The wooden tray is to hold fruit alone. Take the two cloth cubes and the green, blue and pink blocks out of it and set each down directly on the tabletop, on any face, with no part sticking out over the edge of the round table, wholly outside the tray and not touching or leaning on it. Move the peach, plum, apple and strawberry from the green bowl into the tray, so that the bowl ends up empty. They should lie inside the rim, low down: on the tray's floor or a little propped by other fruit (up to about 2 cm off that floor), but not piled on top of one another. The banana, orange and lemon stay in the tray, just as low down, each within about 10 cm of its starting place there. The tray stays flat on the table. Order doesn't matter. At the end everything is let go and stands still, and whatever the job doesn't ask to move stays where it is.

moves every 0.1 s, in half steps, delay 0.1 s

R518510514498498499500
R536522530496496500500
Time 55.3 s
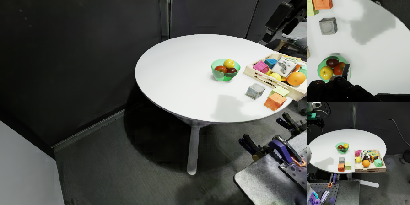C546 R585558363491598518412500453088e644456252

R555532546496492500500
R570538561496490500500
R575538568496490500500
R575538573496490498500
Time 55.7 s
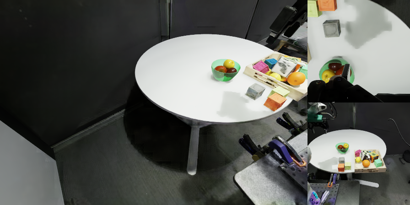C546 R593563368489598514413498451088e643455256

R571534575496488498500
R570534577495488497500
R572534578495488497500
R572534578495488497500
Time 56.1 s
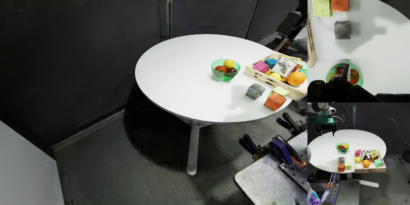C546 R604568376489599510416496447088e641453266

R572536578496490498500
R570536577496490498500
R569538576496490500500
R566538577496490500500
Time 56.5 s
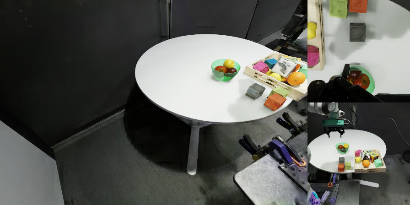C546 R614574384490599507418495443088e639453277

R568538578495490502500
R570538579496490500500
R570538579496490500500
R570540577493490501500
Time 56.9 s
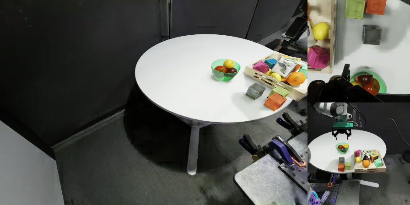C546 R624579393490599504421494439088e635454288

R569540576493488501500
R570540574493488501500
R569540572493488501500
R569540572490490502500
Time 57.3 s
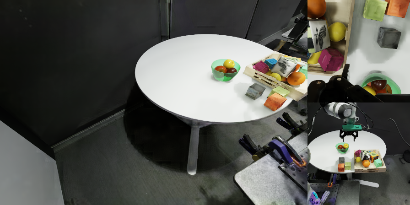C546 R635586402490599501424493436088e632457301

R567542571490490502500
R569542572492490503500
R567544571492490503500
R567546571492490503500
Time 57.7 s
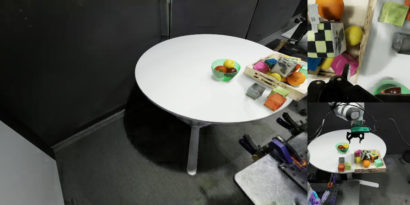C546 R645592409490599496427490433088e631462313

R564546572492488503500
R562548571492488503500
R540534557494492503500
R534534551495492504500
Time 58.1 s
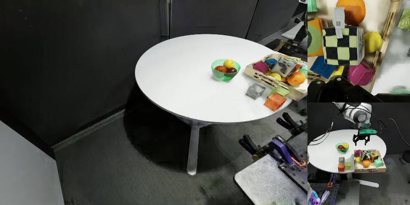C546 R655599417492599492430489430088e631469324

R528530546495494504500
R526528545497494505500
R521522538497494505500
R517522533499496506500
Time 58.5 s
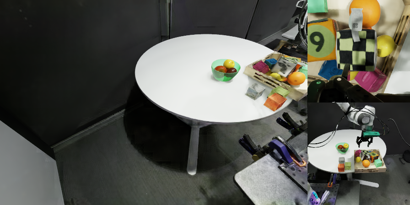C546 R659604421492599490431487428088e632475331

R510520528499496506500
R508516524499498506500
R507514522499498506500
R505512521499498506500
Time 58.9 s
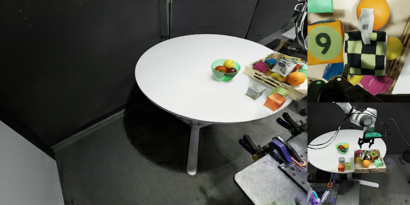C546 R661607423492599489432487428088e633478334

R505512521499498506500
R505512521499498506500
R504510518501498507500
R501504516502498505500
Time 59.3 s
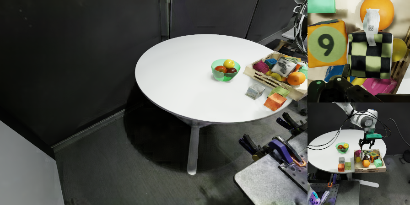C546 R662610424492599488433486427088e633480336

R500500513502500505500
R497496514
R497496514
R497496514
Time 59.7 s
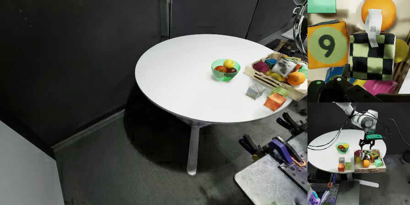C546 R662610424492599488433486427088e634481337

R499496511
R499498506
hold
hold
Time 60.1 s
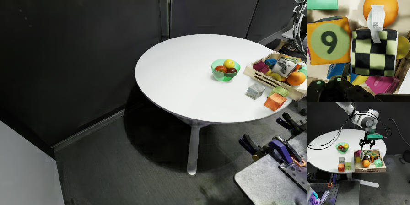C546 R662610426490599489433485427088e634481337

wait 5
R503502495
R506504489
R508508484501500498500
R510510480504500497500
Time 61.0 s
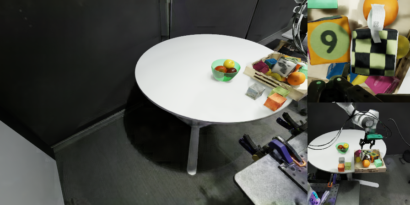C546 R662610426490599489433485427088e634482337

R509512478
R509510478505500496500
R507512486505500496500
R506512492506500497500
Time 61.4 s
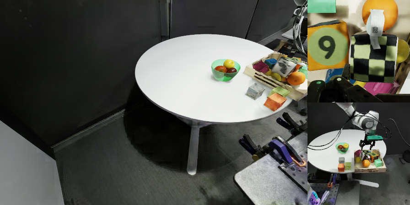C546 R663612424490599488433485427088e635482337

R506514497506500497500
R505512498506500497500
R505516498
R504518500
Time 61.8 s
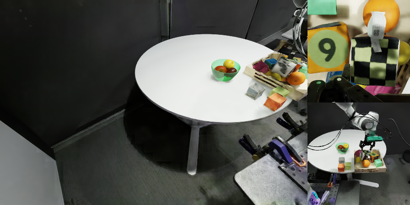C546 R664613424491599489433486427088e635482337

R503520499
R504522500
R505524503
R509524505
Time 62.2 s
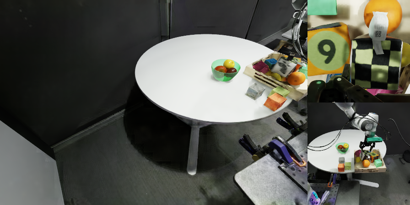C546 R664616423491599489433486427088e635483338

R508518506
R508518506
R507518508
R506520510
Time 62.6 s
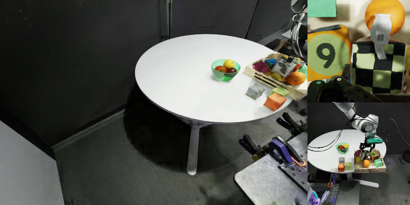C546 R664618423491599489433486427088e635484339

R505520507
R503522504
R501520503
R503516504
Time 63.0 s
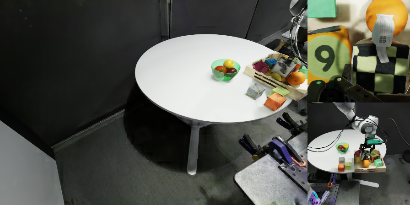C546 R664621423491599489433486427088e635485340

R503510504
R504506505
R504502505
R504502505
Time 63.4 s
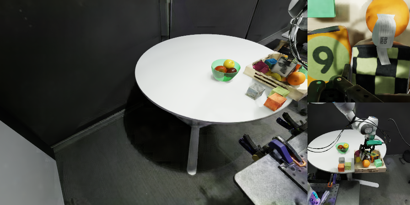C546 R664622423491599489433486427088e635486340

R504502505
hold
hold
R500502496
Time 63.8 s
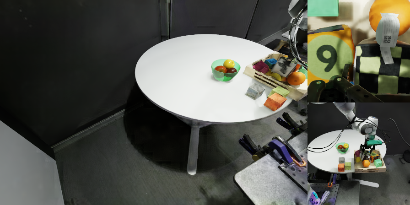C546 R665622424492599491433488427088e635486340

R498500495
R497498496
R499498497
R498496499
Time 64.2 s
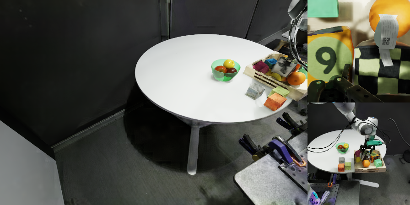C546 R665623424492599491433488427088e635486340

R498496499
R498496499
R498496499
R498496499
R498496499
R498496499
R498496499
R499496497
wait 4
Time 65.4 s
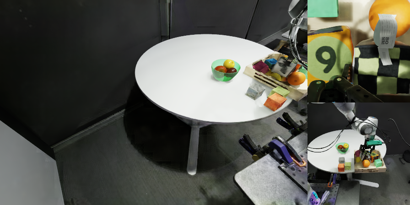C546 R665622423492599492433488427088e635485340

hold
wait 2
R500500500498500499460
R500500500498500499460
R500500500498500499460
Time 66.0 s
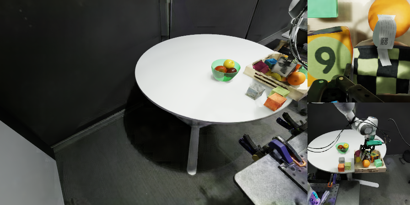C546 R665622423492599491433488427079e635485340

R500500500498500499460
R500500500498500499460
R500500500498500499460
R498472499
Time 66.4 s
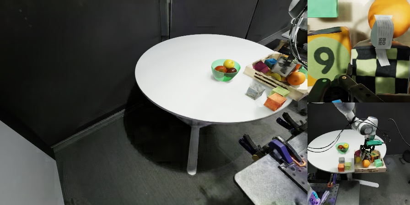C546 R664622423492599491433488427079e635484339

R496444498
R487414491499504497490
R479392480499506493490
R465398464499510488490
R452412450499510488490
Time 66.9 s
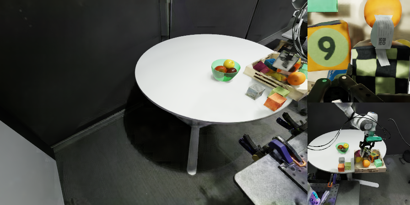C546 R662610424493599492432489427079e633479334

R439434439499510488490
R437452434498510487490
R437466434500512487490
R438474436503512486490
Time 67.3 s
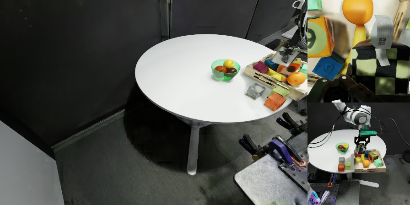C546 R651601416496600491429491430079e629470325

R439482439503512486490
R439486439505512487490
R438490441505512487490
R439492444507512486490
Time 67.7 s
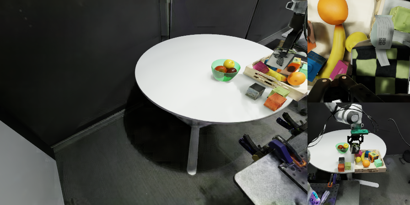C546 R639600407501600490426494433079e626465318

R438496445507512486490
R437500447506510488490
R439504448506510488490
R440506451506510488490
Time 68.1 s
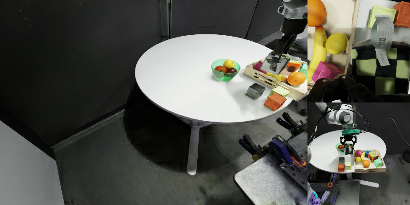C546 R628601399506599490423499436079e623462312

R439510453506512488490
R438512454508512488490
R437516456508512488490
R434518457508510488490
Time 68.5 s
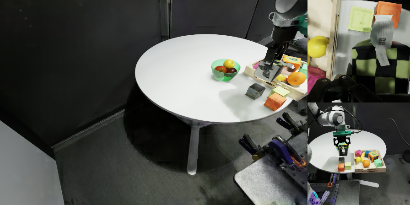C546 R618603391511599490421503439079e621461308

R436522458508510488490
R435524460508510488490
R437528461507510490490
R438534463507510490490
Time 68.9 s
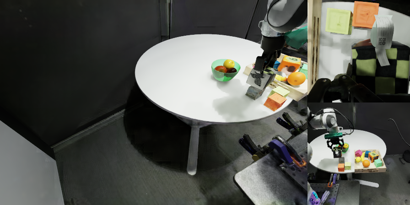C546 R607607382516598491419508442079e617461306

R444544469507510490490
R449556473507510490490
R468546488506508492490
R482556504506506492490
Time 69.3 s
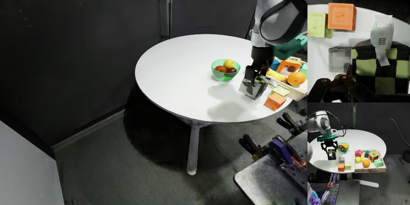C546 R598613375518598491417510445079e613462307

R493560517507504495490
R498562521506502497490
R500548522506502497490
R498544521
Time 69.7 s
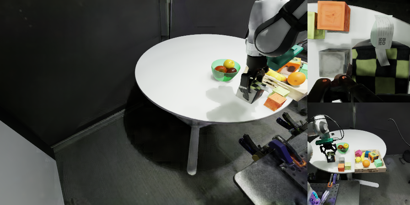C546 R598620374520598492417512445079e609464310

R496540525
R494536524
R494536524
R494530524
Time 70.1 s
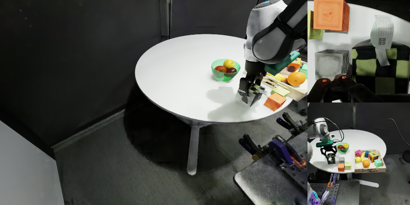C546 R598623374521598492418513445079e607467312

R495530522
R496530521502506501490
R497530519502506501490
R496526521504506502490
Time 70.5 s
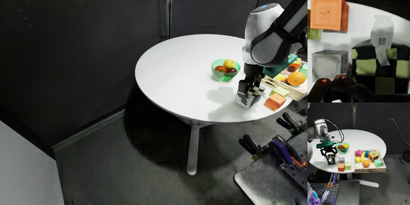C546 R598626374521597492418513445079e605468314

R496522521504504502490
R497516519
R495514518
R495512518
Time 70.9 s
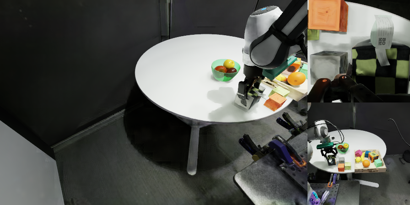C546 R598627374521597492418513445079e605469315

R495512518
R497512519
R497512519504504502490
R498512517
R498510512
R496506507
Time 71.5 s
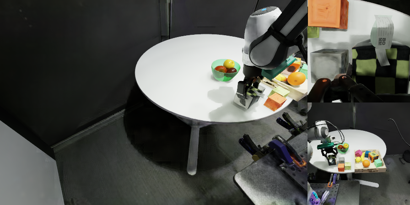C546 R598628376520598493417513446079e605470316

R496502503
hold
hold
hold
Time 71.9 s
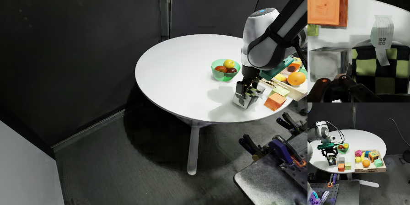C546 R597629377520598493416514447079e604470317

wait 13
R501498498500500500514
R502498496498500499509
R502498496498500499509
R502498496
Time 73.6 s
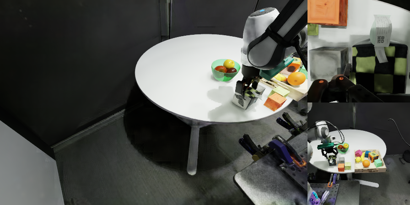C546 R597629377520598494416514447088e604470316

R502498496
R502500496
R502500496
hold
hold
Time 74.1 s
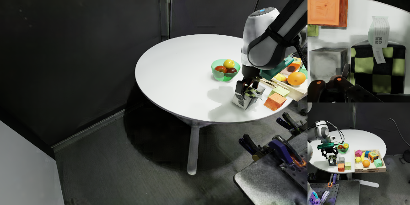C546 R597629377520598493416514447088e604470316

hold
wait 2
R498470504
R495442504
R513426518503504499500
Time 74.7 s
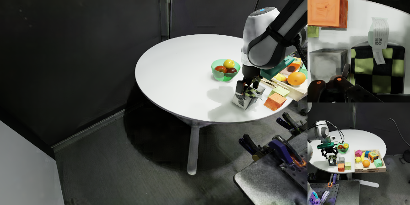C546 R597627376521598492416513447088e606469315

R531420532504508500500
R554432544505516498500
R569448549506522497500
R577466556505528496500
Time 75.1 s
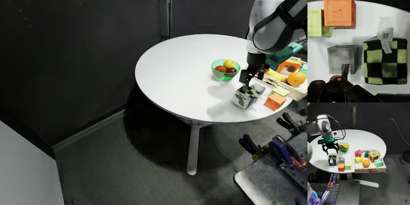C546 R602616381519598492412513454088e611465311

R579476561505530496500
R579482566505530496500
R576486566506532497500
R573490567506532497500
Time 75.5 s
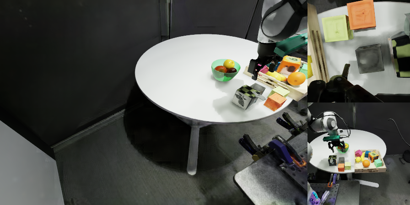C546 R614611388519598492407515468088e615463311

R572494569505534496500
R573500572505534496500
R574506574505534496500
R578510576505534494500
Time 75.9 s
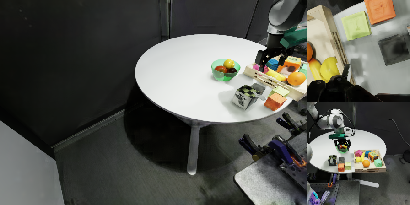C546 R625608396517598491403516484088e617464314

R579514574504534493500
R580514575504534493500
R579516577503532495500
R579518577503532495500
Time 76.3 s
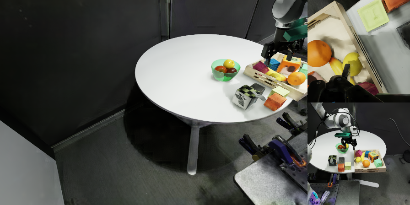C546 R636606404517598491401517501088e619467318

R581518578504532493500
R581520578504534493500
R581522578504534493500
R581526578503534495500
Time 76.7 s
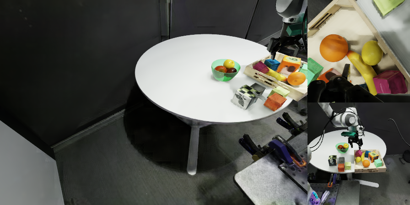C546 R647606412516598490403518517088e620471324

R584528577503534495500
R584530577503534495500
R584532577503532495500
R584534577503532495500
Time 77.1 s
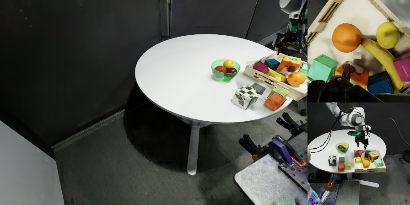C546 R658606421515598490408518534088e622476331

R582538576503532495500
R561536561503524495500
R556540556501522494500
R548540552501520494500
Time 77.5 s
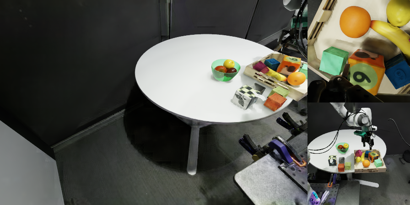C546 R668608428515598490413518546088e625482337

R547540549500520496500
R541538544500516496500
R539540538500512496500
R533542533499508497500
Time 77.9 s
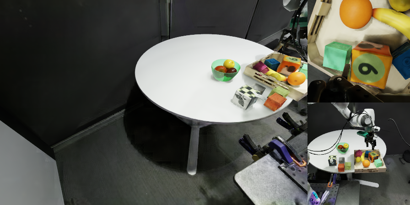C546 R672609432515598489417518553088e626486340

R528542528499506497500
R525542526499506497500
R523542525
R521542524
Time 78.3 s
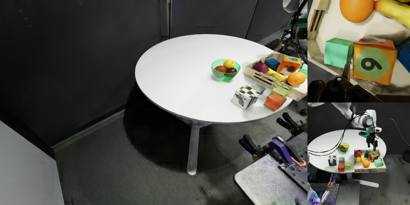C546 R675612434515598489418519554088e627489343

R521542524500506500500
R518538521
R515534519
R510530516
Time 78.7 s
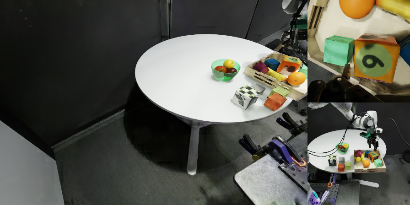C546 R677613435515598489419519556088e628491344

R506528514
R504528513
R505528512
R508526511
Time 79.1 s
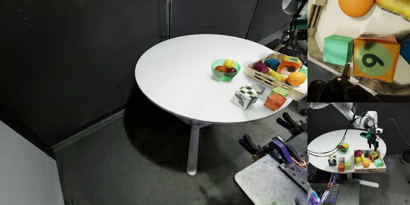C546 R677614436515598489419519556088e628493345

R507520508
R503510506
R500502504
R497496501
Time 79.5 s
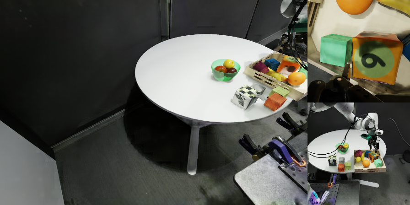C546 R678618437515598489420519557088e629495346

R498494499
R497494496
R498496495
R498496495
R498496495
R498496495
R498496495
R498496495
R498496495
R498496495
R498496495
R500498496
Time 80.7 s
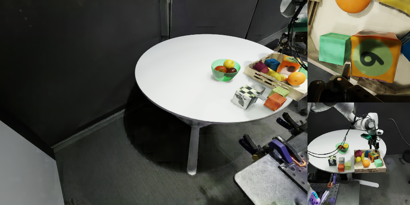C546 R678617437515598489420519557088e629495346

R500498496
hold
hold
hold
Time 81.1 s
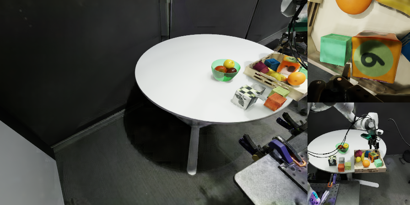C546 R678617437515598489420519557088e629495346

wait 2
R497506501
R496512500501502498500
R497514501
R499518502
R502520505
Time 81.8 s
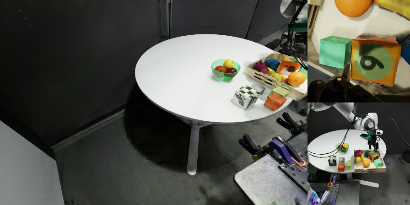C546 R677618436515598488420519557088e629495346

R503522506
R504526509
R505530512
R506532514
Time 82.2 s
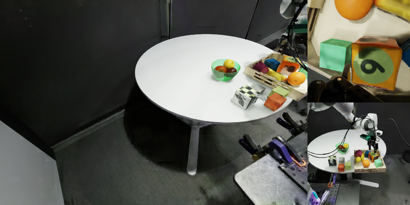C546 R677619435514598487420519557088e629495346

R507536517
R507538517
R507538517
R512536515
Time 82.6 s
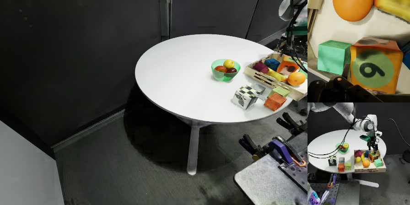C546 R676621434515598487420520557088e629496347

R515534515
R520528510
R523524507
R526522507
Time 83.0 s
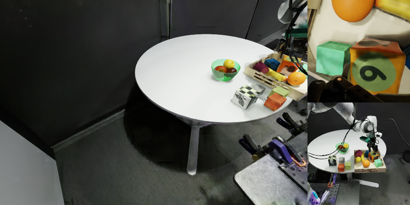C546 R677623434515598487420520557088e629497347

R527520505
R528518503
R522520505
R519522507
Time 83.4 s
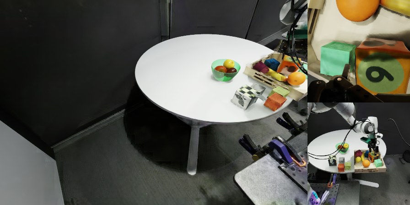C546 R680624432515598487421520558088e629497347

R513526509
R512530511
R511530513
R511532513508498506500
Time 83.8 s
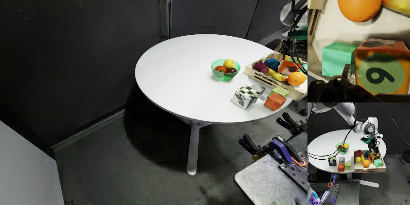C546 R680625432516598487421520558088e630497347

R512532515512498511500
R512530515516498517500
R511524514517496520500
R508518515518496521500
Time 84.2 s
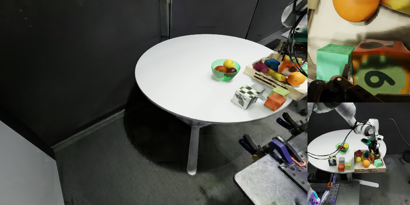C546 R680628432509599491421513560088e633497347

R502512514520496522500
R501506512516496517500
R500502509511496510500
R501498507506498505500
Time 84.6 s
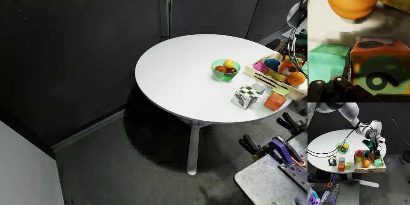C546 R681630433501600497420503560088e637497347

R500500509505498503500
R500502509505498503500
R503502506505498503500
R504502505
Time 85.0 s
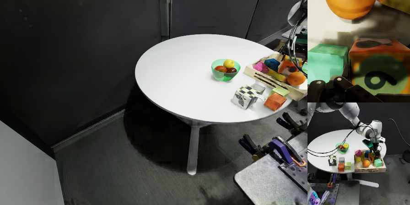C546 R680630434500600498420501559088e638496347

R505502503
R504500502
hold
hold
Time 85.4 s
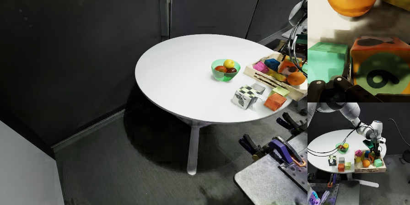C546 R681630434500600500419500559088e639496347

hold
hold
hold
hold
R501500498500500500460
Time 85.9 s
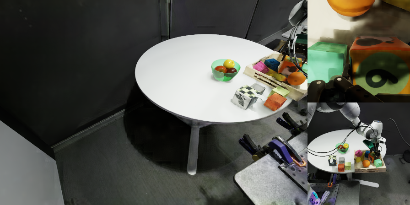C546 R680630434499600500419500559088e639496347

R500500500500500500460
R500500500500500500460
R500502500500500500460
R500502500500500500460
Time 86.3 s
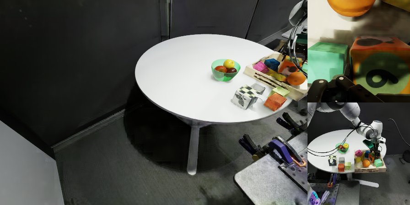C546 R680630434499600500419500559084e639496346

hold
R500472500
R500442500
R500402500
R501370494
R477380497
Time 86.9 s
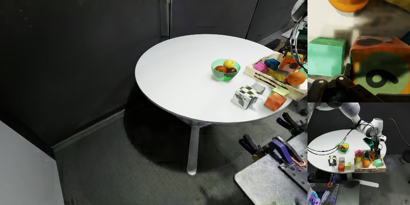C546 R681621437499600503419497559084e639492344

R454402501493498496490
R433436508491500495490
R423462514492502494490
R422480520490504493490
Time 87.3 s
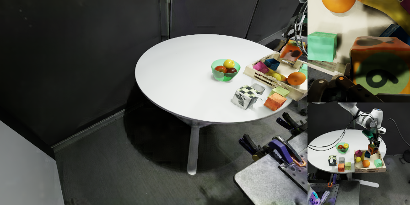C546 R672607440497600504418495557084e636485340

R426484525490504493490
R431484529492504494490
R433484537493504492490
R433490542493504492490
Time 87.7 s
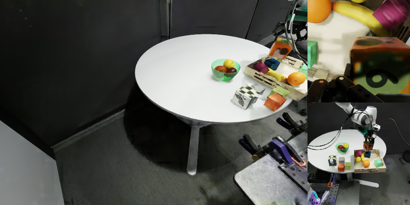C546 R658605443496600503418495557084e631485340

R430496543493504492490
R430504547493504492490
R432510548493504492490
R431516550494504490490
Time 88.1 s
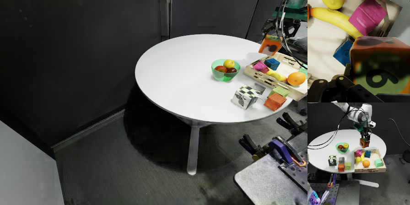C546 R645603449495600503418495557084e627487341

R432520553492504489490
R432526553492504489490
R431530554494504490490
R436542555494504490490
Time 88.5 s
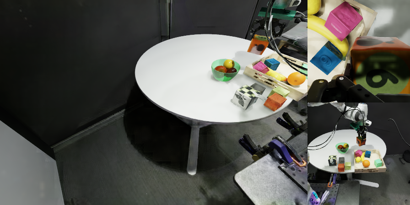C546 R633604454495600502418495557084e623492343

R437550553494504490490
R447566549494504490490
R455578547495504488490
R474586536495504488490
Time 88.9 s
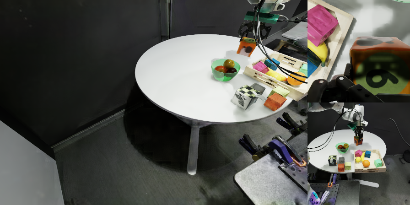C546 R622611460495600502418495557084e620500347

R491586527495504488490
R501576521496504491490
R506552519497504492490
R506542519499504493490
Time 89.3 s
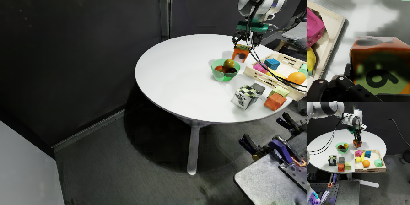C546 R620622461497600500418498557084e619508350

R508536520499504493490
R506536519501506494490
R507536517501506494490
R505532516501504494490
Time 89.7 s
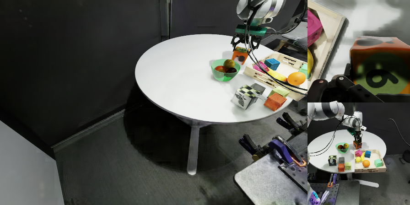C546 R620625461497600499418498557084e619511351

R503530515501504494490
R504530513500504496490
R504532513500504496490
R504528513500504496490
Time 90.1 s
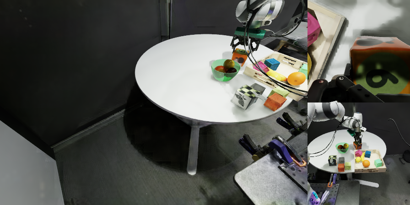C546 R620627461498600499418498557084e619512352

R505524512501504494490
R503518511501504494490
R503514511501504494490
R503514511500504496490
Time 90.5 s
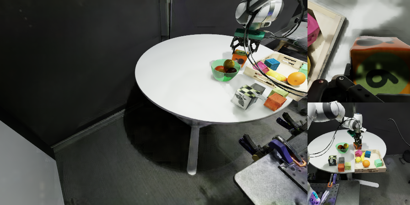C546 R620629461498600500418498557084e619513352

R504514509500504496490
R504514509500504496490
R504514509500504496490
R503512511500504496490
R504510509
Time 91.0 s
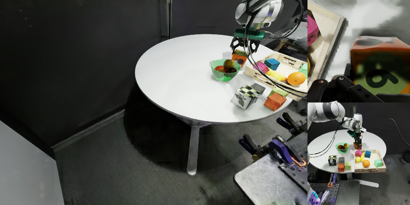C546 R621629461498600500419499558084e619514352

R503506506
R503502504
hold
R501496498
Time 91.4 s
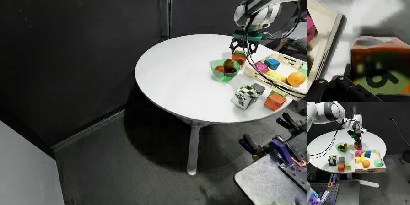C546 R621631463500600500419500559084e619516353

R499496497
R498498495
R498498495
R499498493
R499498493
R500498496
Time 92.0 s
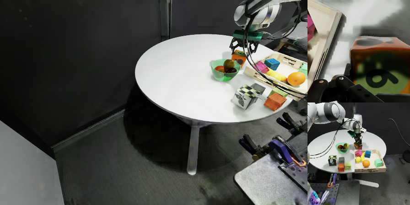C546 R621631463500600500419500559084e619516353

R500498496
R499498497
hold
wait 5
R499496497500500500514
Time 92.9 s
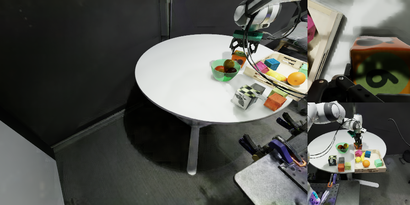C546 R621631462500600500419500559084e619516353

hold
hold
hold
hold
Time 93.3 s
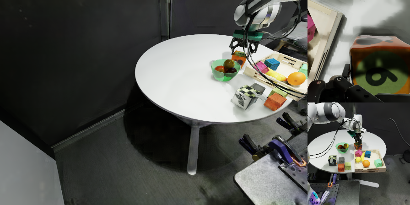C546 R621630463500600500419500559088e619516353

hold
R500502496
R500502496
hold
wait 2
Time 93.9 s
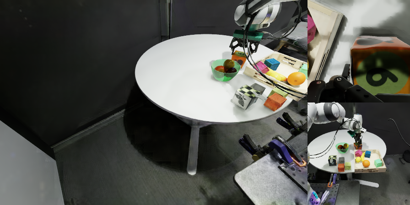C546 R621630462499600500419500559088e619516353

hold
hold
hold
hold
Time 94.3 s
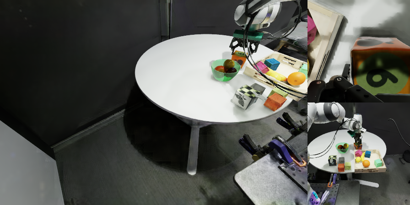C546 R621630462499600499419500559088e619515352

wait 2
R499474502
R496446498
R481430485499500493500
R466422469498500486500
R451432452496502478493
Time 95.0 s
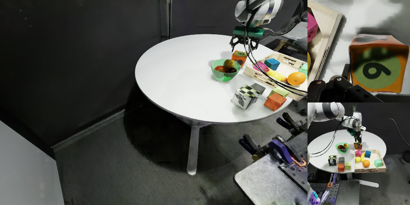C546 R619622462501600501419501558088e617510351

R440446442495502475493
R438462436496504473493
R441472436496504473500
R445480436496504473500
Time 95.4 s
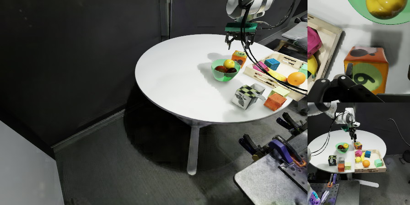C546 R608615455514599499419512558078e608503345

R449482438496504473500
R468486457497504480500
R475490462498504483500
R480492469499504484500
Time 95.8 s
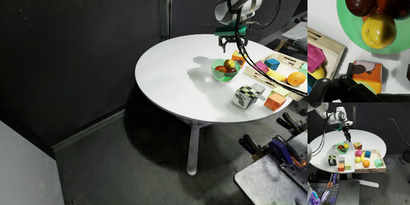C546 R599614446525597498421522558078e600500340

R481494472499504484500
R481494476500504487500
R482498479500504491500
R486500484499504493500
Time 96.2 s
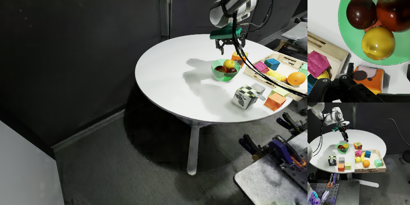C546 R595614442531595497424526559078e596499338

R491502486498502495500
R493500487
R492502489500502496500
R492502489
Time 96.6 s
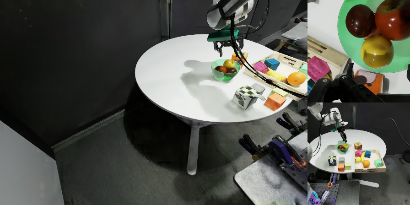C546 R594615440532595496424528559078e594499337

R491500491
R493498496
R497496501
R501494503
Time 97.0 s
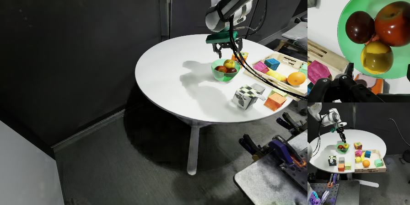C546 R592616438533594496424529559078e593499336

R502494505
R502494505
R500494504
R498496504
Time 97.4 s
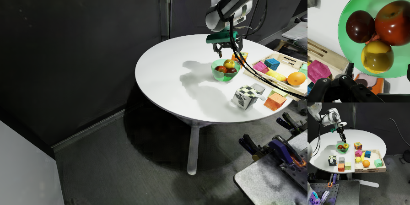C546 R593615439533594496425529559078e593499336

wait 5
R500508500
R499514497
R500518496
R500524496
R500528496
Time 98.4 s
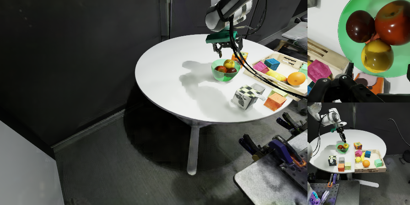C546 R593616438534594496425529560078e593499336

R498528499
R499530502
R500532504
R501534507
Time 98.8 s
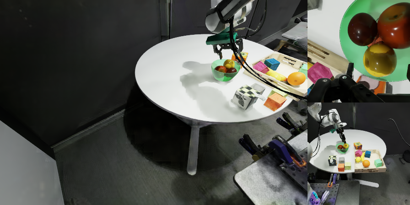C546 R593617437534594495426530559078e593499336

R501536507
R502538510
R502538510
R502538510
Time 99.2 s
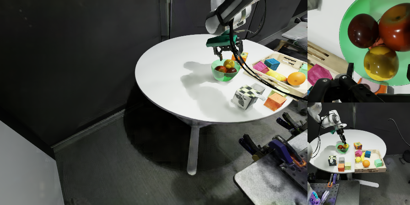C546 R594620437535594495426531559078e592500337

R503538511
R503538511
R503538511
R503538511
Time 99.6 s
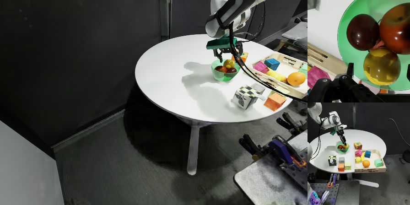C546 R595623437536593495426531559078e592502337

R503534511
R502534510
R503536508
R503538508
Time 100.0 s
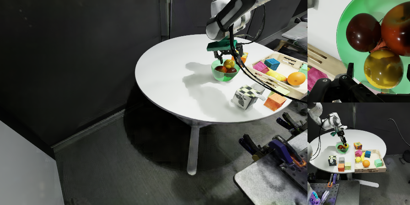C546 R596625437536593496426531559078e592503338

R501534507
R498530508
R495524509
R495522509
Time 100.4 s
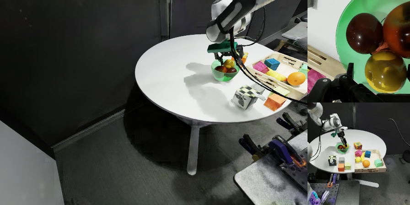C546 R597627436536593496426532559078e592504338

R495520509
R495520509
R496518507
R497514505
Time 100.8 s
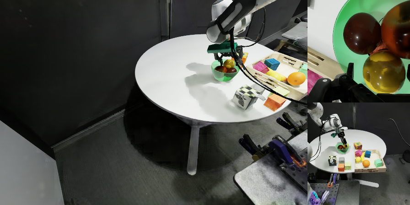C546 R597628437535594496425530559078e593504338

R496508503
R495502502
R495500502
R495498502
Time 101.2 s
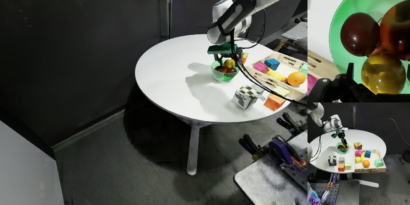C546 R596629437534594497425529560078e593505339

R496498503
R496498503
R499498502
hold
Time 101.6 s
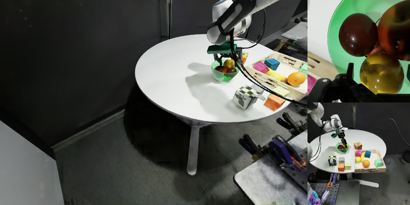C546 R596629438533594497425528560078e593505339

hold
hold
R501500498499500497460
R501500498499500497460
R501500498499500497460
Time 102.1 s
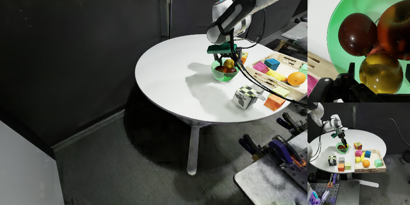C546 R596629438533594497425528560065e593505339

R501498498499500497460
R501498498499500497460
R501498498499500497460
R503498499499500497460
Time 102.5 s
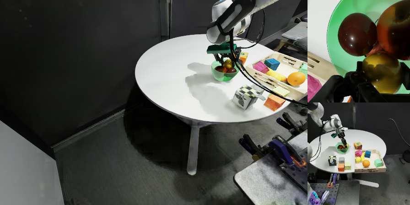C546 R596629438533594497425529560056e593505339

R503498499499500497460
hold
hold
hold
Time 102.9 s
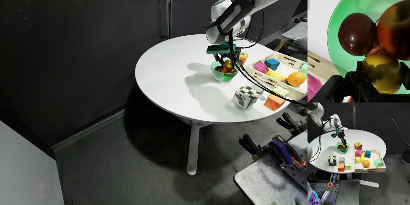C546 R596629437534594496425530559056e592505339

hold
R498470495
R493442492
R507414490501500503490
R523394487502500505490
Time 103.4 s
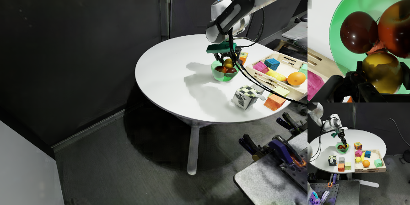C546 R596625438535594497426530560056e593503338

R549398485500500509490
R570412478499500511490
R583434475498498512490
R589452476497498514490
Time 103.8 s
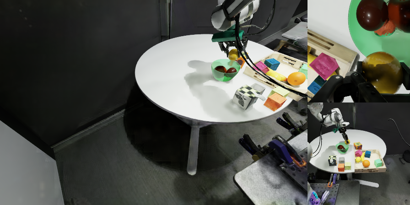C546 R603612440533594497426528561056e596496336

R589466481499496515490
R588474487501496516490
R585480488502496517490
R580484490504496518490
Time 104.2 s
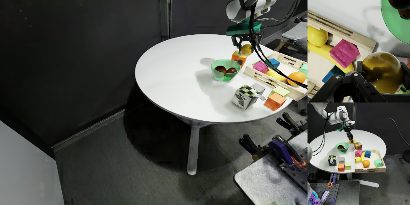C546 R619608440530595496425526561056e603490336

R577488490503498520490
R574490491503498520490
R573494493505498521490
R573498495506496519490
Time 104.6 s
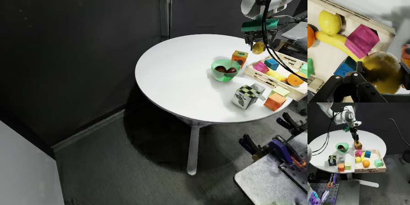C546 R633608440525597495425523562056e610488338

R572502497506496519490
R572504497506496519490
R570508500506498519490
R570512500506498519490
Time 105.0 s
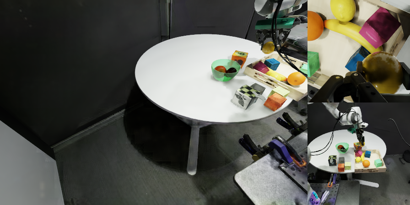C546 R647609441520598496424518562056e617488340

R570516505506498519490
R571522507507496517490
R572530513507496517490
R572536517508498515490
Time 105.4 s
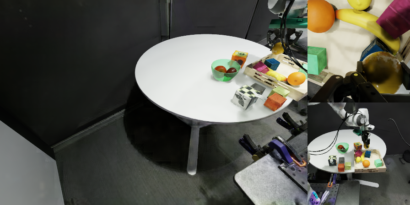C546 R660612440514599496423513562056e625489342

R571544523508498515490
R569550527509498514490
R566558530509498514490
R561564530509498514490
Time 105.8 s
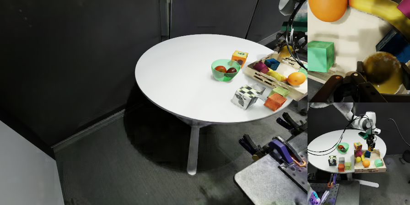C546 R672618440508600496423509563056e632493345

R540548527508498511490
R531548527509498509490
R521546529509498509490
R519546528509498509490
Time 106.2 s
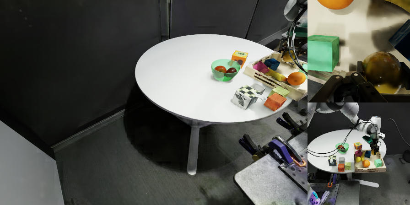C546 R678626441504600496423505563056e638499348

R514534525508498506490
R512532524509498505490
R509528522509498505490
R504526522509498505490
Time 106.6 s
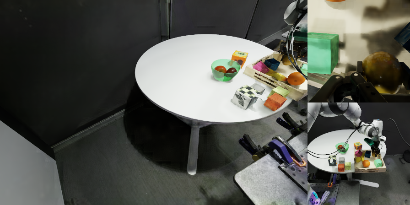C546 R681631442502600496422504563056e640503350

R503524520509498505490
R504518518509498505490
R502516517509498505490
R503516515509500505490
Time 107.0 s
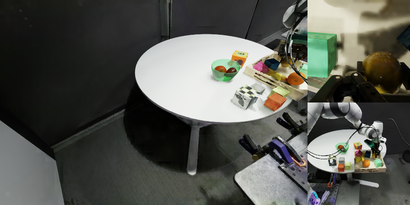C546 R681634442502600496422504562056e641506351

R502516514507500504490
R502514514507500504490
R500508513507498504490
R498504512509498505490
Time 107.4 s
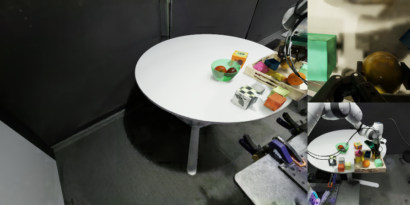C546 R681636441501600496422504563056e641507351

R500500513510500503490
R500500513510500503490
R501500512507500504490
R499500511507500504490
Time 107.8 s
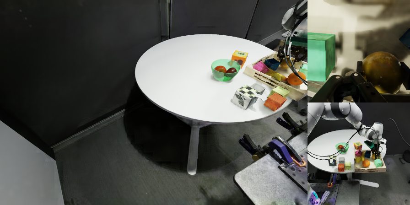C546 R681637442501600497422503562056e642507351

R499500511507500504490
R500500509507500504490
R500500504
hold
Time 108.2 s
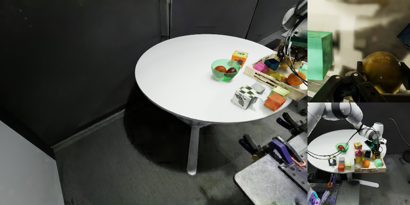C546 R681637444500600500422500563056e643507351

R497498496
R496498495
R496498495
R498498495
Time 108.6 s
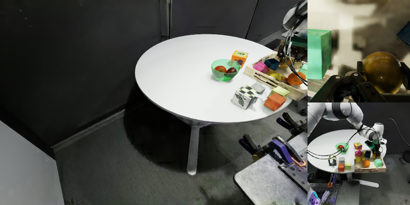C546 R681637444500600500422499563056e643507351

R498498495
R498496495
R498496495
R498496495
R497498496
R497498496
R498498499
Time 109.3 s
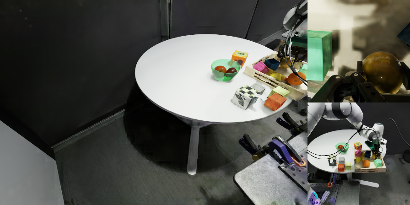C546 R681637443499600500422499563056e643507351

hold
hold
hold
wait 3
R502498501499500497519
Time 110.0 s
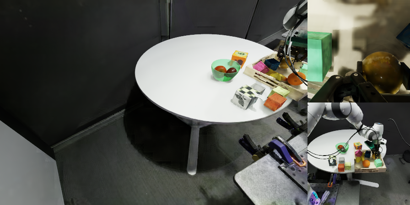C546 R681637443499600500422499563056e643507351

R502498501499500497519
R502498501498500499519
R503500499498500499512
hold
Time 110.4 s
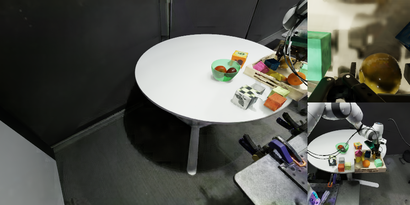C546 R681636443500600500422500562075e643506351

hold
hold
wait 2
R501470498
R502440496
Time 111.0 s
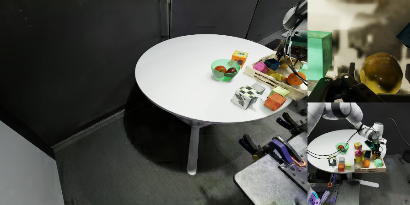C546 R681636443500600500422500562075e643505350

R517424480
R528420458500502500500
R544436433500504500500
R548454417497504501500
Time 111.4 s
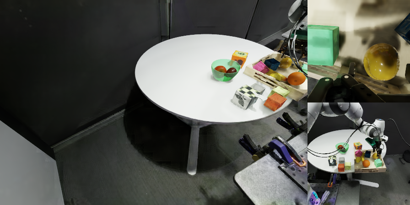C546 R685626441500600501423500564075e643500348

R534474430
R532486438500502500500
R528492447
R529496452503502499500
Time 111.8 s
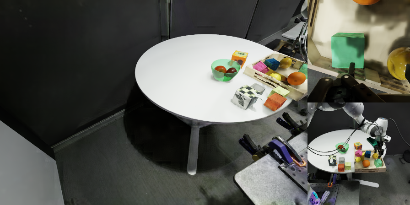C546 R691623432500600498425501566075e644493344

R524496463
R523498469
R519500476
R517504480
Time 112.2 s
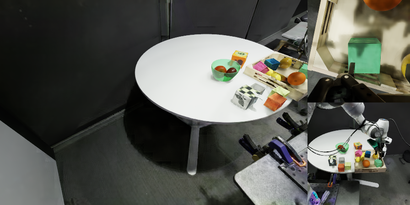C546 R694623426500600497426502567075e645491343

R515504483
R515504485
R514504487506498501500
R513504489506498501500
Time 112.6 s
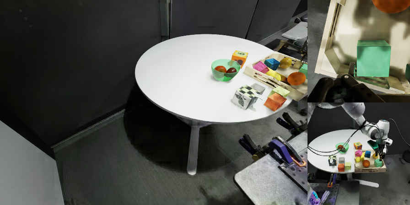C546 R696625424500600497426502567075e646490342

R511502492506498501500
R505498498506498501500
R502496501506498501500
R498496504506498501500
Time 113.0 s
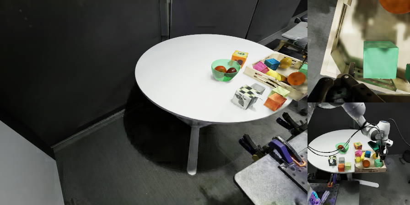C546 R698625422501600497426502568075e646490342

R498496504506498501500
R498496504506498501500
R498498504
hold
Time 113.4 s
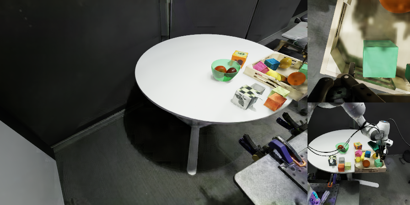C546 R698625422501600499426501567075e646490342

hold
hold
hold
hold
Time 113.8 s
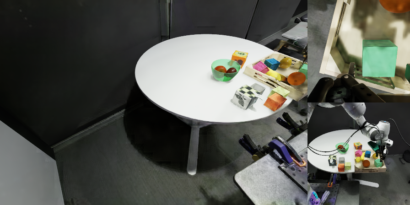C546 R698625422500600500426500567075e647489341

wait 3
R501506503
R501512503
R500518504
R500524504
R502528505
R505532507
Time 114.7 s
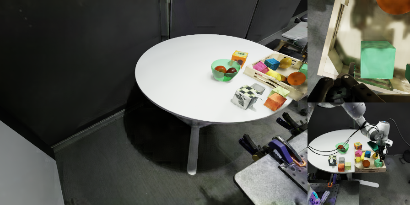C546 R696625423500600500426500567075e647489341

R507530508
R507530508
R508532511
R508532511
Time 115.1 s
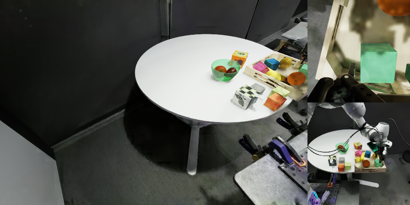C546 R696628422500600500426500567075e647491342

R508534511
R510534512
R509536514
R511532514
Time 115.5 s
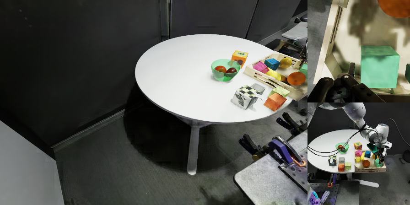C546 R696631422500600500426500567075e648492343

R511532514
R509532514
R509532514
R507532513
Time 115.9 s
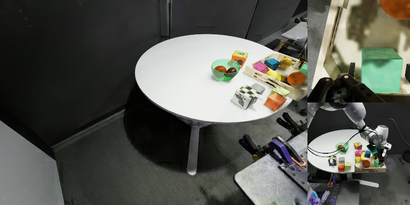C546 R696633421500600500426500567075e648493344

R509528514
R509522514
R511518514
R510516516
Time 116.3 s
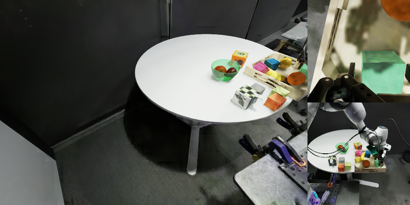C546 R696635421500600500426500567075e648494344

R510514516
R510516516
R509514514
R506512510
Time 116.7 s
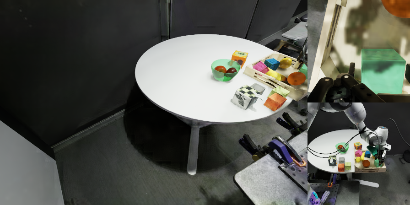C546 R697636422500600500426500567075e648495345

R503508504
R499502502
hold
R498494499
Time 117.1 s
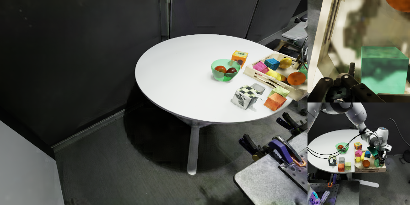C546 R697637423501600500426500567075e649497346

R497494496
R498496495
R498496495
R498496495
R497496494
R498496495
R497496496
R497496496
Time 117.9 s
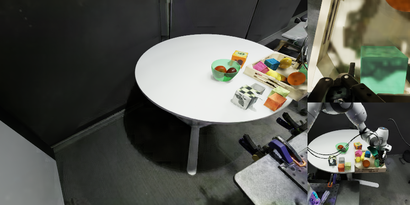C546 R697637423500600500426500567075e649497346

R499496497
R499496497
R499496497
R499496497
R499496497
R499498497
R500500496
R500500496
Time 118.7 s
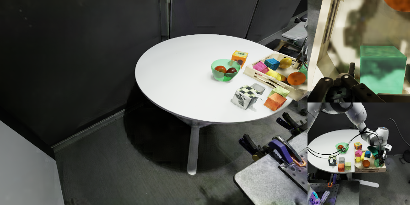C546 R697637423500600500426500567075e649497346

hold
hold
R500500500500498500460
R500500500500498500460
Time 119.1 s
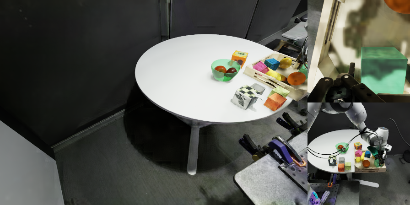C546 R697637423500600500426500567071e649497345

R500500500500498500460
R500500500500500500460
R500500500500500500460
R500502500500500500460
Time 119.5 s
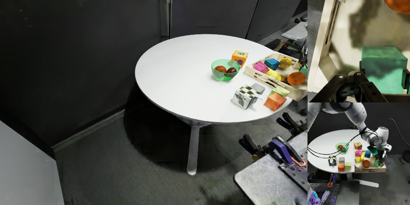C546 R697636423500600500426500567049e649496345

R501502503500500500460
R501502503500500500460
R493474501500498500490
R488446498500494500490
R470422493500486500490
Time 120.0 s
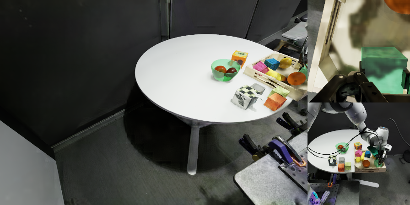C546 R697635423500600500425500566049e648494344

R455408488498480499490
R437412479498476499490
R427420471497474496490
R423434467497474496490
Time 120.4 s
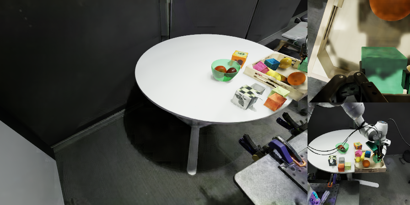C546 R690623423498600501419498558049e645487340

R420442463497474496490
R420450463497474496490
R419454465497474496490
R418458467498472495490
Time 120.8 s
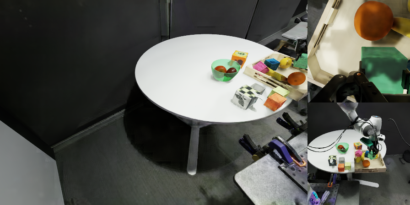C546 R677616420498600500412498547049e640478334

R416462470500472496490
R415464472500474496490
R417468473502474496490
R419470474502474496490
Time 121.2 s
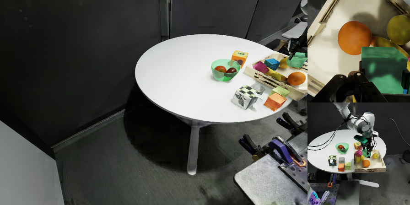C546 R663611416498600498406499535049e636473328

R418474476505474496490
R419476478505474496490
R416478479505474496490
R418482480505472496490
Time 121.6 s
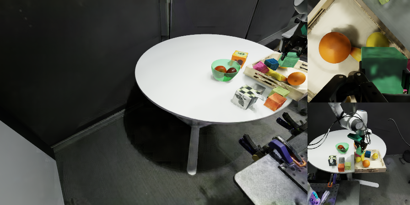C546 R650608412498600498403498523049e633469324

R418484480505472496490
R419486483505474496490
R419488483505474496490
R418490484507474495490
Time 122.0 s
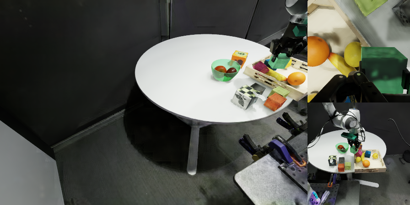C546 R636607408498600497400498510049e629466320

R418492484507474495490
R418494484506474497490
R418494484506474497490
R417498486506474497490
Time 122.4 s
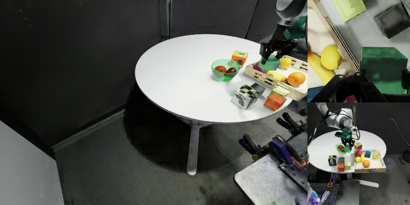C546 R622607405499600497400498496049e626465317

R416500488506474497490
R416504488506474497490
R418506489506474497490
R417508491505474498490
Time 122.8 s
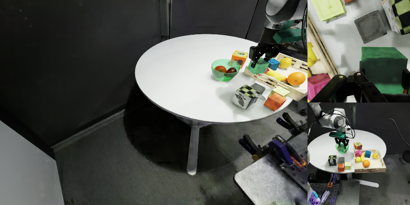C546 R608608401499600497401499483049e623464316

R419512492505474498490
R418518493505474498490
R419524496506474497490
R418534498506474497490
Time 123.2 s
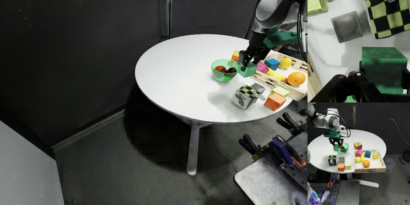C546 R595609397499600497404498471049e619465315

R417542500505474498490
R418552502505474498490
R420558506505474498490
R424568512505474498490
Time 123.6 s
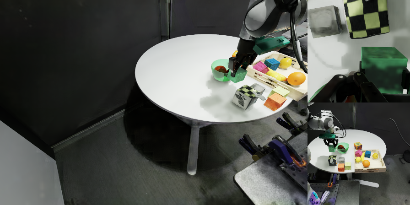C546 R583614393499600498409498458049e615467317

R428576517505474498490
R450560523505482498490
R462566525505486498490
R472564528505488498490
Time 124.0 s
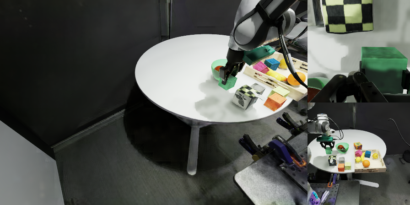C546 R575622391500600498414499449049e611471322

R475564527505490498490
R479552527505492498490
R482548527504494500490
R484544526504496500490
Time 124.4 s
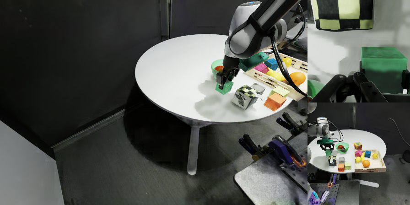C546 R574628391500600497416499446049e609475325

R487540525
R487538525
R487532525
R488532523
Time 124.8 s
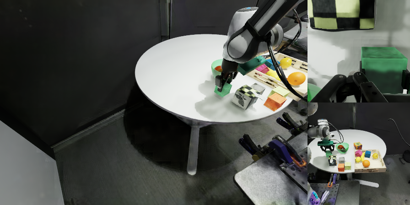C546 R574632392500600497416499446049e608478328

R489532521
R490532520
R492528520
R492524520
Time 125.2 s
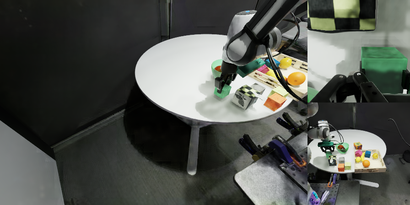C546 R574634391500600497416499446049e607479329

R492518520
R492516520507498499490
R491514522507498499490
R492514520
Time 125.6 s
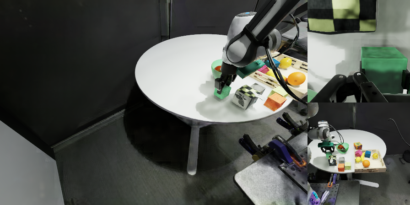C546 R574635392500600498416499446049e607480329

R493514519
R493514519
R493514517
R495510513
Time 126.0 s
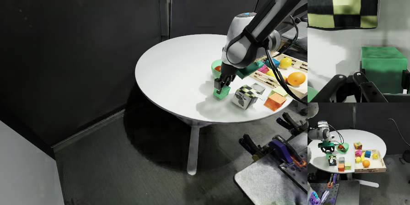C546 R573636393500600499417500444049e606480330

R497506510
R499502506
hold
hold
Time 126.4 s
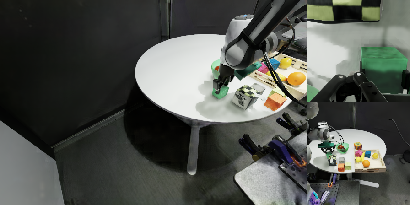C546 R573637394500600500417501445049e605482330

R501496498
R502498496
R500498496
R500498496
R500498496
R502498496
R502498496
R502498496
R502498496
R502498496
R502498496
R502498496
R502498496
R501498498
R501496498497500501521
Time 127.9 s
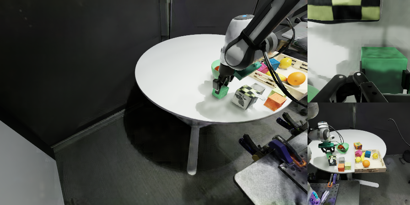C546 R573637394501600500417501445049e605482330

R501496498499500502521
R501496498499500502521
R501496498499500502513
R501496498497500501505
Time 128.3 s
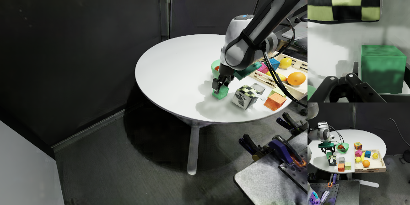C546 R573637394501600500417501445070e605482330

hold
hold
hold
hold
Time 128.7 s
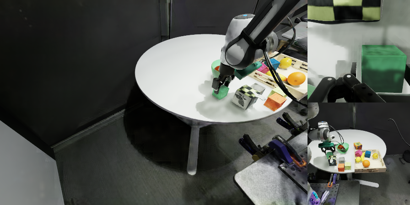C546 R573636394500600500416500445070e606481330

hold
hold
hold
hold
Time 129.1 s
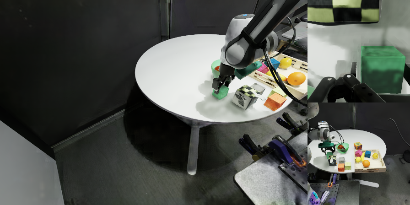C546 R573636394500600499416500445070e606481330

hold
R499470502
R499440502
R503404511
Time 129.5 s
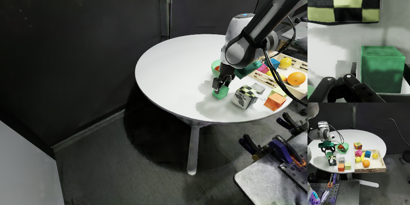C546 R573634394501600499417500445070e607479329

R508380515
R520390531492496498500
R528410542485492494500
R534438560480490494500
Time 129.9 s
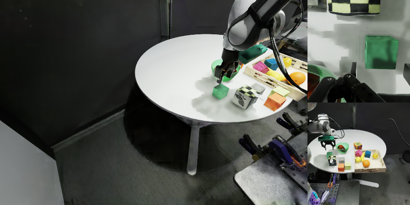C546 R575618397502600496418500443070e611473324

R531462579480490494500
R530484590479490493500
R529500596478490495500
R528516602477490493500
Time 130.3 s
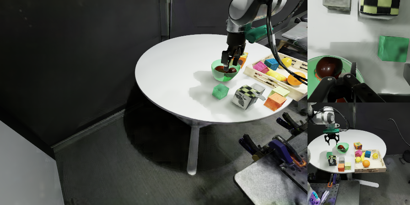C546 R583608406507599485421496439070e614474326

R529528605479490493500
R517534585485492494500
R515542580487492495500
R515544571488492494500
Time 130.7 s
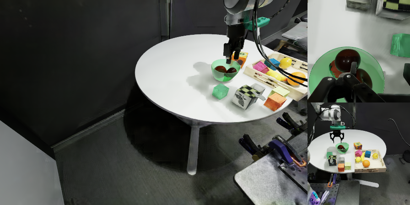C546 R587608416509597476424491436070e615482334

R516540569488492492500
R517538563493494492500
R515542553495496493500
R515544544497496492500
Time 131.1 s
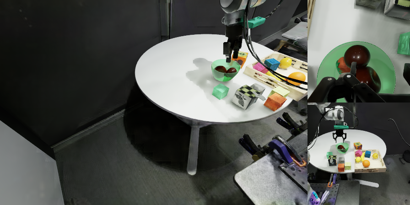C546 R590610422510595470426487434070e614490340

R513546536499496493500
R512544533499498493500
R514542530500498491500
R514540530502498492500
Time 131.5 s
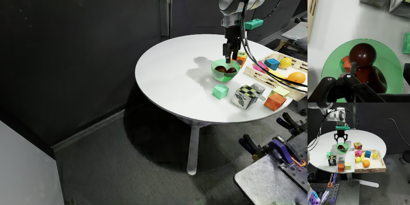C546 R591614424511594468426486434070e614494343

R515540528502496492500
R514536525502496492500
R512530524502498492500
R509526522502498492500
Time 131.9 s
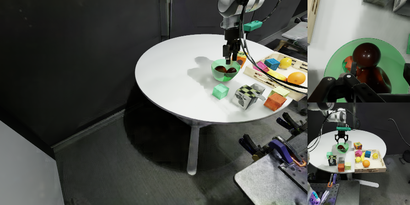C546 R592616425511594468427486434070e614496344

R508524520504498493500
R508524520504498493500
R508524520504498493500
R507522517503500495500
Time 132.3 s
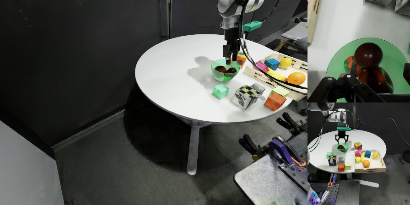C546 R592617426512594468427487433070e614498345

R502518513
R500510509
R497502505
R496496503
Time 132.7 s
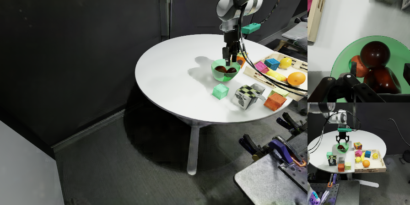C546 R593619428514594468427488433070e613500346

R496494500
R499496497
R502498496
R503498495
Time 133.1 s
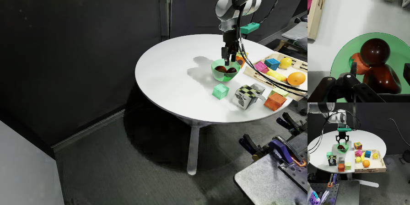C546 R592619428514594469427489433070e613501346

R503498495
R501498494
R501498494
R501498494
R501498494
R501498494
R500498496
R500496496
R499496497
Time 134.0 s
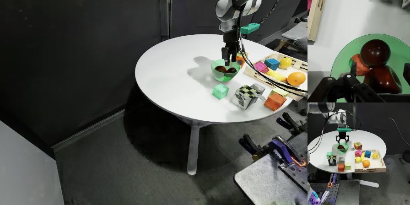C546 R593619428514594469426489433070e613500346

R501496498
hold
hold
hold
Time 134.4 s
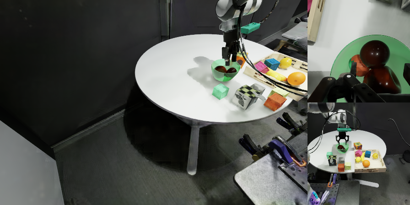C546 R593619427514594469426489433070e613500346

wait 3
R501506503
R502512501
R504518502
R504522502
R504522505
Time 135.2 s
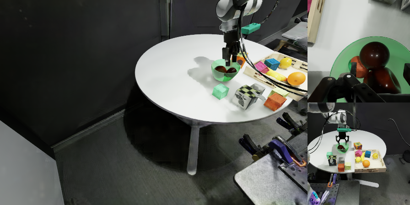C546 R593620427514594468426489433070e613500346

R503524504
R503526504
R501530503
R502532501
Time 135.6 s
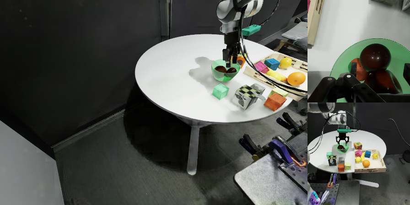C546 R594621426514594468426488433070e613500346

R504532502
R502528505
R502528505
R502530505
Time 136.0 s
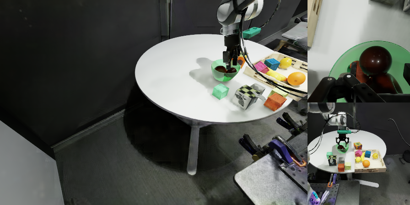C546 R594624425514594468426488433070e613500346

R502532505
R502534505
R502530505
R502532505
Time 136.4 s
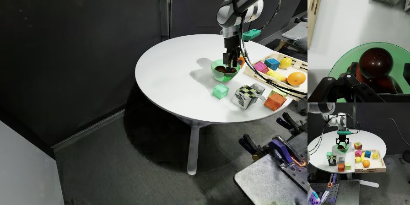C546 R594626424514594468426488433070e613500346

R502532505
R503530506
R503526508
R502522510
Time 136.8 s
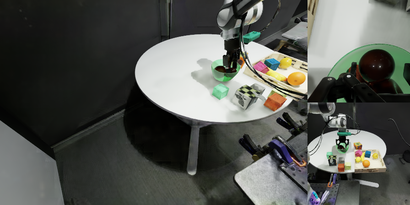C546 R595628423514594468426488433070e613501346

R501518512
R501516512
R501516512
R499514511
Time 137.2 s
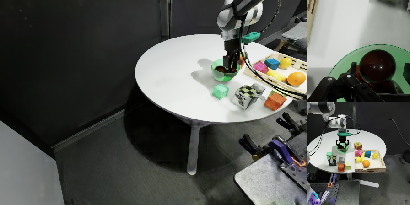C546 R595629423514594468426488433070e613501347

R499510511
R499506511
R500502509
R499498506
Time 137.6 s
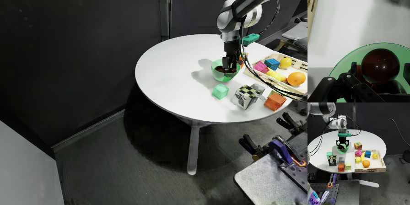C546 R595631424514594469426489433070e613503347

hold
hold
R500498496
R500498496
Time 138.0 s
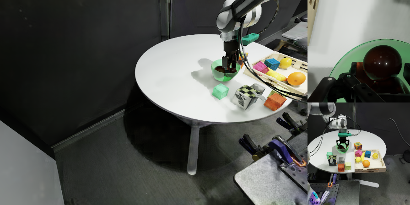C546 R595630425514594469426489433070e613503347

R501498494
R501498494
R501498494
R500498496
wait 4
R500498500500498500460
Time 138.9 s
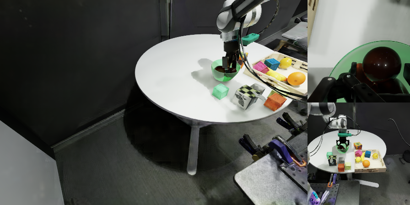C546 R595630424514594469426489433070e613503347

R500498500500498500460
R500498500500498500460
R498498499500498500460
R498498499500500500460
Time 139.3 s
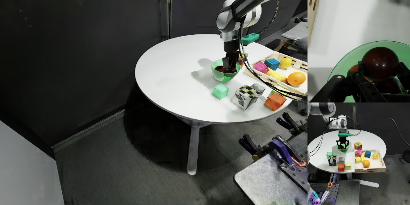C546 R595630424514594469427489433051e613503347

R498498499500500500460
R498498499500500500460
R495470509
R492442516
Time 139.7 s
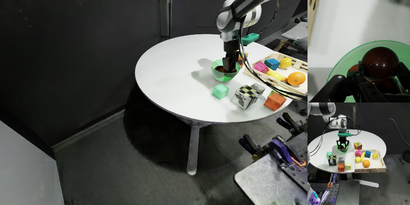C546 R595630425514594469427489433051e613502347

R504408522503504499490
R518382523506508501490
R541390517508512502490
R563406508510516503490
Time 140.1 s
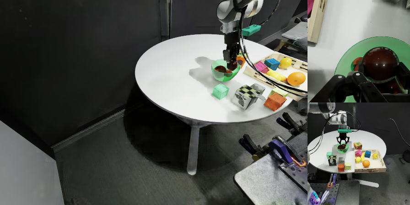C546 R595617429514595471426491434051e615498345

R583436496510520503490
R592460487509522505490
R594480483511522506490
R591492484512522506490
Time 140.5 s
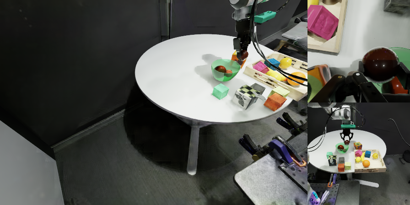C546 R609608431513596474421494439051e620491342

R587500484512522506490
R585502483514520507490
R584506485514520507490
R584508485514520507490
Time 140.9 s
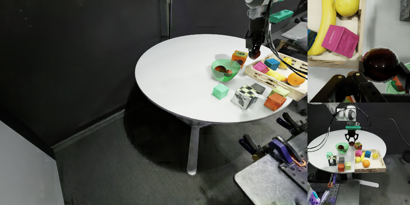C546 R624608431511597478416497446051e625487340

R584512485513520509490
R584514485515520510490
R584518485515520510490
R583520487516520508490
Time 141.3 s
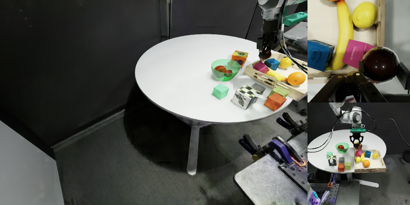C546 R638611430508598482412498453051e630485339

R582522486516520508490
R581524488516520508490
R581526488516520508490
R582528489514518507490
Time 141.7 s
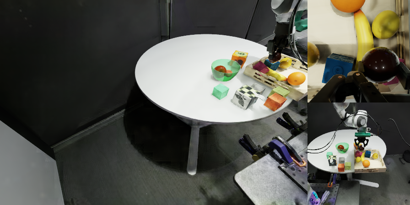C546 R651615429505599487408499461051e635484339

R582532490515518506490
R581538492517520507490
R579546496517520507490
R579552496515520506490
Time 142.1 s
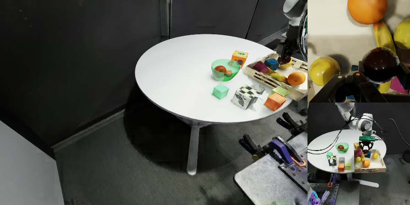C546 R664619428503600492405500468051e640485339

R557542498513514505490
R549542501512514504490
R543542504512514504490
R540542505512512504490
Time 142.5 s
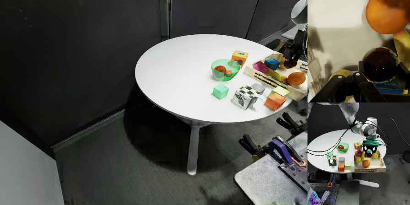C546 R673625427502600495403500474051e644487340

R531532505512510504490
R527534505510508503490
R519532507507506504490
R514532507507504504490
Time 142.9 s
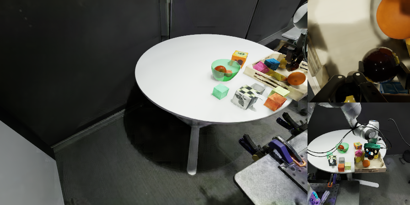C546 R677629426502600497403501477051e646489342

R512530511507504504490
R511526513507504504490
R509524514507504504490
R507524513507504504490
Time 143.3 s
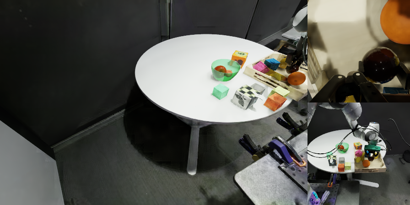C546 R678632426502600497403501476051e647491343

R505526512507506504490
R505524512507506504490
R503518511507504504490
R503514511507504504490
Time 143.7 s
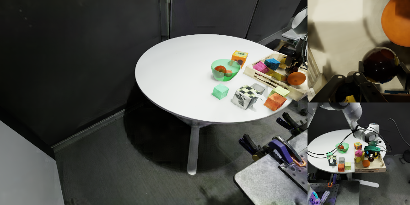C546 R678634425502600496403501476051e647492343

R503510511507504504490
R505508512507504504490
R505508512507506504490
R505508512507506504490
R505508512507506504490
R507508508505504503490
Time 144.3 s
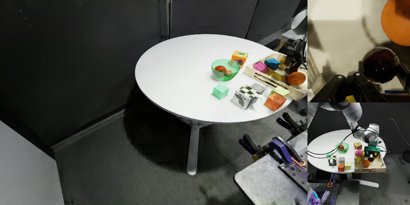C546 R678635426501600498403500478051e647492343

R504506505
R503504504
hold
R496500503
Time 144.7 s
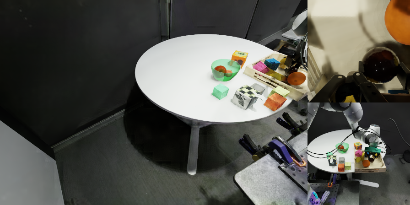C546 R678636427500600500402500479051e648493344

hold
hold
hold
R501500498500500500518
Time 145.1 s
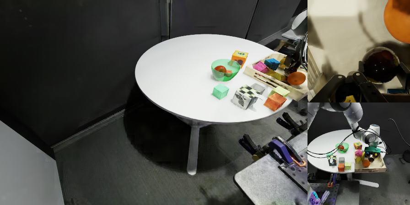C546 R678636427500600500402500479051e648493344

R501498498500500500518
R501498498500500500518
R501498498500500500511
hold
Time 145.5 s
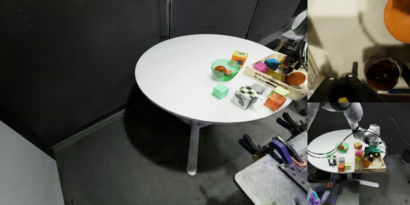C546 R678636427500600500402500479069e648493344

hold
hold
hold
R495480506
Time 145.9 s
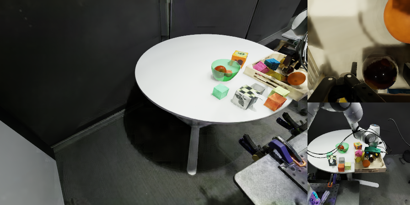C546 R678636427500600500402500479069e648493344

R486462513
R472448528500500500506
R457440536498502499506
R443440540496504500507
R438446542496506500500
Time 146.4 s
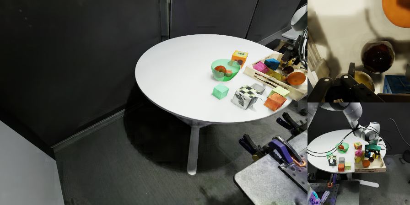C546 R674630433499600502403500478076e646492343

R455462526494506499500
R463472524495508497500
R470478518495508497500
R475482518493508496500
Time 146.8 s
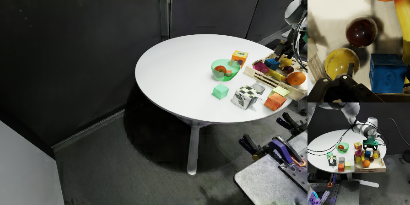C546 R667625439499600503402499478078e643491344

R478486516493508496500
R481494515493506496500
R485502512493506496500
R487508511493506496500
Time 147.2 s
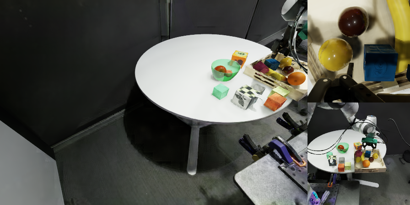C546 R664623442498600502402499479078e642492344

R489510512494506495500
R489510512494506495500
R487510511494504495500
R491508509494504495500
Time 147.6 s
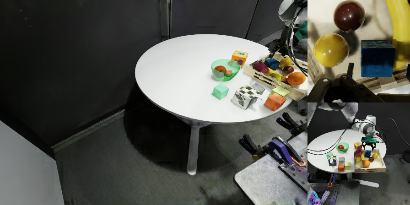C546 R662624444498600502402499480078e641493345

R495506504494504495500
R500504500494506495500
R504502497493506496500
R504502497493504496500
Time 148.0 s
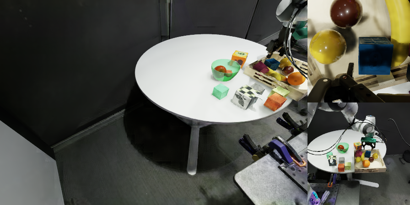C546 R661624445498600502402499480078e640495346

R504500497496504495500
hold
hold
hold
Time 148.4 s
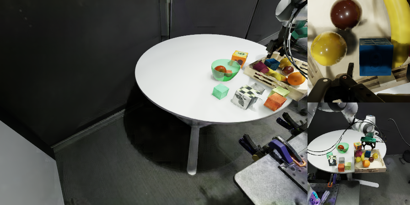C546 R661624445500600500402500482078e640495346

hold
hold
hold
hold
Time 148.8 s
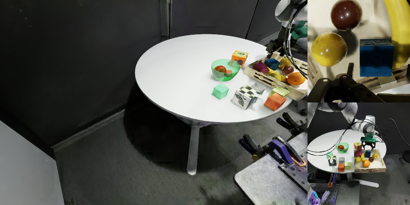C546 R661624444500600500402500482078e640495346

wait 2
R502506501
R504512502500496500500
R503516504
R506520505
R505520507502494501500
R505522507502494501500
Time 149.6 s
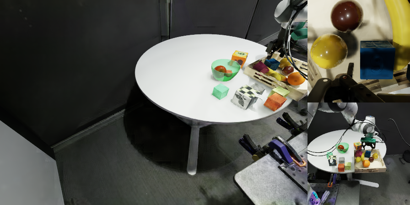C546 R661626444501600499402501482078e640497347

R505522507502494501500
R504522509504496502500
R504522509504496502500
R503520511504496502500
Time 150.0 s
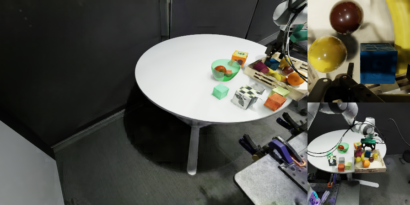C546 R661629444501600498402501481078e640498348

R504520509505496503500
R503520508505496503500
R503520506505496503500
R503514508505496503500
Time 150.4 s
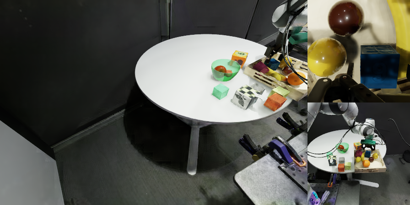C546 R662632443501600497402501481078e640500348

R502510510505496503500
R502506510505496503500
R501504512505496503500
R501504512505496503500
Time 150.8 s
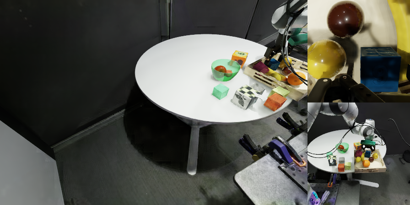C546 R662632443501600497402501481078e640500349

R502504510505496503500
R500504509505496503500
R499504506
R498502504
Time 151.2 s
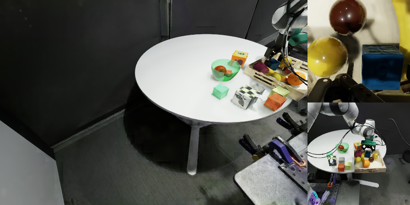C546 R662633444501600499402501480078e640500349

hold
hold
hold
hold
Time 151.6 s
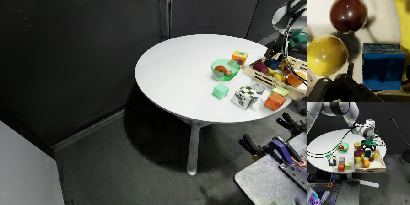C546 R662633445501600500402500479078e641501349

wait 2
R498498499500500500460
R499498497500500500460
R499498497500500500460
R499498497500500500460
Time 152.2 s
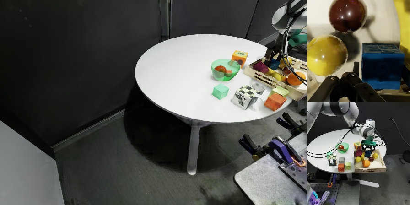C546 R662633445500600500402500479054e641501349

R501498498500500500460
R502500496500500500460
R502500496500500500460
R502500496500500500460
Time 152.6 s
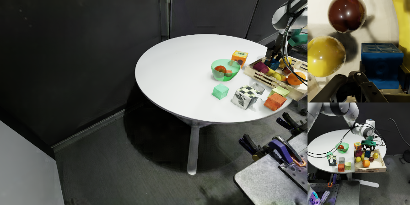C546 R662633445500600500402500479049e641500349

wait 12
R501470498
R501440498
R497398496
R489364494
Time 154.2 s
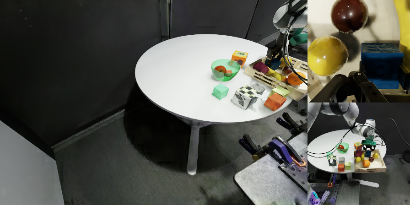C546 R663629445500600501402501480049e641497347

R472356481497494501490
R458360469496490500490
R441392454494486499490
R430420444495486497490
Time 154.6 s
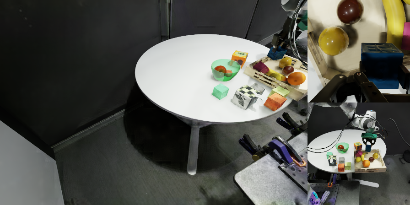C546 R659610444498600502403499477049e639487341

R422450437496486495490
R420470434496486495490
R420488436497488496490
R420498441500488496490
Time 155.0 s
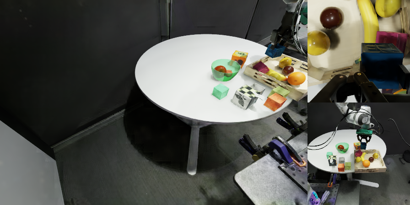C546 R648605435498600500405498470049e635479334

R424506447502490496490
R425512450503490495490
R426518452503490495490
R426522455503490495490
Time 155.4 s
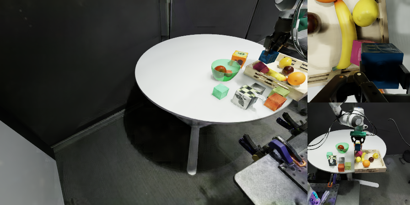C546 R637609427498600499407498464049e632475331

R429528459502492496490
R430532461502492496490
R434538466503492495490
R437542470503492495490
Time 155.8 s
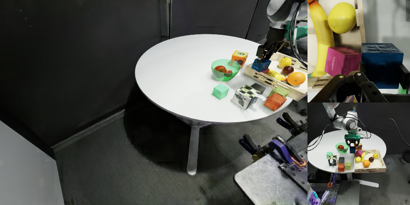C546 R626616419498600499409498458049e629475330

R446548479503494495490
R456552489504496497490
R466552500
R478548511
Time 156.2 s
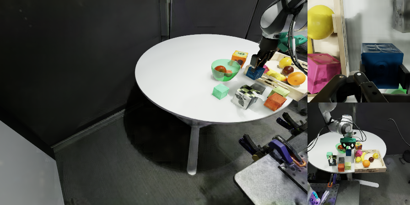C546 R620623413498600499411498454049e626476331

R484542521
R486534527
R485528528
R484520530
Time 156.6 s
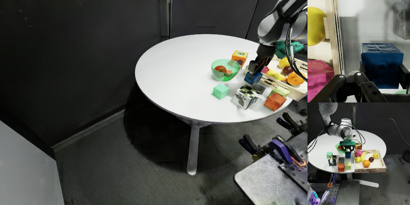C546 R620629412499600499411499454049e626478334

R483518532
R484520530
R484522530
R484520530
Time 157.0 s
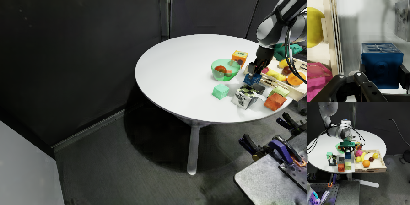C546 R620631412499600499411499454049e626479335

R485514528
R485510528
R485506528
R484504530
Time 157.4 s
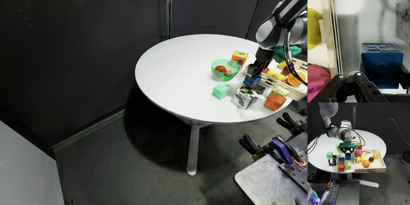C546 R620632411499600499411499454049e625480336

R484504530
R485504528
R487504525
R492506516
R497504510
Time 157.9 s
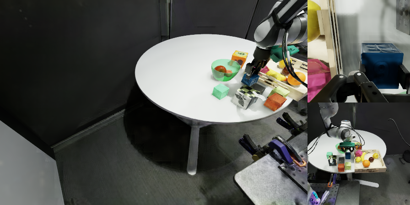C546 R618633415499600501411500455049e625482336

hold
hold
R502496496
R503496495
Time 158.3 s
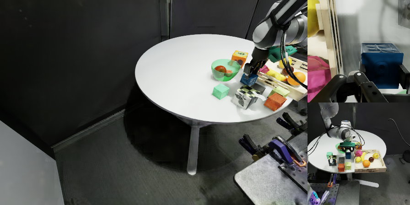C546 R618633416499600501411500455049e625483337

R501496494
R501496494
R501496494
R503496495
R502496496
R502496496
R501496498
R501496498
R501496498
R501496498
R501496498
R501496498
hold
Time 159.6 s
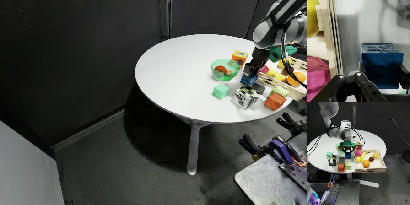C546 R618633415499600501411500455049e625482337

hold
R502500496498498499522
R502500496498498499522
R501500498500500500522
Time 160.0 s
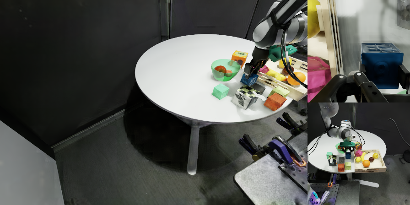C546 R618633415500600500411500455056e625482337

R500500500500500500514
R498500499500500500505
hold
hold
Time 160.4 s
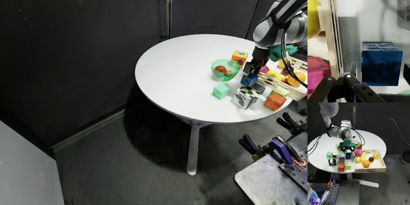C546 R618633415500600500411500455070e625481336

hold
R496472500
R492444503
R479432510500486500500
R469428513500472500500
R458442516500458500509
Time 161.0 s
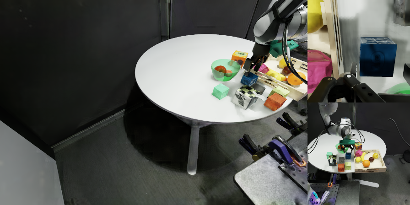C546 R616625416500600500413500451070e625479334

R451456520500450500509
R446470526500446500511
R444480534500444500505
R442486538499444502508
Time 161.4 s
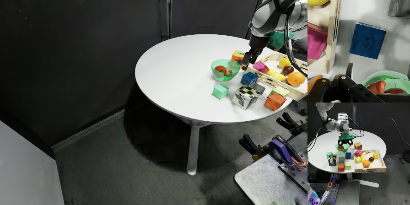C546 R608618418501600500428501431084e624476331

R440490541499444502500
R439496545499444502500
R439502547499444502500
R438510551499444502500
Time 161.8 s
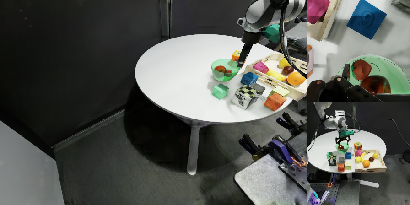C546 R600614421501600500450501414088e623476331

R437516553498444504500
R439520552498446504500
R445524550498452504500
R454524546500460504500
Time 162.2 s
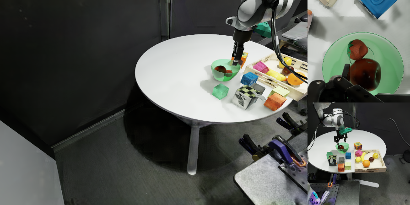C546 R591614425502600500474500403088e622479334

R463526541500472504500
R469528538500480504500
R474528534498486504500
R474526532498488504500
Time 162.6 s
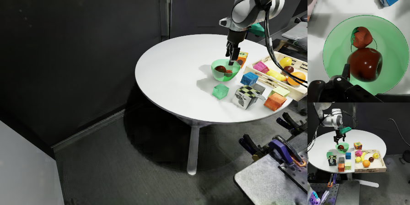C546 R587615427502600500485500401088e621482336

R474526532500490504500
R473526531500492504500
R476524528501492503500
R480522526501494503500
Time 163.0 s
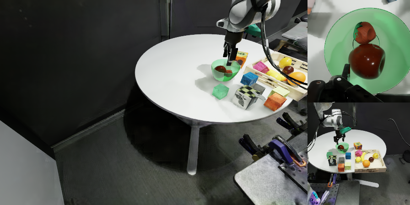C546 R585617429501600500488500401088e620484337

R484520523
R487518520
R487516520
R490516520
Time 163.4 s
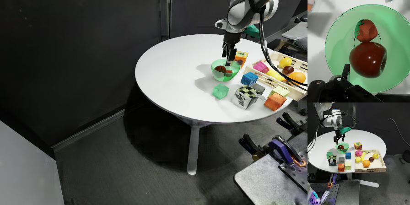C546 R585617430502600500489500401088e620485338

R489514517
R494512512
R496506507
hold
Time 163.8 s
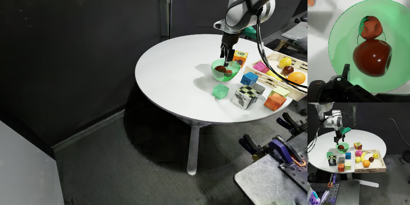C546 R583619432501600500491500400088e619487340

hold
R502496496
R502496496
R502496496
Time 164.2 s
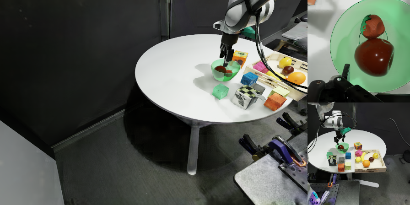C546 R583619432500600500490500400088e620488340

R502498496
R502498496
R502498496
R502498496
R502498496
R502498496
R502498496
R502498496
R502498496
R502498496
R502498496
R502498496
R501502498
R497508501
R495512504
R494518508
R493522510
R491528513
R491526513
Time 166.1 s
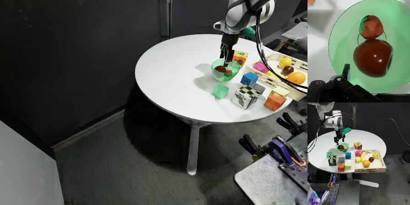C546 R583620431500600500490500400088e620488340

R490530515
R491532518
R491534518
R489536521
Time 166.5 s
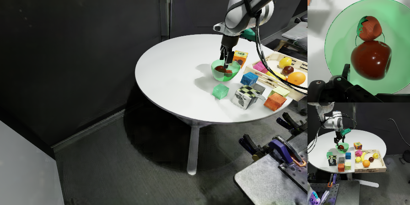C546 R583622430501600498491499400088e620489341

R490538524
R489538526
R488534528
R490534528
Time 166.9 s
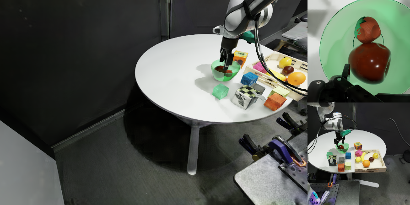C546 R583625430501600498491498400088e620490342

R490536528
R490538528
R490540528
R490540528
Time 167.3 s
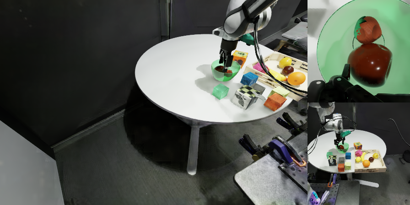C546 R583627430500600498491498400088e619492343

R492540529
R492538528
R493538526
R493538526
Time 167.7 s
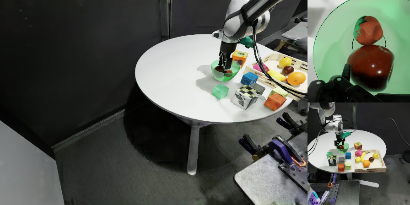C546 R583630429500600497491497400088e619493344

R493536526
R493532526
R492526525
R492522525
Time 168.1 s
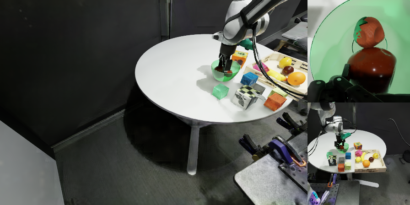C546 R583632429500600498491498400088e619494344

R492520525
R492520525
R492520525
R493520523
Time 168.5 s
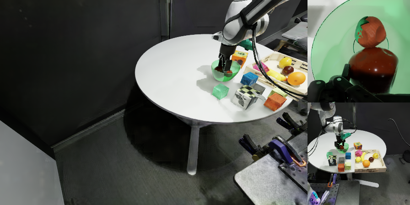C546 R583633431500600499491499400088e619495345

R493514517
R494508511
R497502505
hold
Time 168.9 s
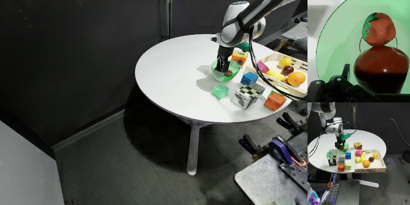C546 R582636433500600500491500400088e618498346

R503494499
R504496497
R503496495
R503496495
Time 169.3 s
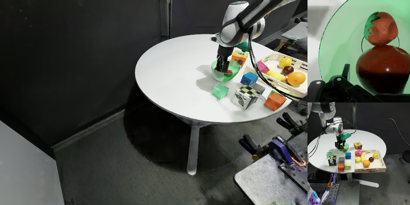C546 R582635433500600501490501400088e617498346

R503496495
R503496495
R503496495
R503496495
R503496495
R503496495
R503496495
R503496495
R503496495
R503496495
R502498496
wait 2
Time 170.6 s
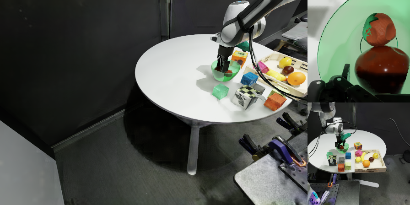C546 R582635433500600500490500400088e618497346

hold
hold
hold
R497500501499500502460
R498500499499500502460
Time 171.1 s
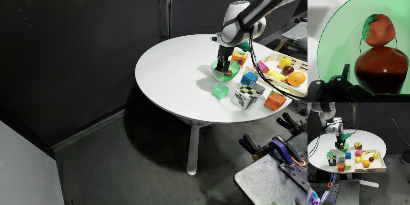C546 R583635433500600500490500400084e618497346

R497500501499500502460
R497500501499500502460
R498500499500500500460
R498502499498498499460
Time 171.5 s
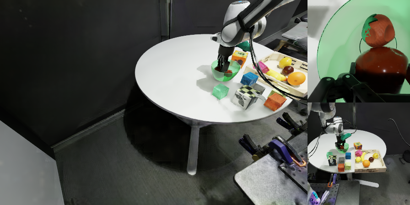C546 R583635433500600500490500400072e618497346

R498502499498498499460
R501472498
R504442500
R519410498500504500490
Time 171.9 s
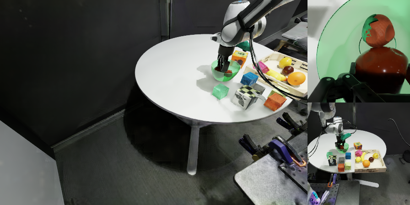C546 R582633433500600500490500400072e619495345

R534386495500508500490
R554394487500512500490
R566408478499518502490
R573432472496520503490
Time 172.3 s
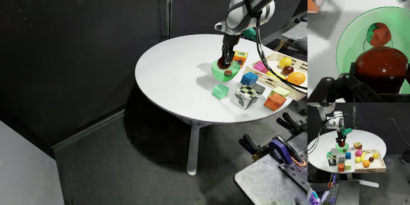C546 R589618434501600501487501401072e622488340

R578448471496522503490
R582462473498522504490
R584468473498522504490
R585474474499522502490
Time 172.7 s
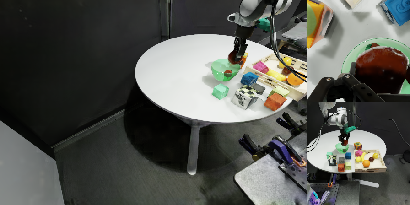C546 R602612431501600500477500403072e627481336

R586478477501522503490
R585482479501522503490
R586484482503522504490
R586488486503522504490
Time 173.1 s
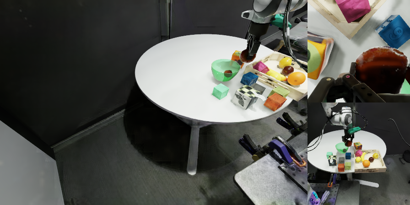C546 R616610428502600498468499405072e631477333

R585490488504522505490
R584494490504522505490
R586496491505520503490
R585500492505520503490
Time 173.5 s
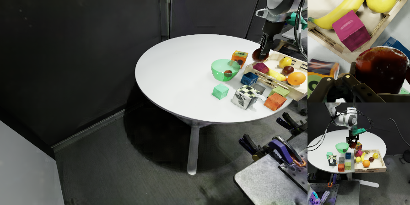C546 R630609426502600497458498409072e635475331

R585502492505520503490
R584504494507518504490
R584504494507518504490
R586506495507518504490
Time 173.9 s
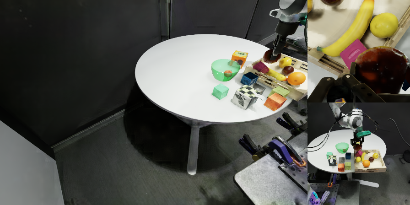C546 R644611424502600497449499414072e639474330

R586506495505518503490
R587508498505518503490
R586512499507518504490
R585516501507518504490
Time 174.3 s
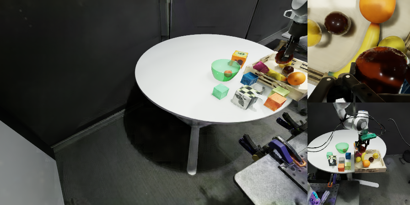C546 R658612421502600497441499419072e643475330

R587522502507518504490
R588528505505518503490
R587534507505518503490
R588538509505516503490
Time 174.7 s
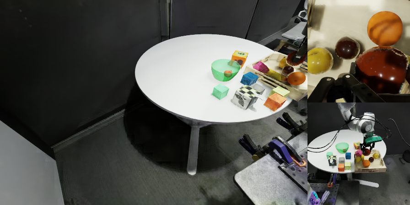C546 R671614418501600497433498426072e648475330

R589540515506516501490
R591544520506516501490
R590548522506518501490
R566538525506512501490
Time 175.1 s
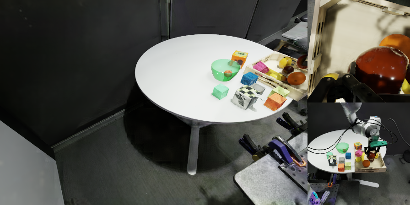C546 R684618415501600497426498432072e652478331

R558544528506508501490
R548546529506506501490
R545546530506506501490
R537538528506504501490
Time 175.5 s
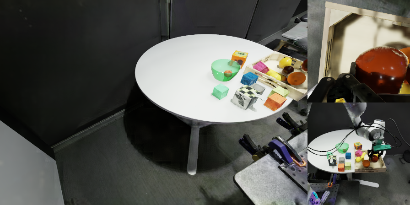C546 R691623415500600497423498436072e656482333

R527538530507502499490
R518538530507500499490
R514538530507500499490
R512536529506500501490
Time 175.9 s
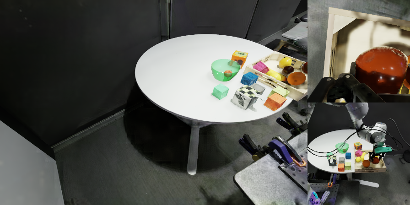C546 R693627415500600497423498437072e657485335

R512530529
R513528527506498501490
R511528526507498499490
R510528523507500499490
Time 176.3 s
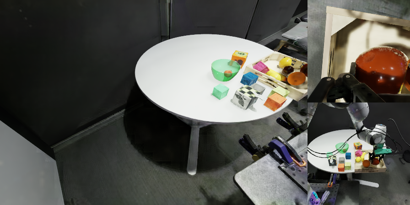C546 R693630415500600497423498437072e658487336

R510526523507500499490
R509520522
R510516521
R510512521
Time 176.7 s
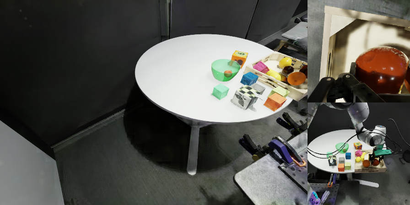C546 R693632415500600497423498436072e658488337

R509510522
R510510521
R510510521
R509510518
R509508514
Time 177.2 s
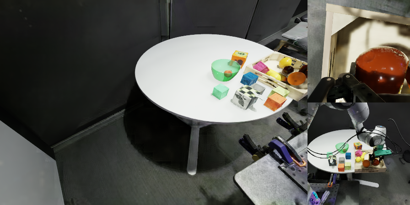C546 R693633417500600500423500437072e658488338

R506506510
R503502506
hold
hold
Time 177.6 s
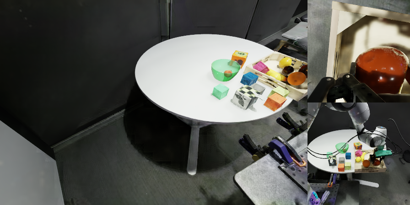C546 R694634418500600501423500437072e658490338

R496498498
R497498496
R497498496
R498498495
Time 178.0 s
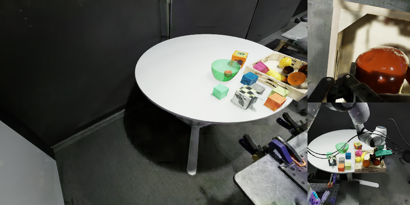C546 R694634418500600501423501436072e658490339

R498498495
R498498495
R497498496
R497498496
R497498496
R497498496
R497498496
R497498496
R497498496
R499498497
hold
R498496499499500502517
R498496499499500502517
R498496499499500502517
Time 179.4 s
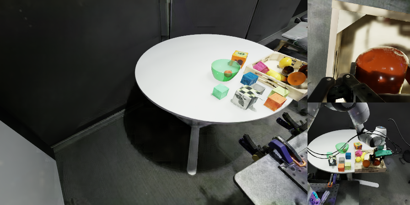C546 R694634418500600500423500436078e658490339

R498496499500500500510
R499496497
hold
hold
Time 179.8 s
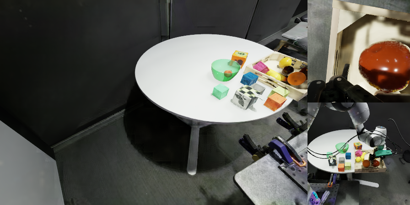C546 R694633418500600500423500436088e658490338

hold
hold
hold
hold
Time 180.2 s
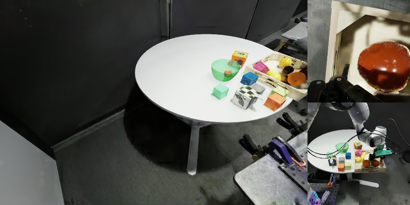C546 R694633418500600500423500436088e657488338

hold
R487482504500498500500
R473462509500496500500
R453448512500480500500
R439440513500466500500
R430440513501456498495
R429444511502450496495
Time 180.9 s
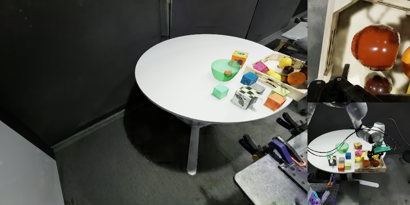C546 R685625421499600501431500428087e655484336

R430450509500448496494
R430456509500446496500
R431460512502446496500
R430462513502446496500
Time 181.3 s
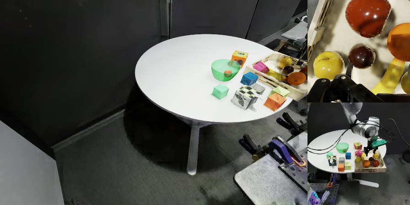C546 R673618423499600502451501413080e651479333

R430464513502446496500
R429466515503446495500
R428470517503446495500
R427474519503446495500
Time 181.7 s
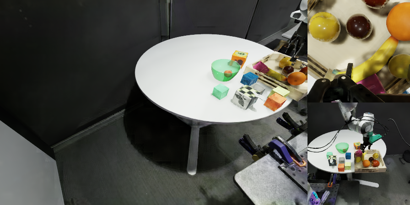C546 R661613426498600503475502403080e648477331

R425482519503446495500
R425488522502448496500
R451494515502462496500
R459506517502464496500
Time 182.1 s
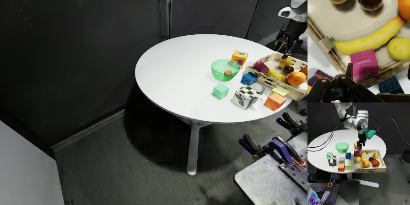C546 R648610428498600504499504400080e646475330

R470514518502466496500
R469520520502468496500
R476522521502474496500
R483530520502482496500
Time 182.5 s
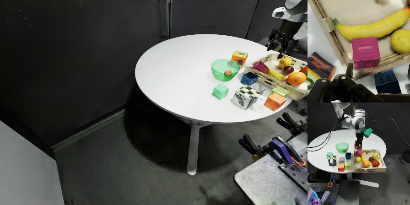C546 R642610428498600503513504401080e645476331

R491536522502486496500
R497538523504488497500
R500538527504490497500
R500536531505492498500
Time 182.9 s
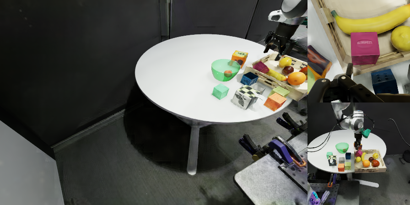C546 R641613427499600502518502402080e644477332

R498536535505492498500
R497534537507492499500
R499530538507492499500
R501524537507494499500
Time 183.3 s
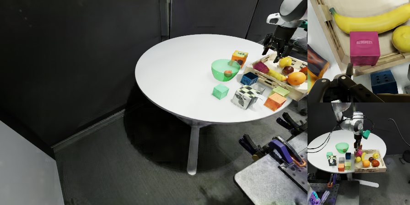C546 R640616427498600502520502402080e644478333

R502520535505494498500
R503518533505496498500
R503516533505496498500
R501516532505496498500
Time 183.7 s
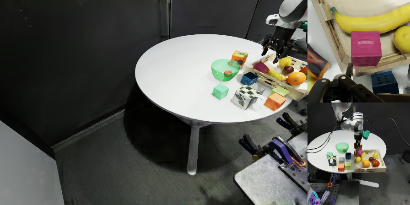C546 R640616428498600502520502402080e644479334

R501516528505496498500
R501514521
R501508512
R502502505
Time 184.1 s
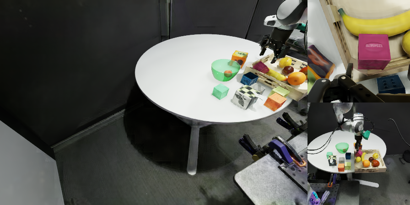C546 R640619431499600504522504403080e645481336

R503496499
R502494496
R503494495
R503496495
R503496495
R503496495
R501496494
R500496496
R500496496
R500496496
R500496496
R501496494
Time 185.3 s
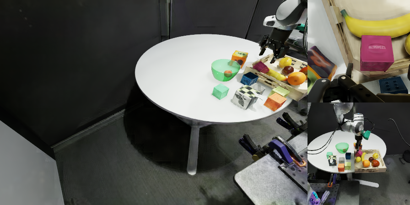C546 R640619432499600505522505403080e645482336

R499498493
R498500495
R500500496
hold
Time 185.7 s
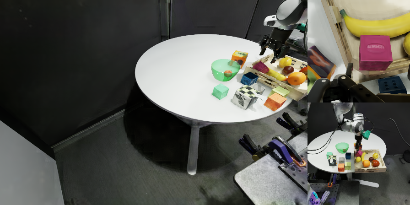C546 R640618431499600504522505403080e645481336

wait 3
R503506504501502507500
R504510505501502512500
R505516507502502517500
R504520509501502523500
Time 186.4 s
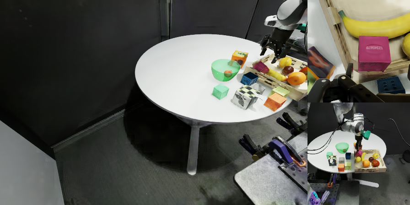C546 R641618431498600505522505403080e646481335

R501524512502502526500
R498524512502502522500
R493528514503502520500
R487530516502502517500
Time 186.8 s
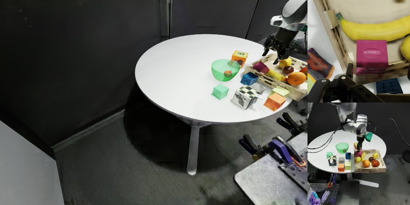C546 R644620430491599505521507403080e650482335

R482530518502502517500
R484532519502502517500
R485530519502502517500
R487530520503504515500
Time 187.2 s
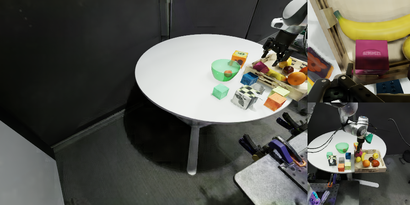C546 R643623430487599505521508403080e652484336

R488528523504504513500
R487528525502502513500
R485530524502502510500
R485530524502502510500
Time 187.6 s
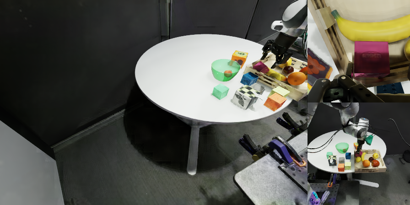C546 R642626430485599506520509402080e654486337

R485530524502502510500
R487530525502502510500
R485530524503502508500
R485530524503502508500
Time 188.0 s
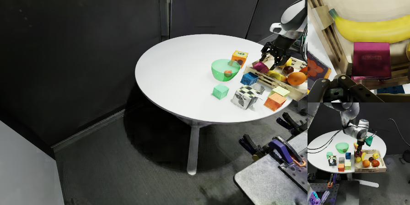C546 R642628430484599505520509402080e654487338

R484530521503502508500
R487528520503502508500
R487522520503502508500
R489518521501500507500
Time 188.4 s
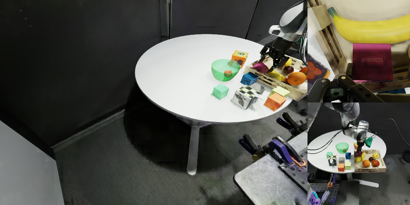C546 R641631430484598506520509402080e655489339

R489516521501500507500
R489514521501502507500
R489514521501502507500
R491512518501502507500
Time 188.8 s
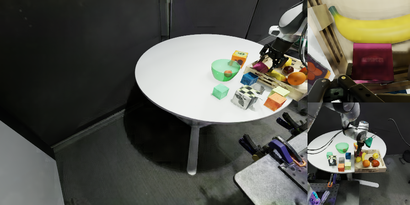C546 R641631431483598506520510402080e655490340

R494508512
R499504506
hold
R501496498
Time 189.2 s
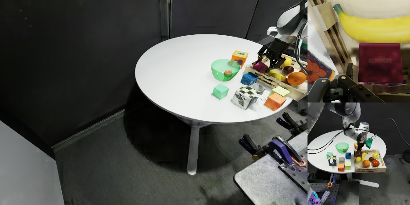C546 R640633433481598507519511402080e656492341

R500496496
R498496495
R498496495
R500498496
R501498494
R501498494
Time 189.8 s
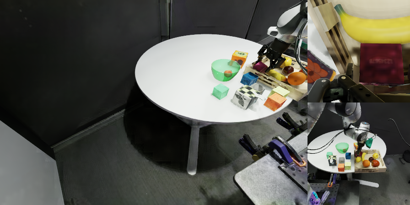C546 R640633433480598507519511402080e656492341

R502496496
R502496496
R502496496
R502496496
R502496496
R502496496
R502496496
R502498496
hold
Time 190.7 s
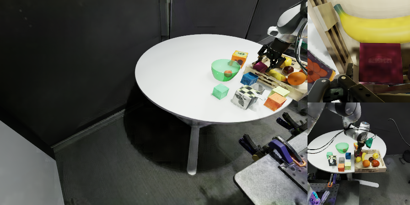C546 R640632433480598507519511402080e656492341

hold
hold
hold
hold
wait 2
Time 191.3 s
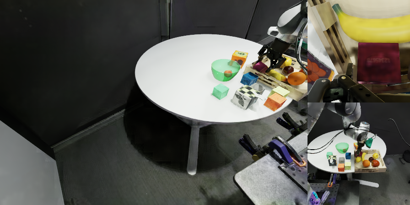C546 R640633432480598506519510402080e656492341

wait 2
R499500502501500498460
R499500502501500498460
R499500502501500498460
R499500502501500498460
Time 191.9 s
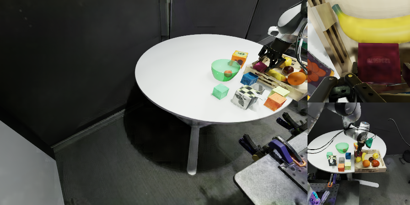C546 R640632432481598506519510402057e656491340

R499502502500500500460
R497504501500500500460
R499504502500500500460
R499504502500500500460
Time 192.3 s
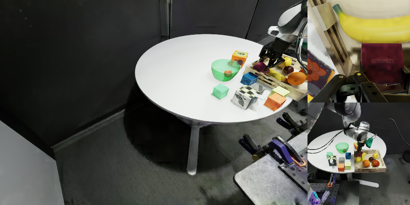C546 R640632432481598507519510402049e655491340

R499504502
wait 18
R499474502
R499444502
R486414497500500496490
R471386492500500491490
R450378479498500486490
R437382465498500481490
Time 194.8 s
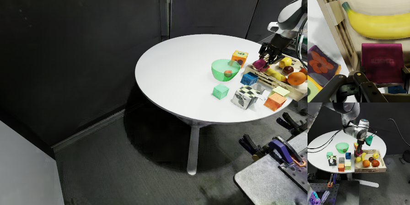C546 R637624435482598508519512403049e652487338

R433398452499500477490
R435414446498500474490
R437426443498502474490
R441432445498502474490
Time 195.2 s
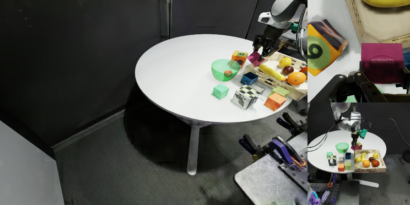C546 R623614432492599509521511403049e642479334

R441438445499502472490
R442440447499502472490
R439444448500502473490
R438446450500502473490
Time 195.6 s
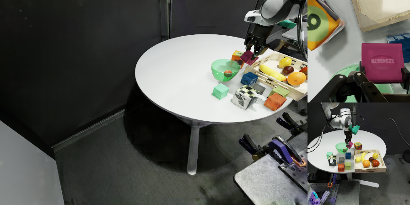C546 R611609428503600509522508403049e632475330

R439450453500502473490
R441452454502504474490
R439456457502504474490
R440458460502504474490
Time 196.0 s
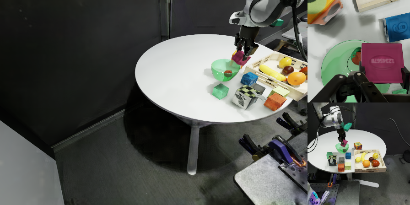C546 R597606422513599510523506403049e623473327

R440462464502504474490
R439464470503502472490
R439468475505502473490
R437474479505504473490
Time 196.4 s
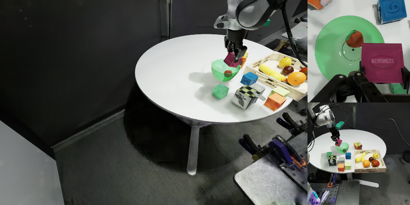C546 R585604416524596510524504403049e616473325

R435486482504504475490
R433494486504504475490
R433504490505504473490
R432510492505504473490
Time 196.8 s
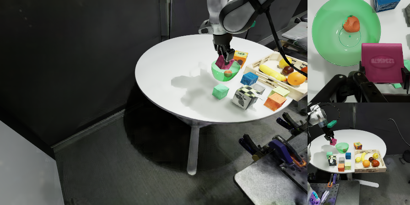C546 R572605411534593511524503403049e608475325

R433516495505502473490
R434522497505502473490
R440532503505504473490
R445542505505504473490
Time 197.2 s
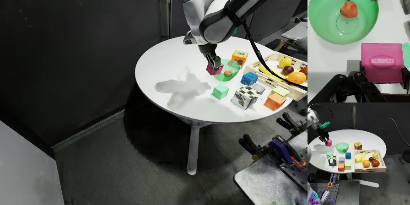C546 R560610407545589512525500403049e598483327

R459554510506504476490
R468564515506504476490
R485542519505504482490
R495538522504504488490
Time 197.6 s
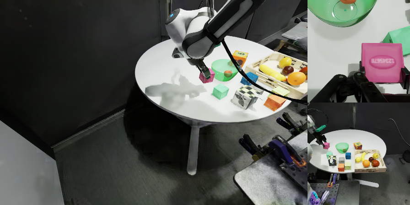C546 R553621405553584512525499403049e589494330

R504532522504504493490
R509526522505504494490
R509512518505504496490
R505510516505502496490
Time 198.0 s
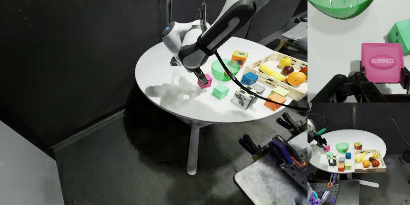C546 R554629406555583512524498403049e586501332

R502506514
R501506516505502498490
R501506516505502498490
R501500516
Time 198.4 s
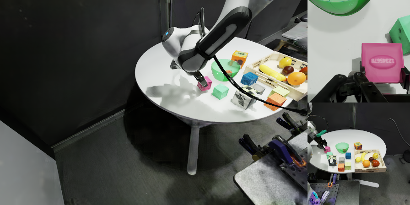C546 R554633406556582512524497403049e585503333

R502500514
R502500514
R502500513
R503496515
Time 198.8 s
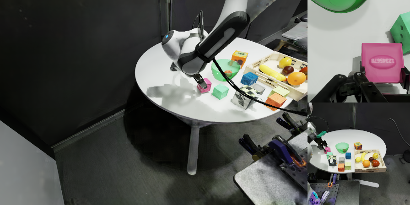C546 R554635406556582512524497403049e585505333

R504492513
R504486513
R502484513
R502482513
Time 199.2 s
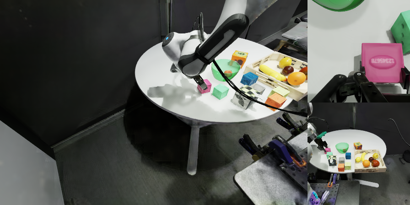C546 R554636406556582512524498403049e584506333

R502482513
R502482513
R502484510
R503486506
R504488502
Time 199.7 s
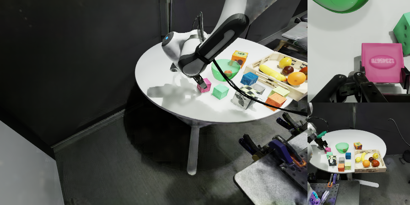C546 R554635408556582513524500403049e584506333

R504490500
R504492497
R505494496
R505498494
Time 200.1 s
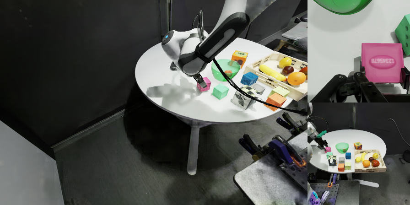C546 R553634408556582514524501403049e585505333

R505500494
R505500494
R505500494
R503498495
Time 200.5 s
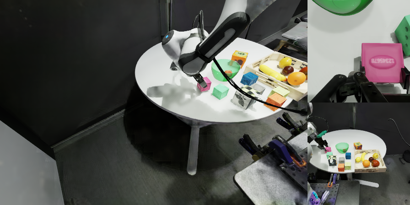C546 R554634408556582514523500403049e585505333

R500498496
R499498497
hold
hold
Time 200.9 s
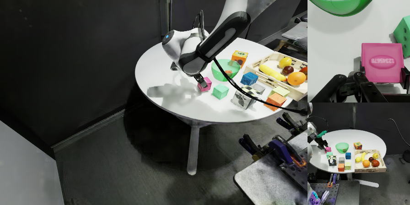C546 R554634408556582513523500403049e585505333

R500500500500500500522
R500500500500500500522
R500500500500500500522
R500500500500500500514
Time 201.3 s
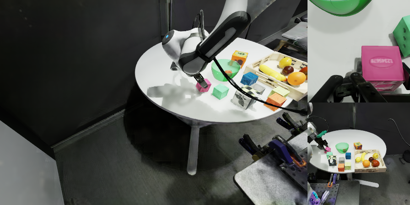C546 R554634408556582513523500403065e585505333

R500500500500500500505
hold
hold
R494472499
R488444498
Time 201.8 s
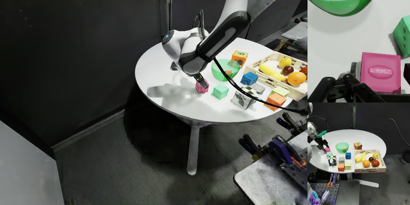C546 R554633408556582513523500403071e585504333

R504428513498498504500
R526426527495496506500
R552440538488494510493
R569454545482494513493
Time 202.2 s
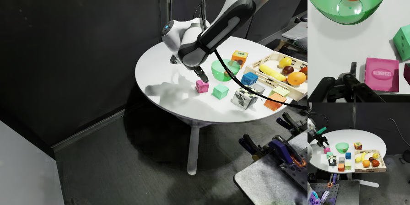C546 R556623411555582514524500403068e589499333

R573470547480492517491
R566480546480492521500
R563488544479490523493
R559492542479490523500
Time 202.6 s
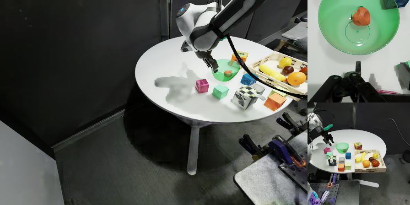C546 R569617420551586508527494404059e598494336

R557496543479490523500
R554500544481490524500
R531504532485492519500
R526510529488492519500
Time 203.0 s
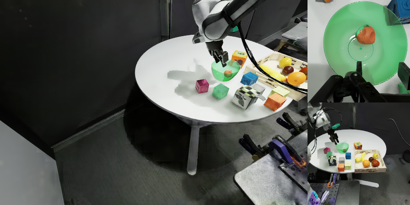C546 R581616426544590502531487406056e605492339

R519514528488492519500
R517516529489494517500
R511516526492494516500
R505522525494496515500
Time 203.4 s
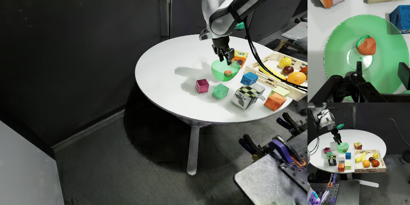C546 R587616429540592499533484407056e610492340

R499526524495496513500
R494530520496496512500
R493534519496496512500
R492536520496498512500
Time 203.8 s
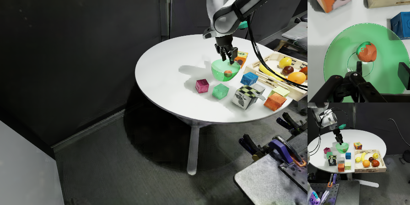C546 R590617430539592498535483408056e612492341

R493536521496498512500
R495534522497498510500
R493532523497498510500
R486528522499498511500
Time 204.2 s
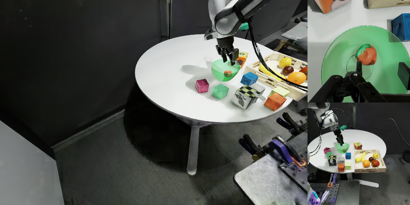C546 R592619430538592497535482408056e613493342

R482524522499498511500
R482522522500498509500
R480520521500498509500
R480520521500498509500
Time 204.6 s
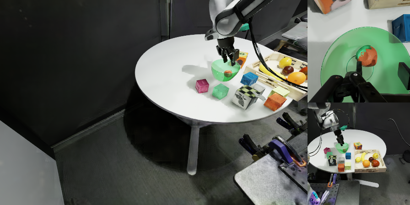C546 R591620431537593497535483408056e613494342

R485518519499498506500
R493514514
R497508510
R500502504
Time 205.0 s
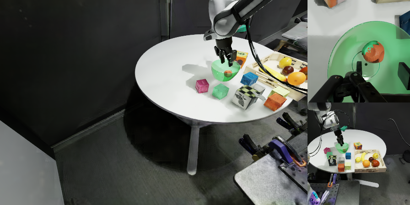C546 R589622433534594497536483408056e613496344

hold
R501496498
R502496496
R502496496
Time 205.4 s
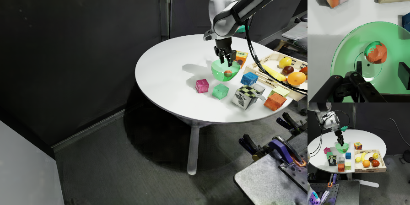C546 R590622433534594497536484408056e612497344

R502496496
R500496496
R500496496
R500496496
R502496496
R502496496
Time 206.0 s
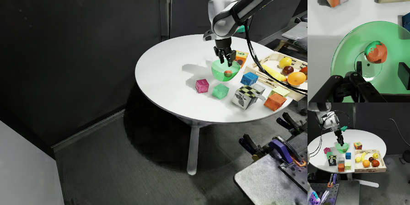C546 R589622433534594497537484408056e612497344

R504496497
R502496496
R502496496
R502496496
R502498496
R503498495
R503500495
R503500495
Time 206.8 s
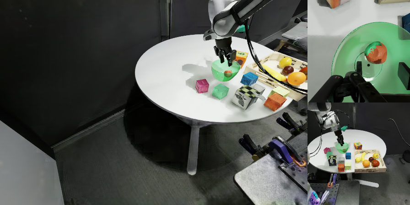C546 R590622433534594497537484408056e612496344

hold
hold
hold
hold
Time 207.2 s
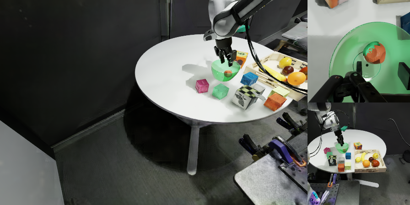C546 R590622433535594497537483408056e612496344

hold
R502506501
R504512500
R506516501
R506522501
R504524505
R503528506
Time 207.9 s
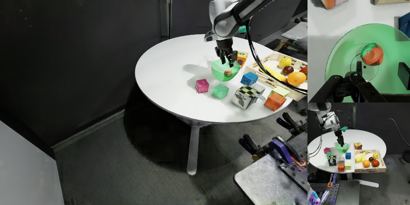C546 R591623432535593496536482409056e612496344

R502530510
R502532510
R501536512
R501538512
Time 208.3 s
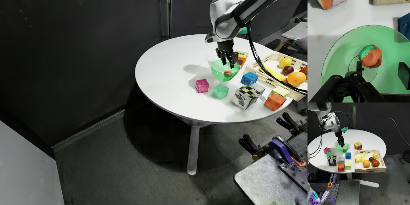C546 R592625431535593496536482409056e612496344

R500536513
R500536513
R502536514
R502536514
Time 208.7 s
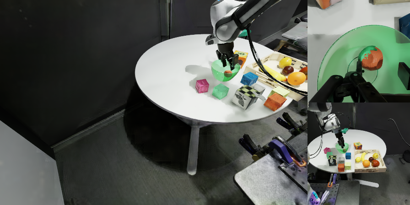C546 R593627431535593495536482409056e612498344

R502538514
R502538514
R502536514
R502534514
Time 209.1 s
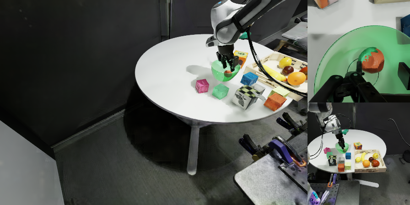C546 R594630431535594495536482409056e612499345

R503536515
R503536515
R503538515
R503538515
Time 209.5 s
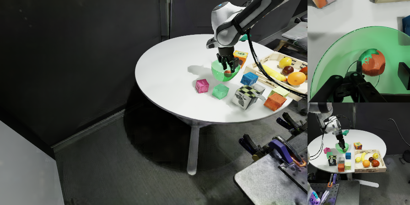C546 R595632430535594495536482409056e612500346

R503538515
R503538515
R503538515
R502532514
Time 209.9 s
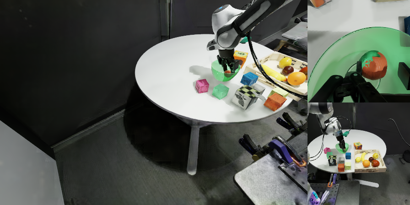C546 R596635430535594495536482409056e613501346

R501526516
R498522517
R498520517
R498518517
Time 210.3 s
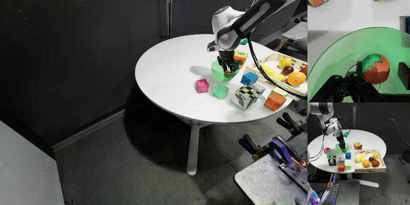C546 R596636430535594495536482409056e613502347

R498518517
R499518515
R498514512
R496508512
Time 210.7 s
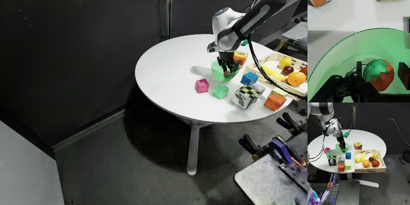C546 R597638431535594496537483408056e613503347

R495502509
R495498504
hold
hold
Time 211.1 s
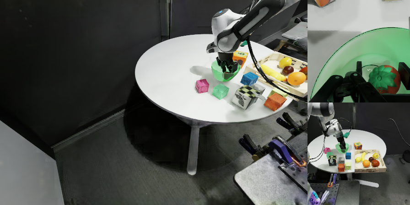C546 R596639433534594497537484408056e613504348

R502498496
R502498496
R503498495
R503498495
R502498496
R503498495
R502498496
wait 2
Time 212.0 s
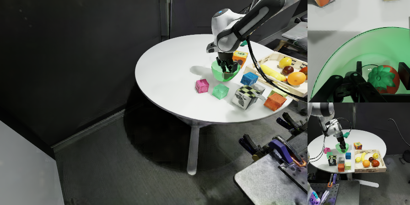C546 R596639432534594497536484408056e613504348

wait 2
R497498494498502504500
R495498488496502507500
R495498488496502507500
R492500485497502510500
R487500482496502512500
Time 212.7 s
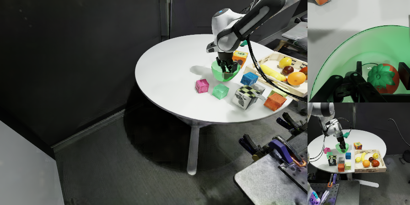C546 R595639432533594496536484408056e614504348

R487500482496502512500
R484500483495502513500
R483498485495502513500
R487498486496500512500
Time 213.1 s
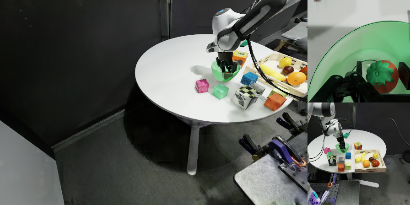C546 R594639431530595494535483408056e615504348

R490498488497498510500
R492498489498498508500
R494498490496498507500
R494498490498498508500
R494498490498498508500
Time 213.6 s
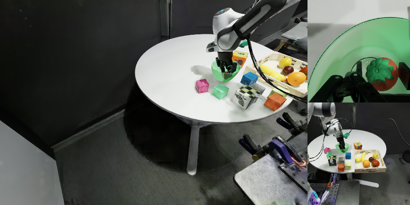C546 R593639430529595494535483408056e615504348

R495496493499498506500
R498496495
R501494498
R503496499
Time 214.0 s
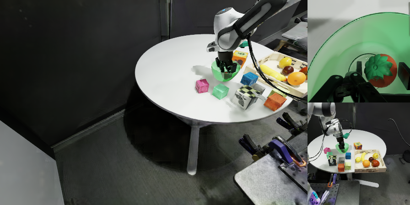C546 R592639429526596493536484408056e616503348

hold
hold
hold
hold
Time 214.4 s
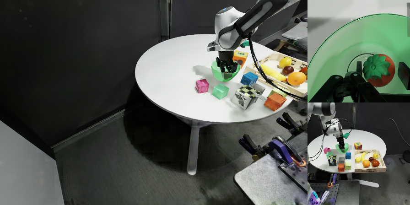C546 R593639429526596493536484408056e616502348

hold
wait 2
R497500501500500500460
R496500503500500500460
R497500501500500500460
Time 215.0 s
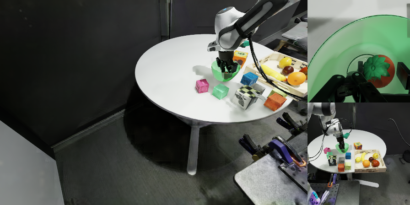C546 R593639429526596493536484408044e616502348

R497500501500500500460
R499502502500500500460
R499502502500500500460
R499502502500500500460
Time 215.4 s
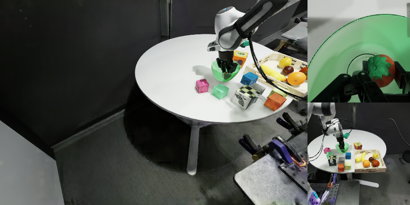C546 R593638429526596493536484408040e616502347

hold
R499472502
R501444503
R508404502501500503490
R518374496500500504490
R540372487499500506490
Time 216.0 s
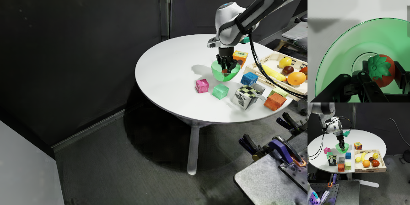C546 R592630432524597496537487408040e617497345

R558382478497500510490
R576410474496502512490
R587436471498502512490
R591462473498502512490
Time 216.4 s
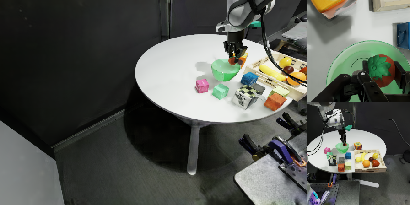C546 R601615433520598496536489408040e623487341

R589482476500500513490
R584498481502500514490
R583508484502500514490
R579516487502500514490
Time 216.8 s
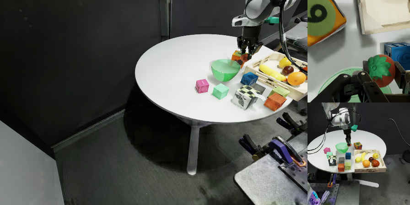C546 R616614432514599497536492407040e631483338

R576522488503498515490
R573528490503498515490
R569534493503498515490
R564544495503500515490
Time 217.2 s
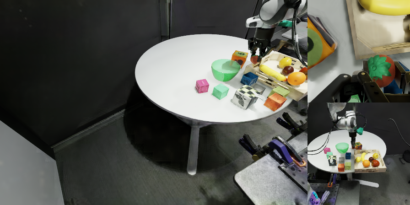C546 R630618432508600498537495407040e638483338

R557556498503500515490
R533546501502500513490
R520552501501498512490
R509552505502498510490
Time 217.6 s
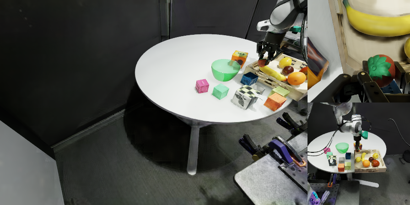C546 R639624431504600499536498407040e644485339

R505552507502498510490
R500540509501500507490
R497538510501500507490
R494534512
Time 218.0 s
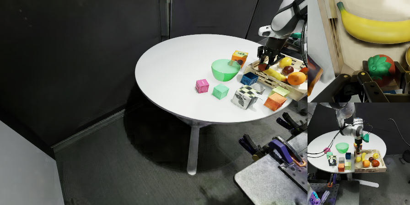C546 R641630430502600500536499407040e646488341

R493532514
R493532514
R495526513
R495524513
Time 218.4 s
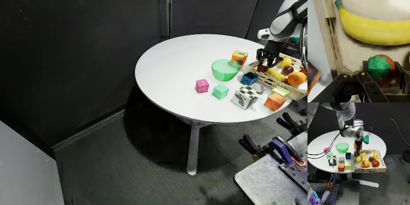C546 R640633430501600500536499407040e646490342

R496524512
R497526510
R497524510
R500518509
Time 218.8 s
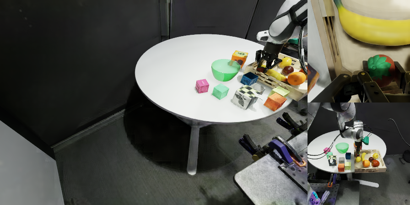C546 R640635430501600500536499407040e646492343

R500514509
R500510509
R500508509
R500508509
R500508509
R500508509
R500508509
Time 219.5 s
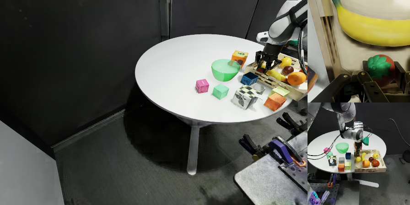C546 R640636430500600500536500407040e647492344

R498508508
R497506505
R498502504
hold
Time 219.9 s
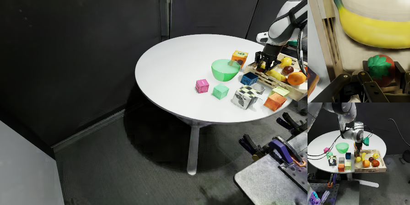C546 R640637431499600500536500407040e647493344

hold
hold
R499498497498500499519
R499498497498500499519
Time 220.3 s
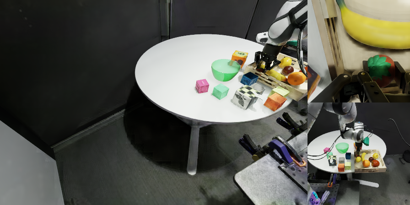C546 R640637431499600500537500407040e648494344

R499498497498500499519
R501498498498500499512
hold
hold
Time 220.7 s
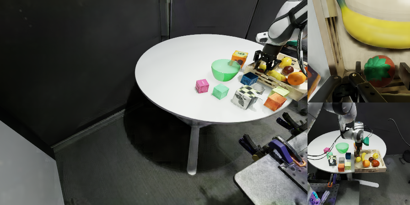C546 R640637431499600500537501407059e648494344

hold
R500500496
hold
hold
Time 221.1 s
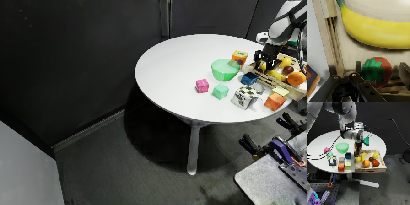C546 R640637431500600500537500407059e648494344

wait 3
R500474500
R500452500
R500416500
R502388496
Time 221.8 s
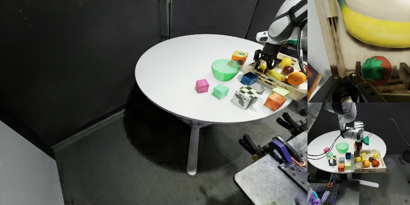C546 R640634432500600500538500407059e647491343

R502370492500502500517
R501364485499502502516
R499366477501502503525
R497370471500502504516
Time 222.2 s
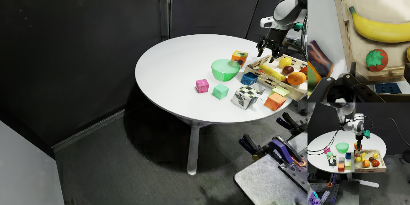C546 R640615435502600500537500407076e647483337

R495382470500500504512
R495392470497500505506
R495428470
R493460474
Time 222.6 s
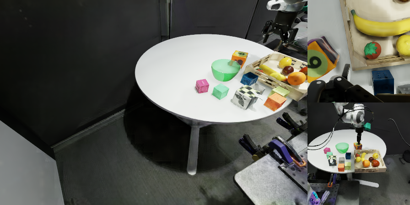C546 R641599434503600500536499407088e645476331

R494486477499498506500
R493500478499498506500
R495502479499498506500
R493498483501500507500
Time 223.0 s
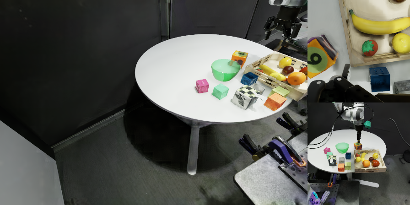C546 R640598432502600499537498407088e645474329

R496496487
R497492492
R498494499
R497496501
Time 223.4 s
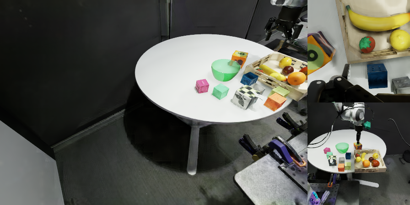C546 R640597431500600499536499407088e645473328

hold
R498502504
R501504503
R501502503
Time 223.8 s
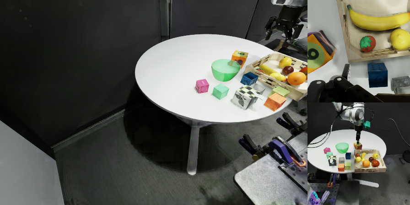C546 R640597430500600500537500407088e645472327

R501502503
R501502503
R501502503
R501502503
R501502503
R501502503
R501502503
R501502503
R501502503
R500502504
R500502504
R500502504
R500502504
R500502504
R500502504
R500502504
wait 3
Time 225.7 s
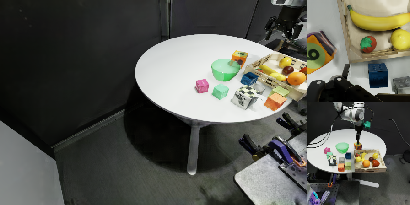C546 R640597431499600500536500407088e645473327

hold
hold
hold
hold
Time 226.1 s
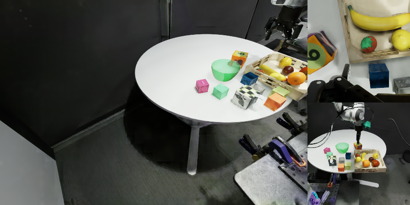C546 R640597431499600500536500407088e645473327

done
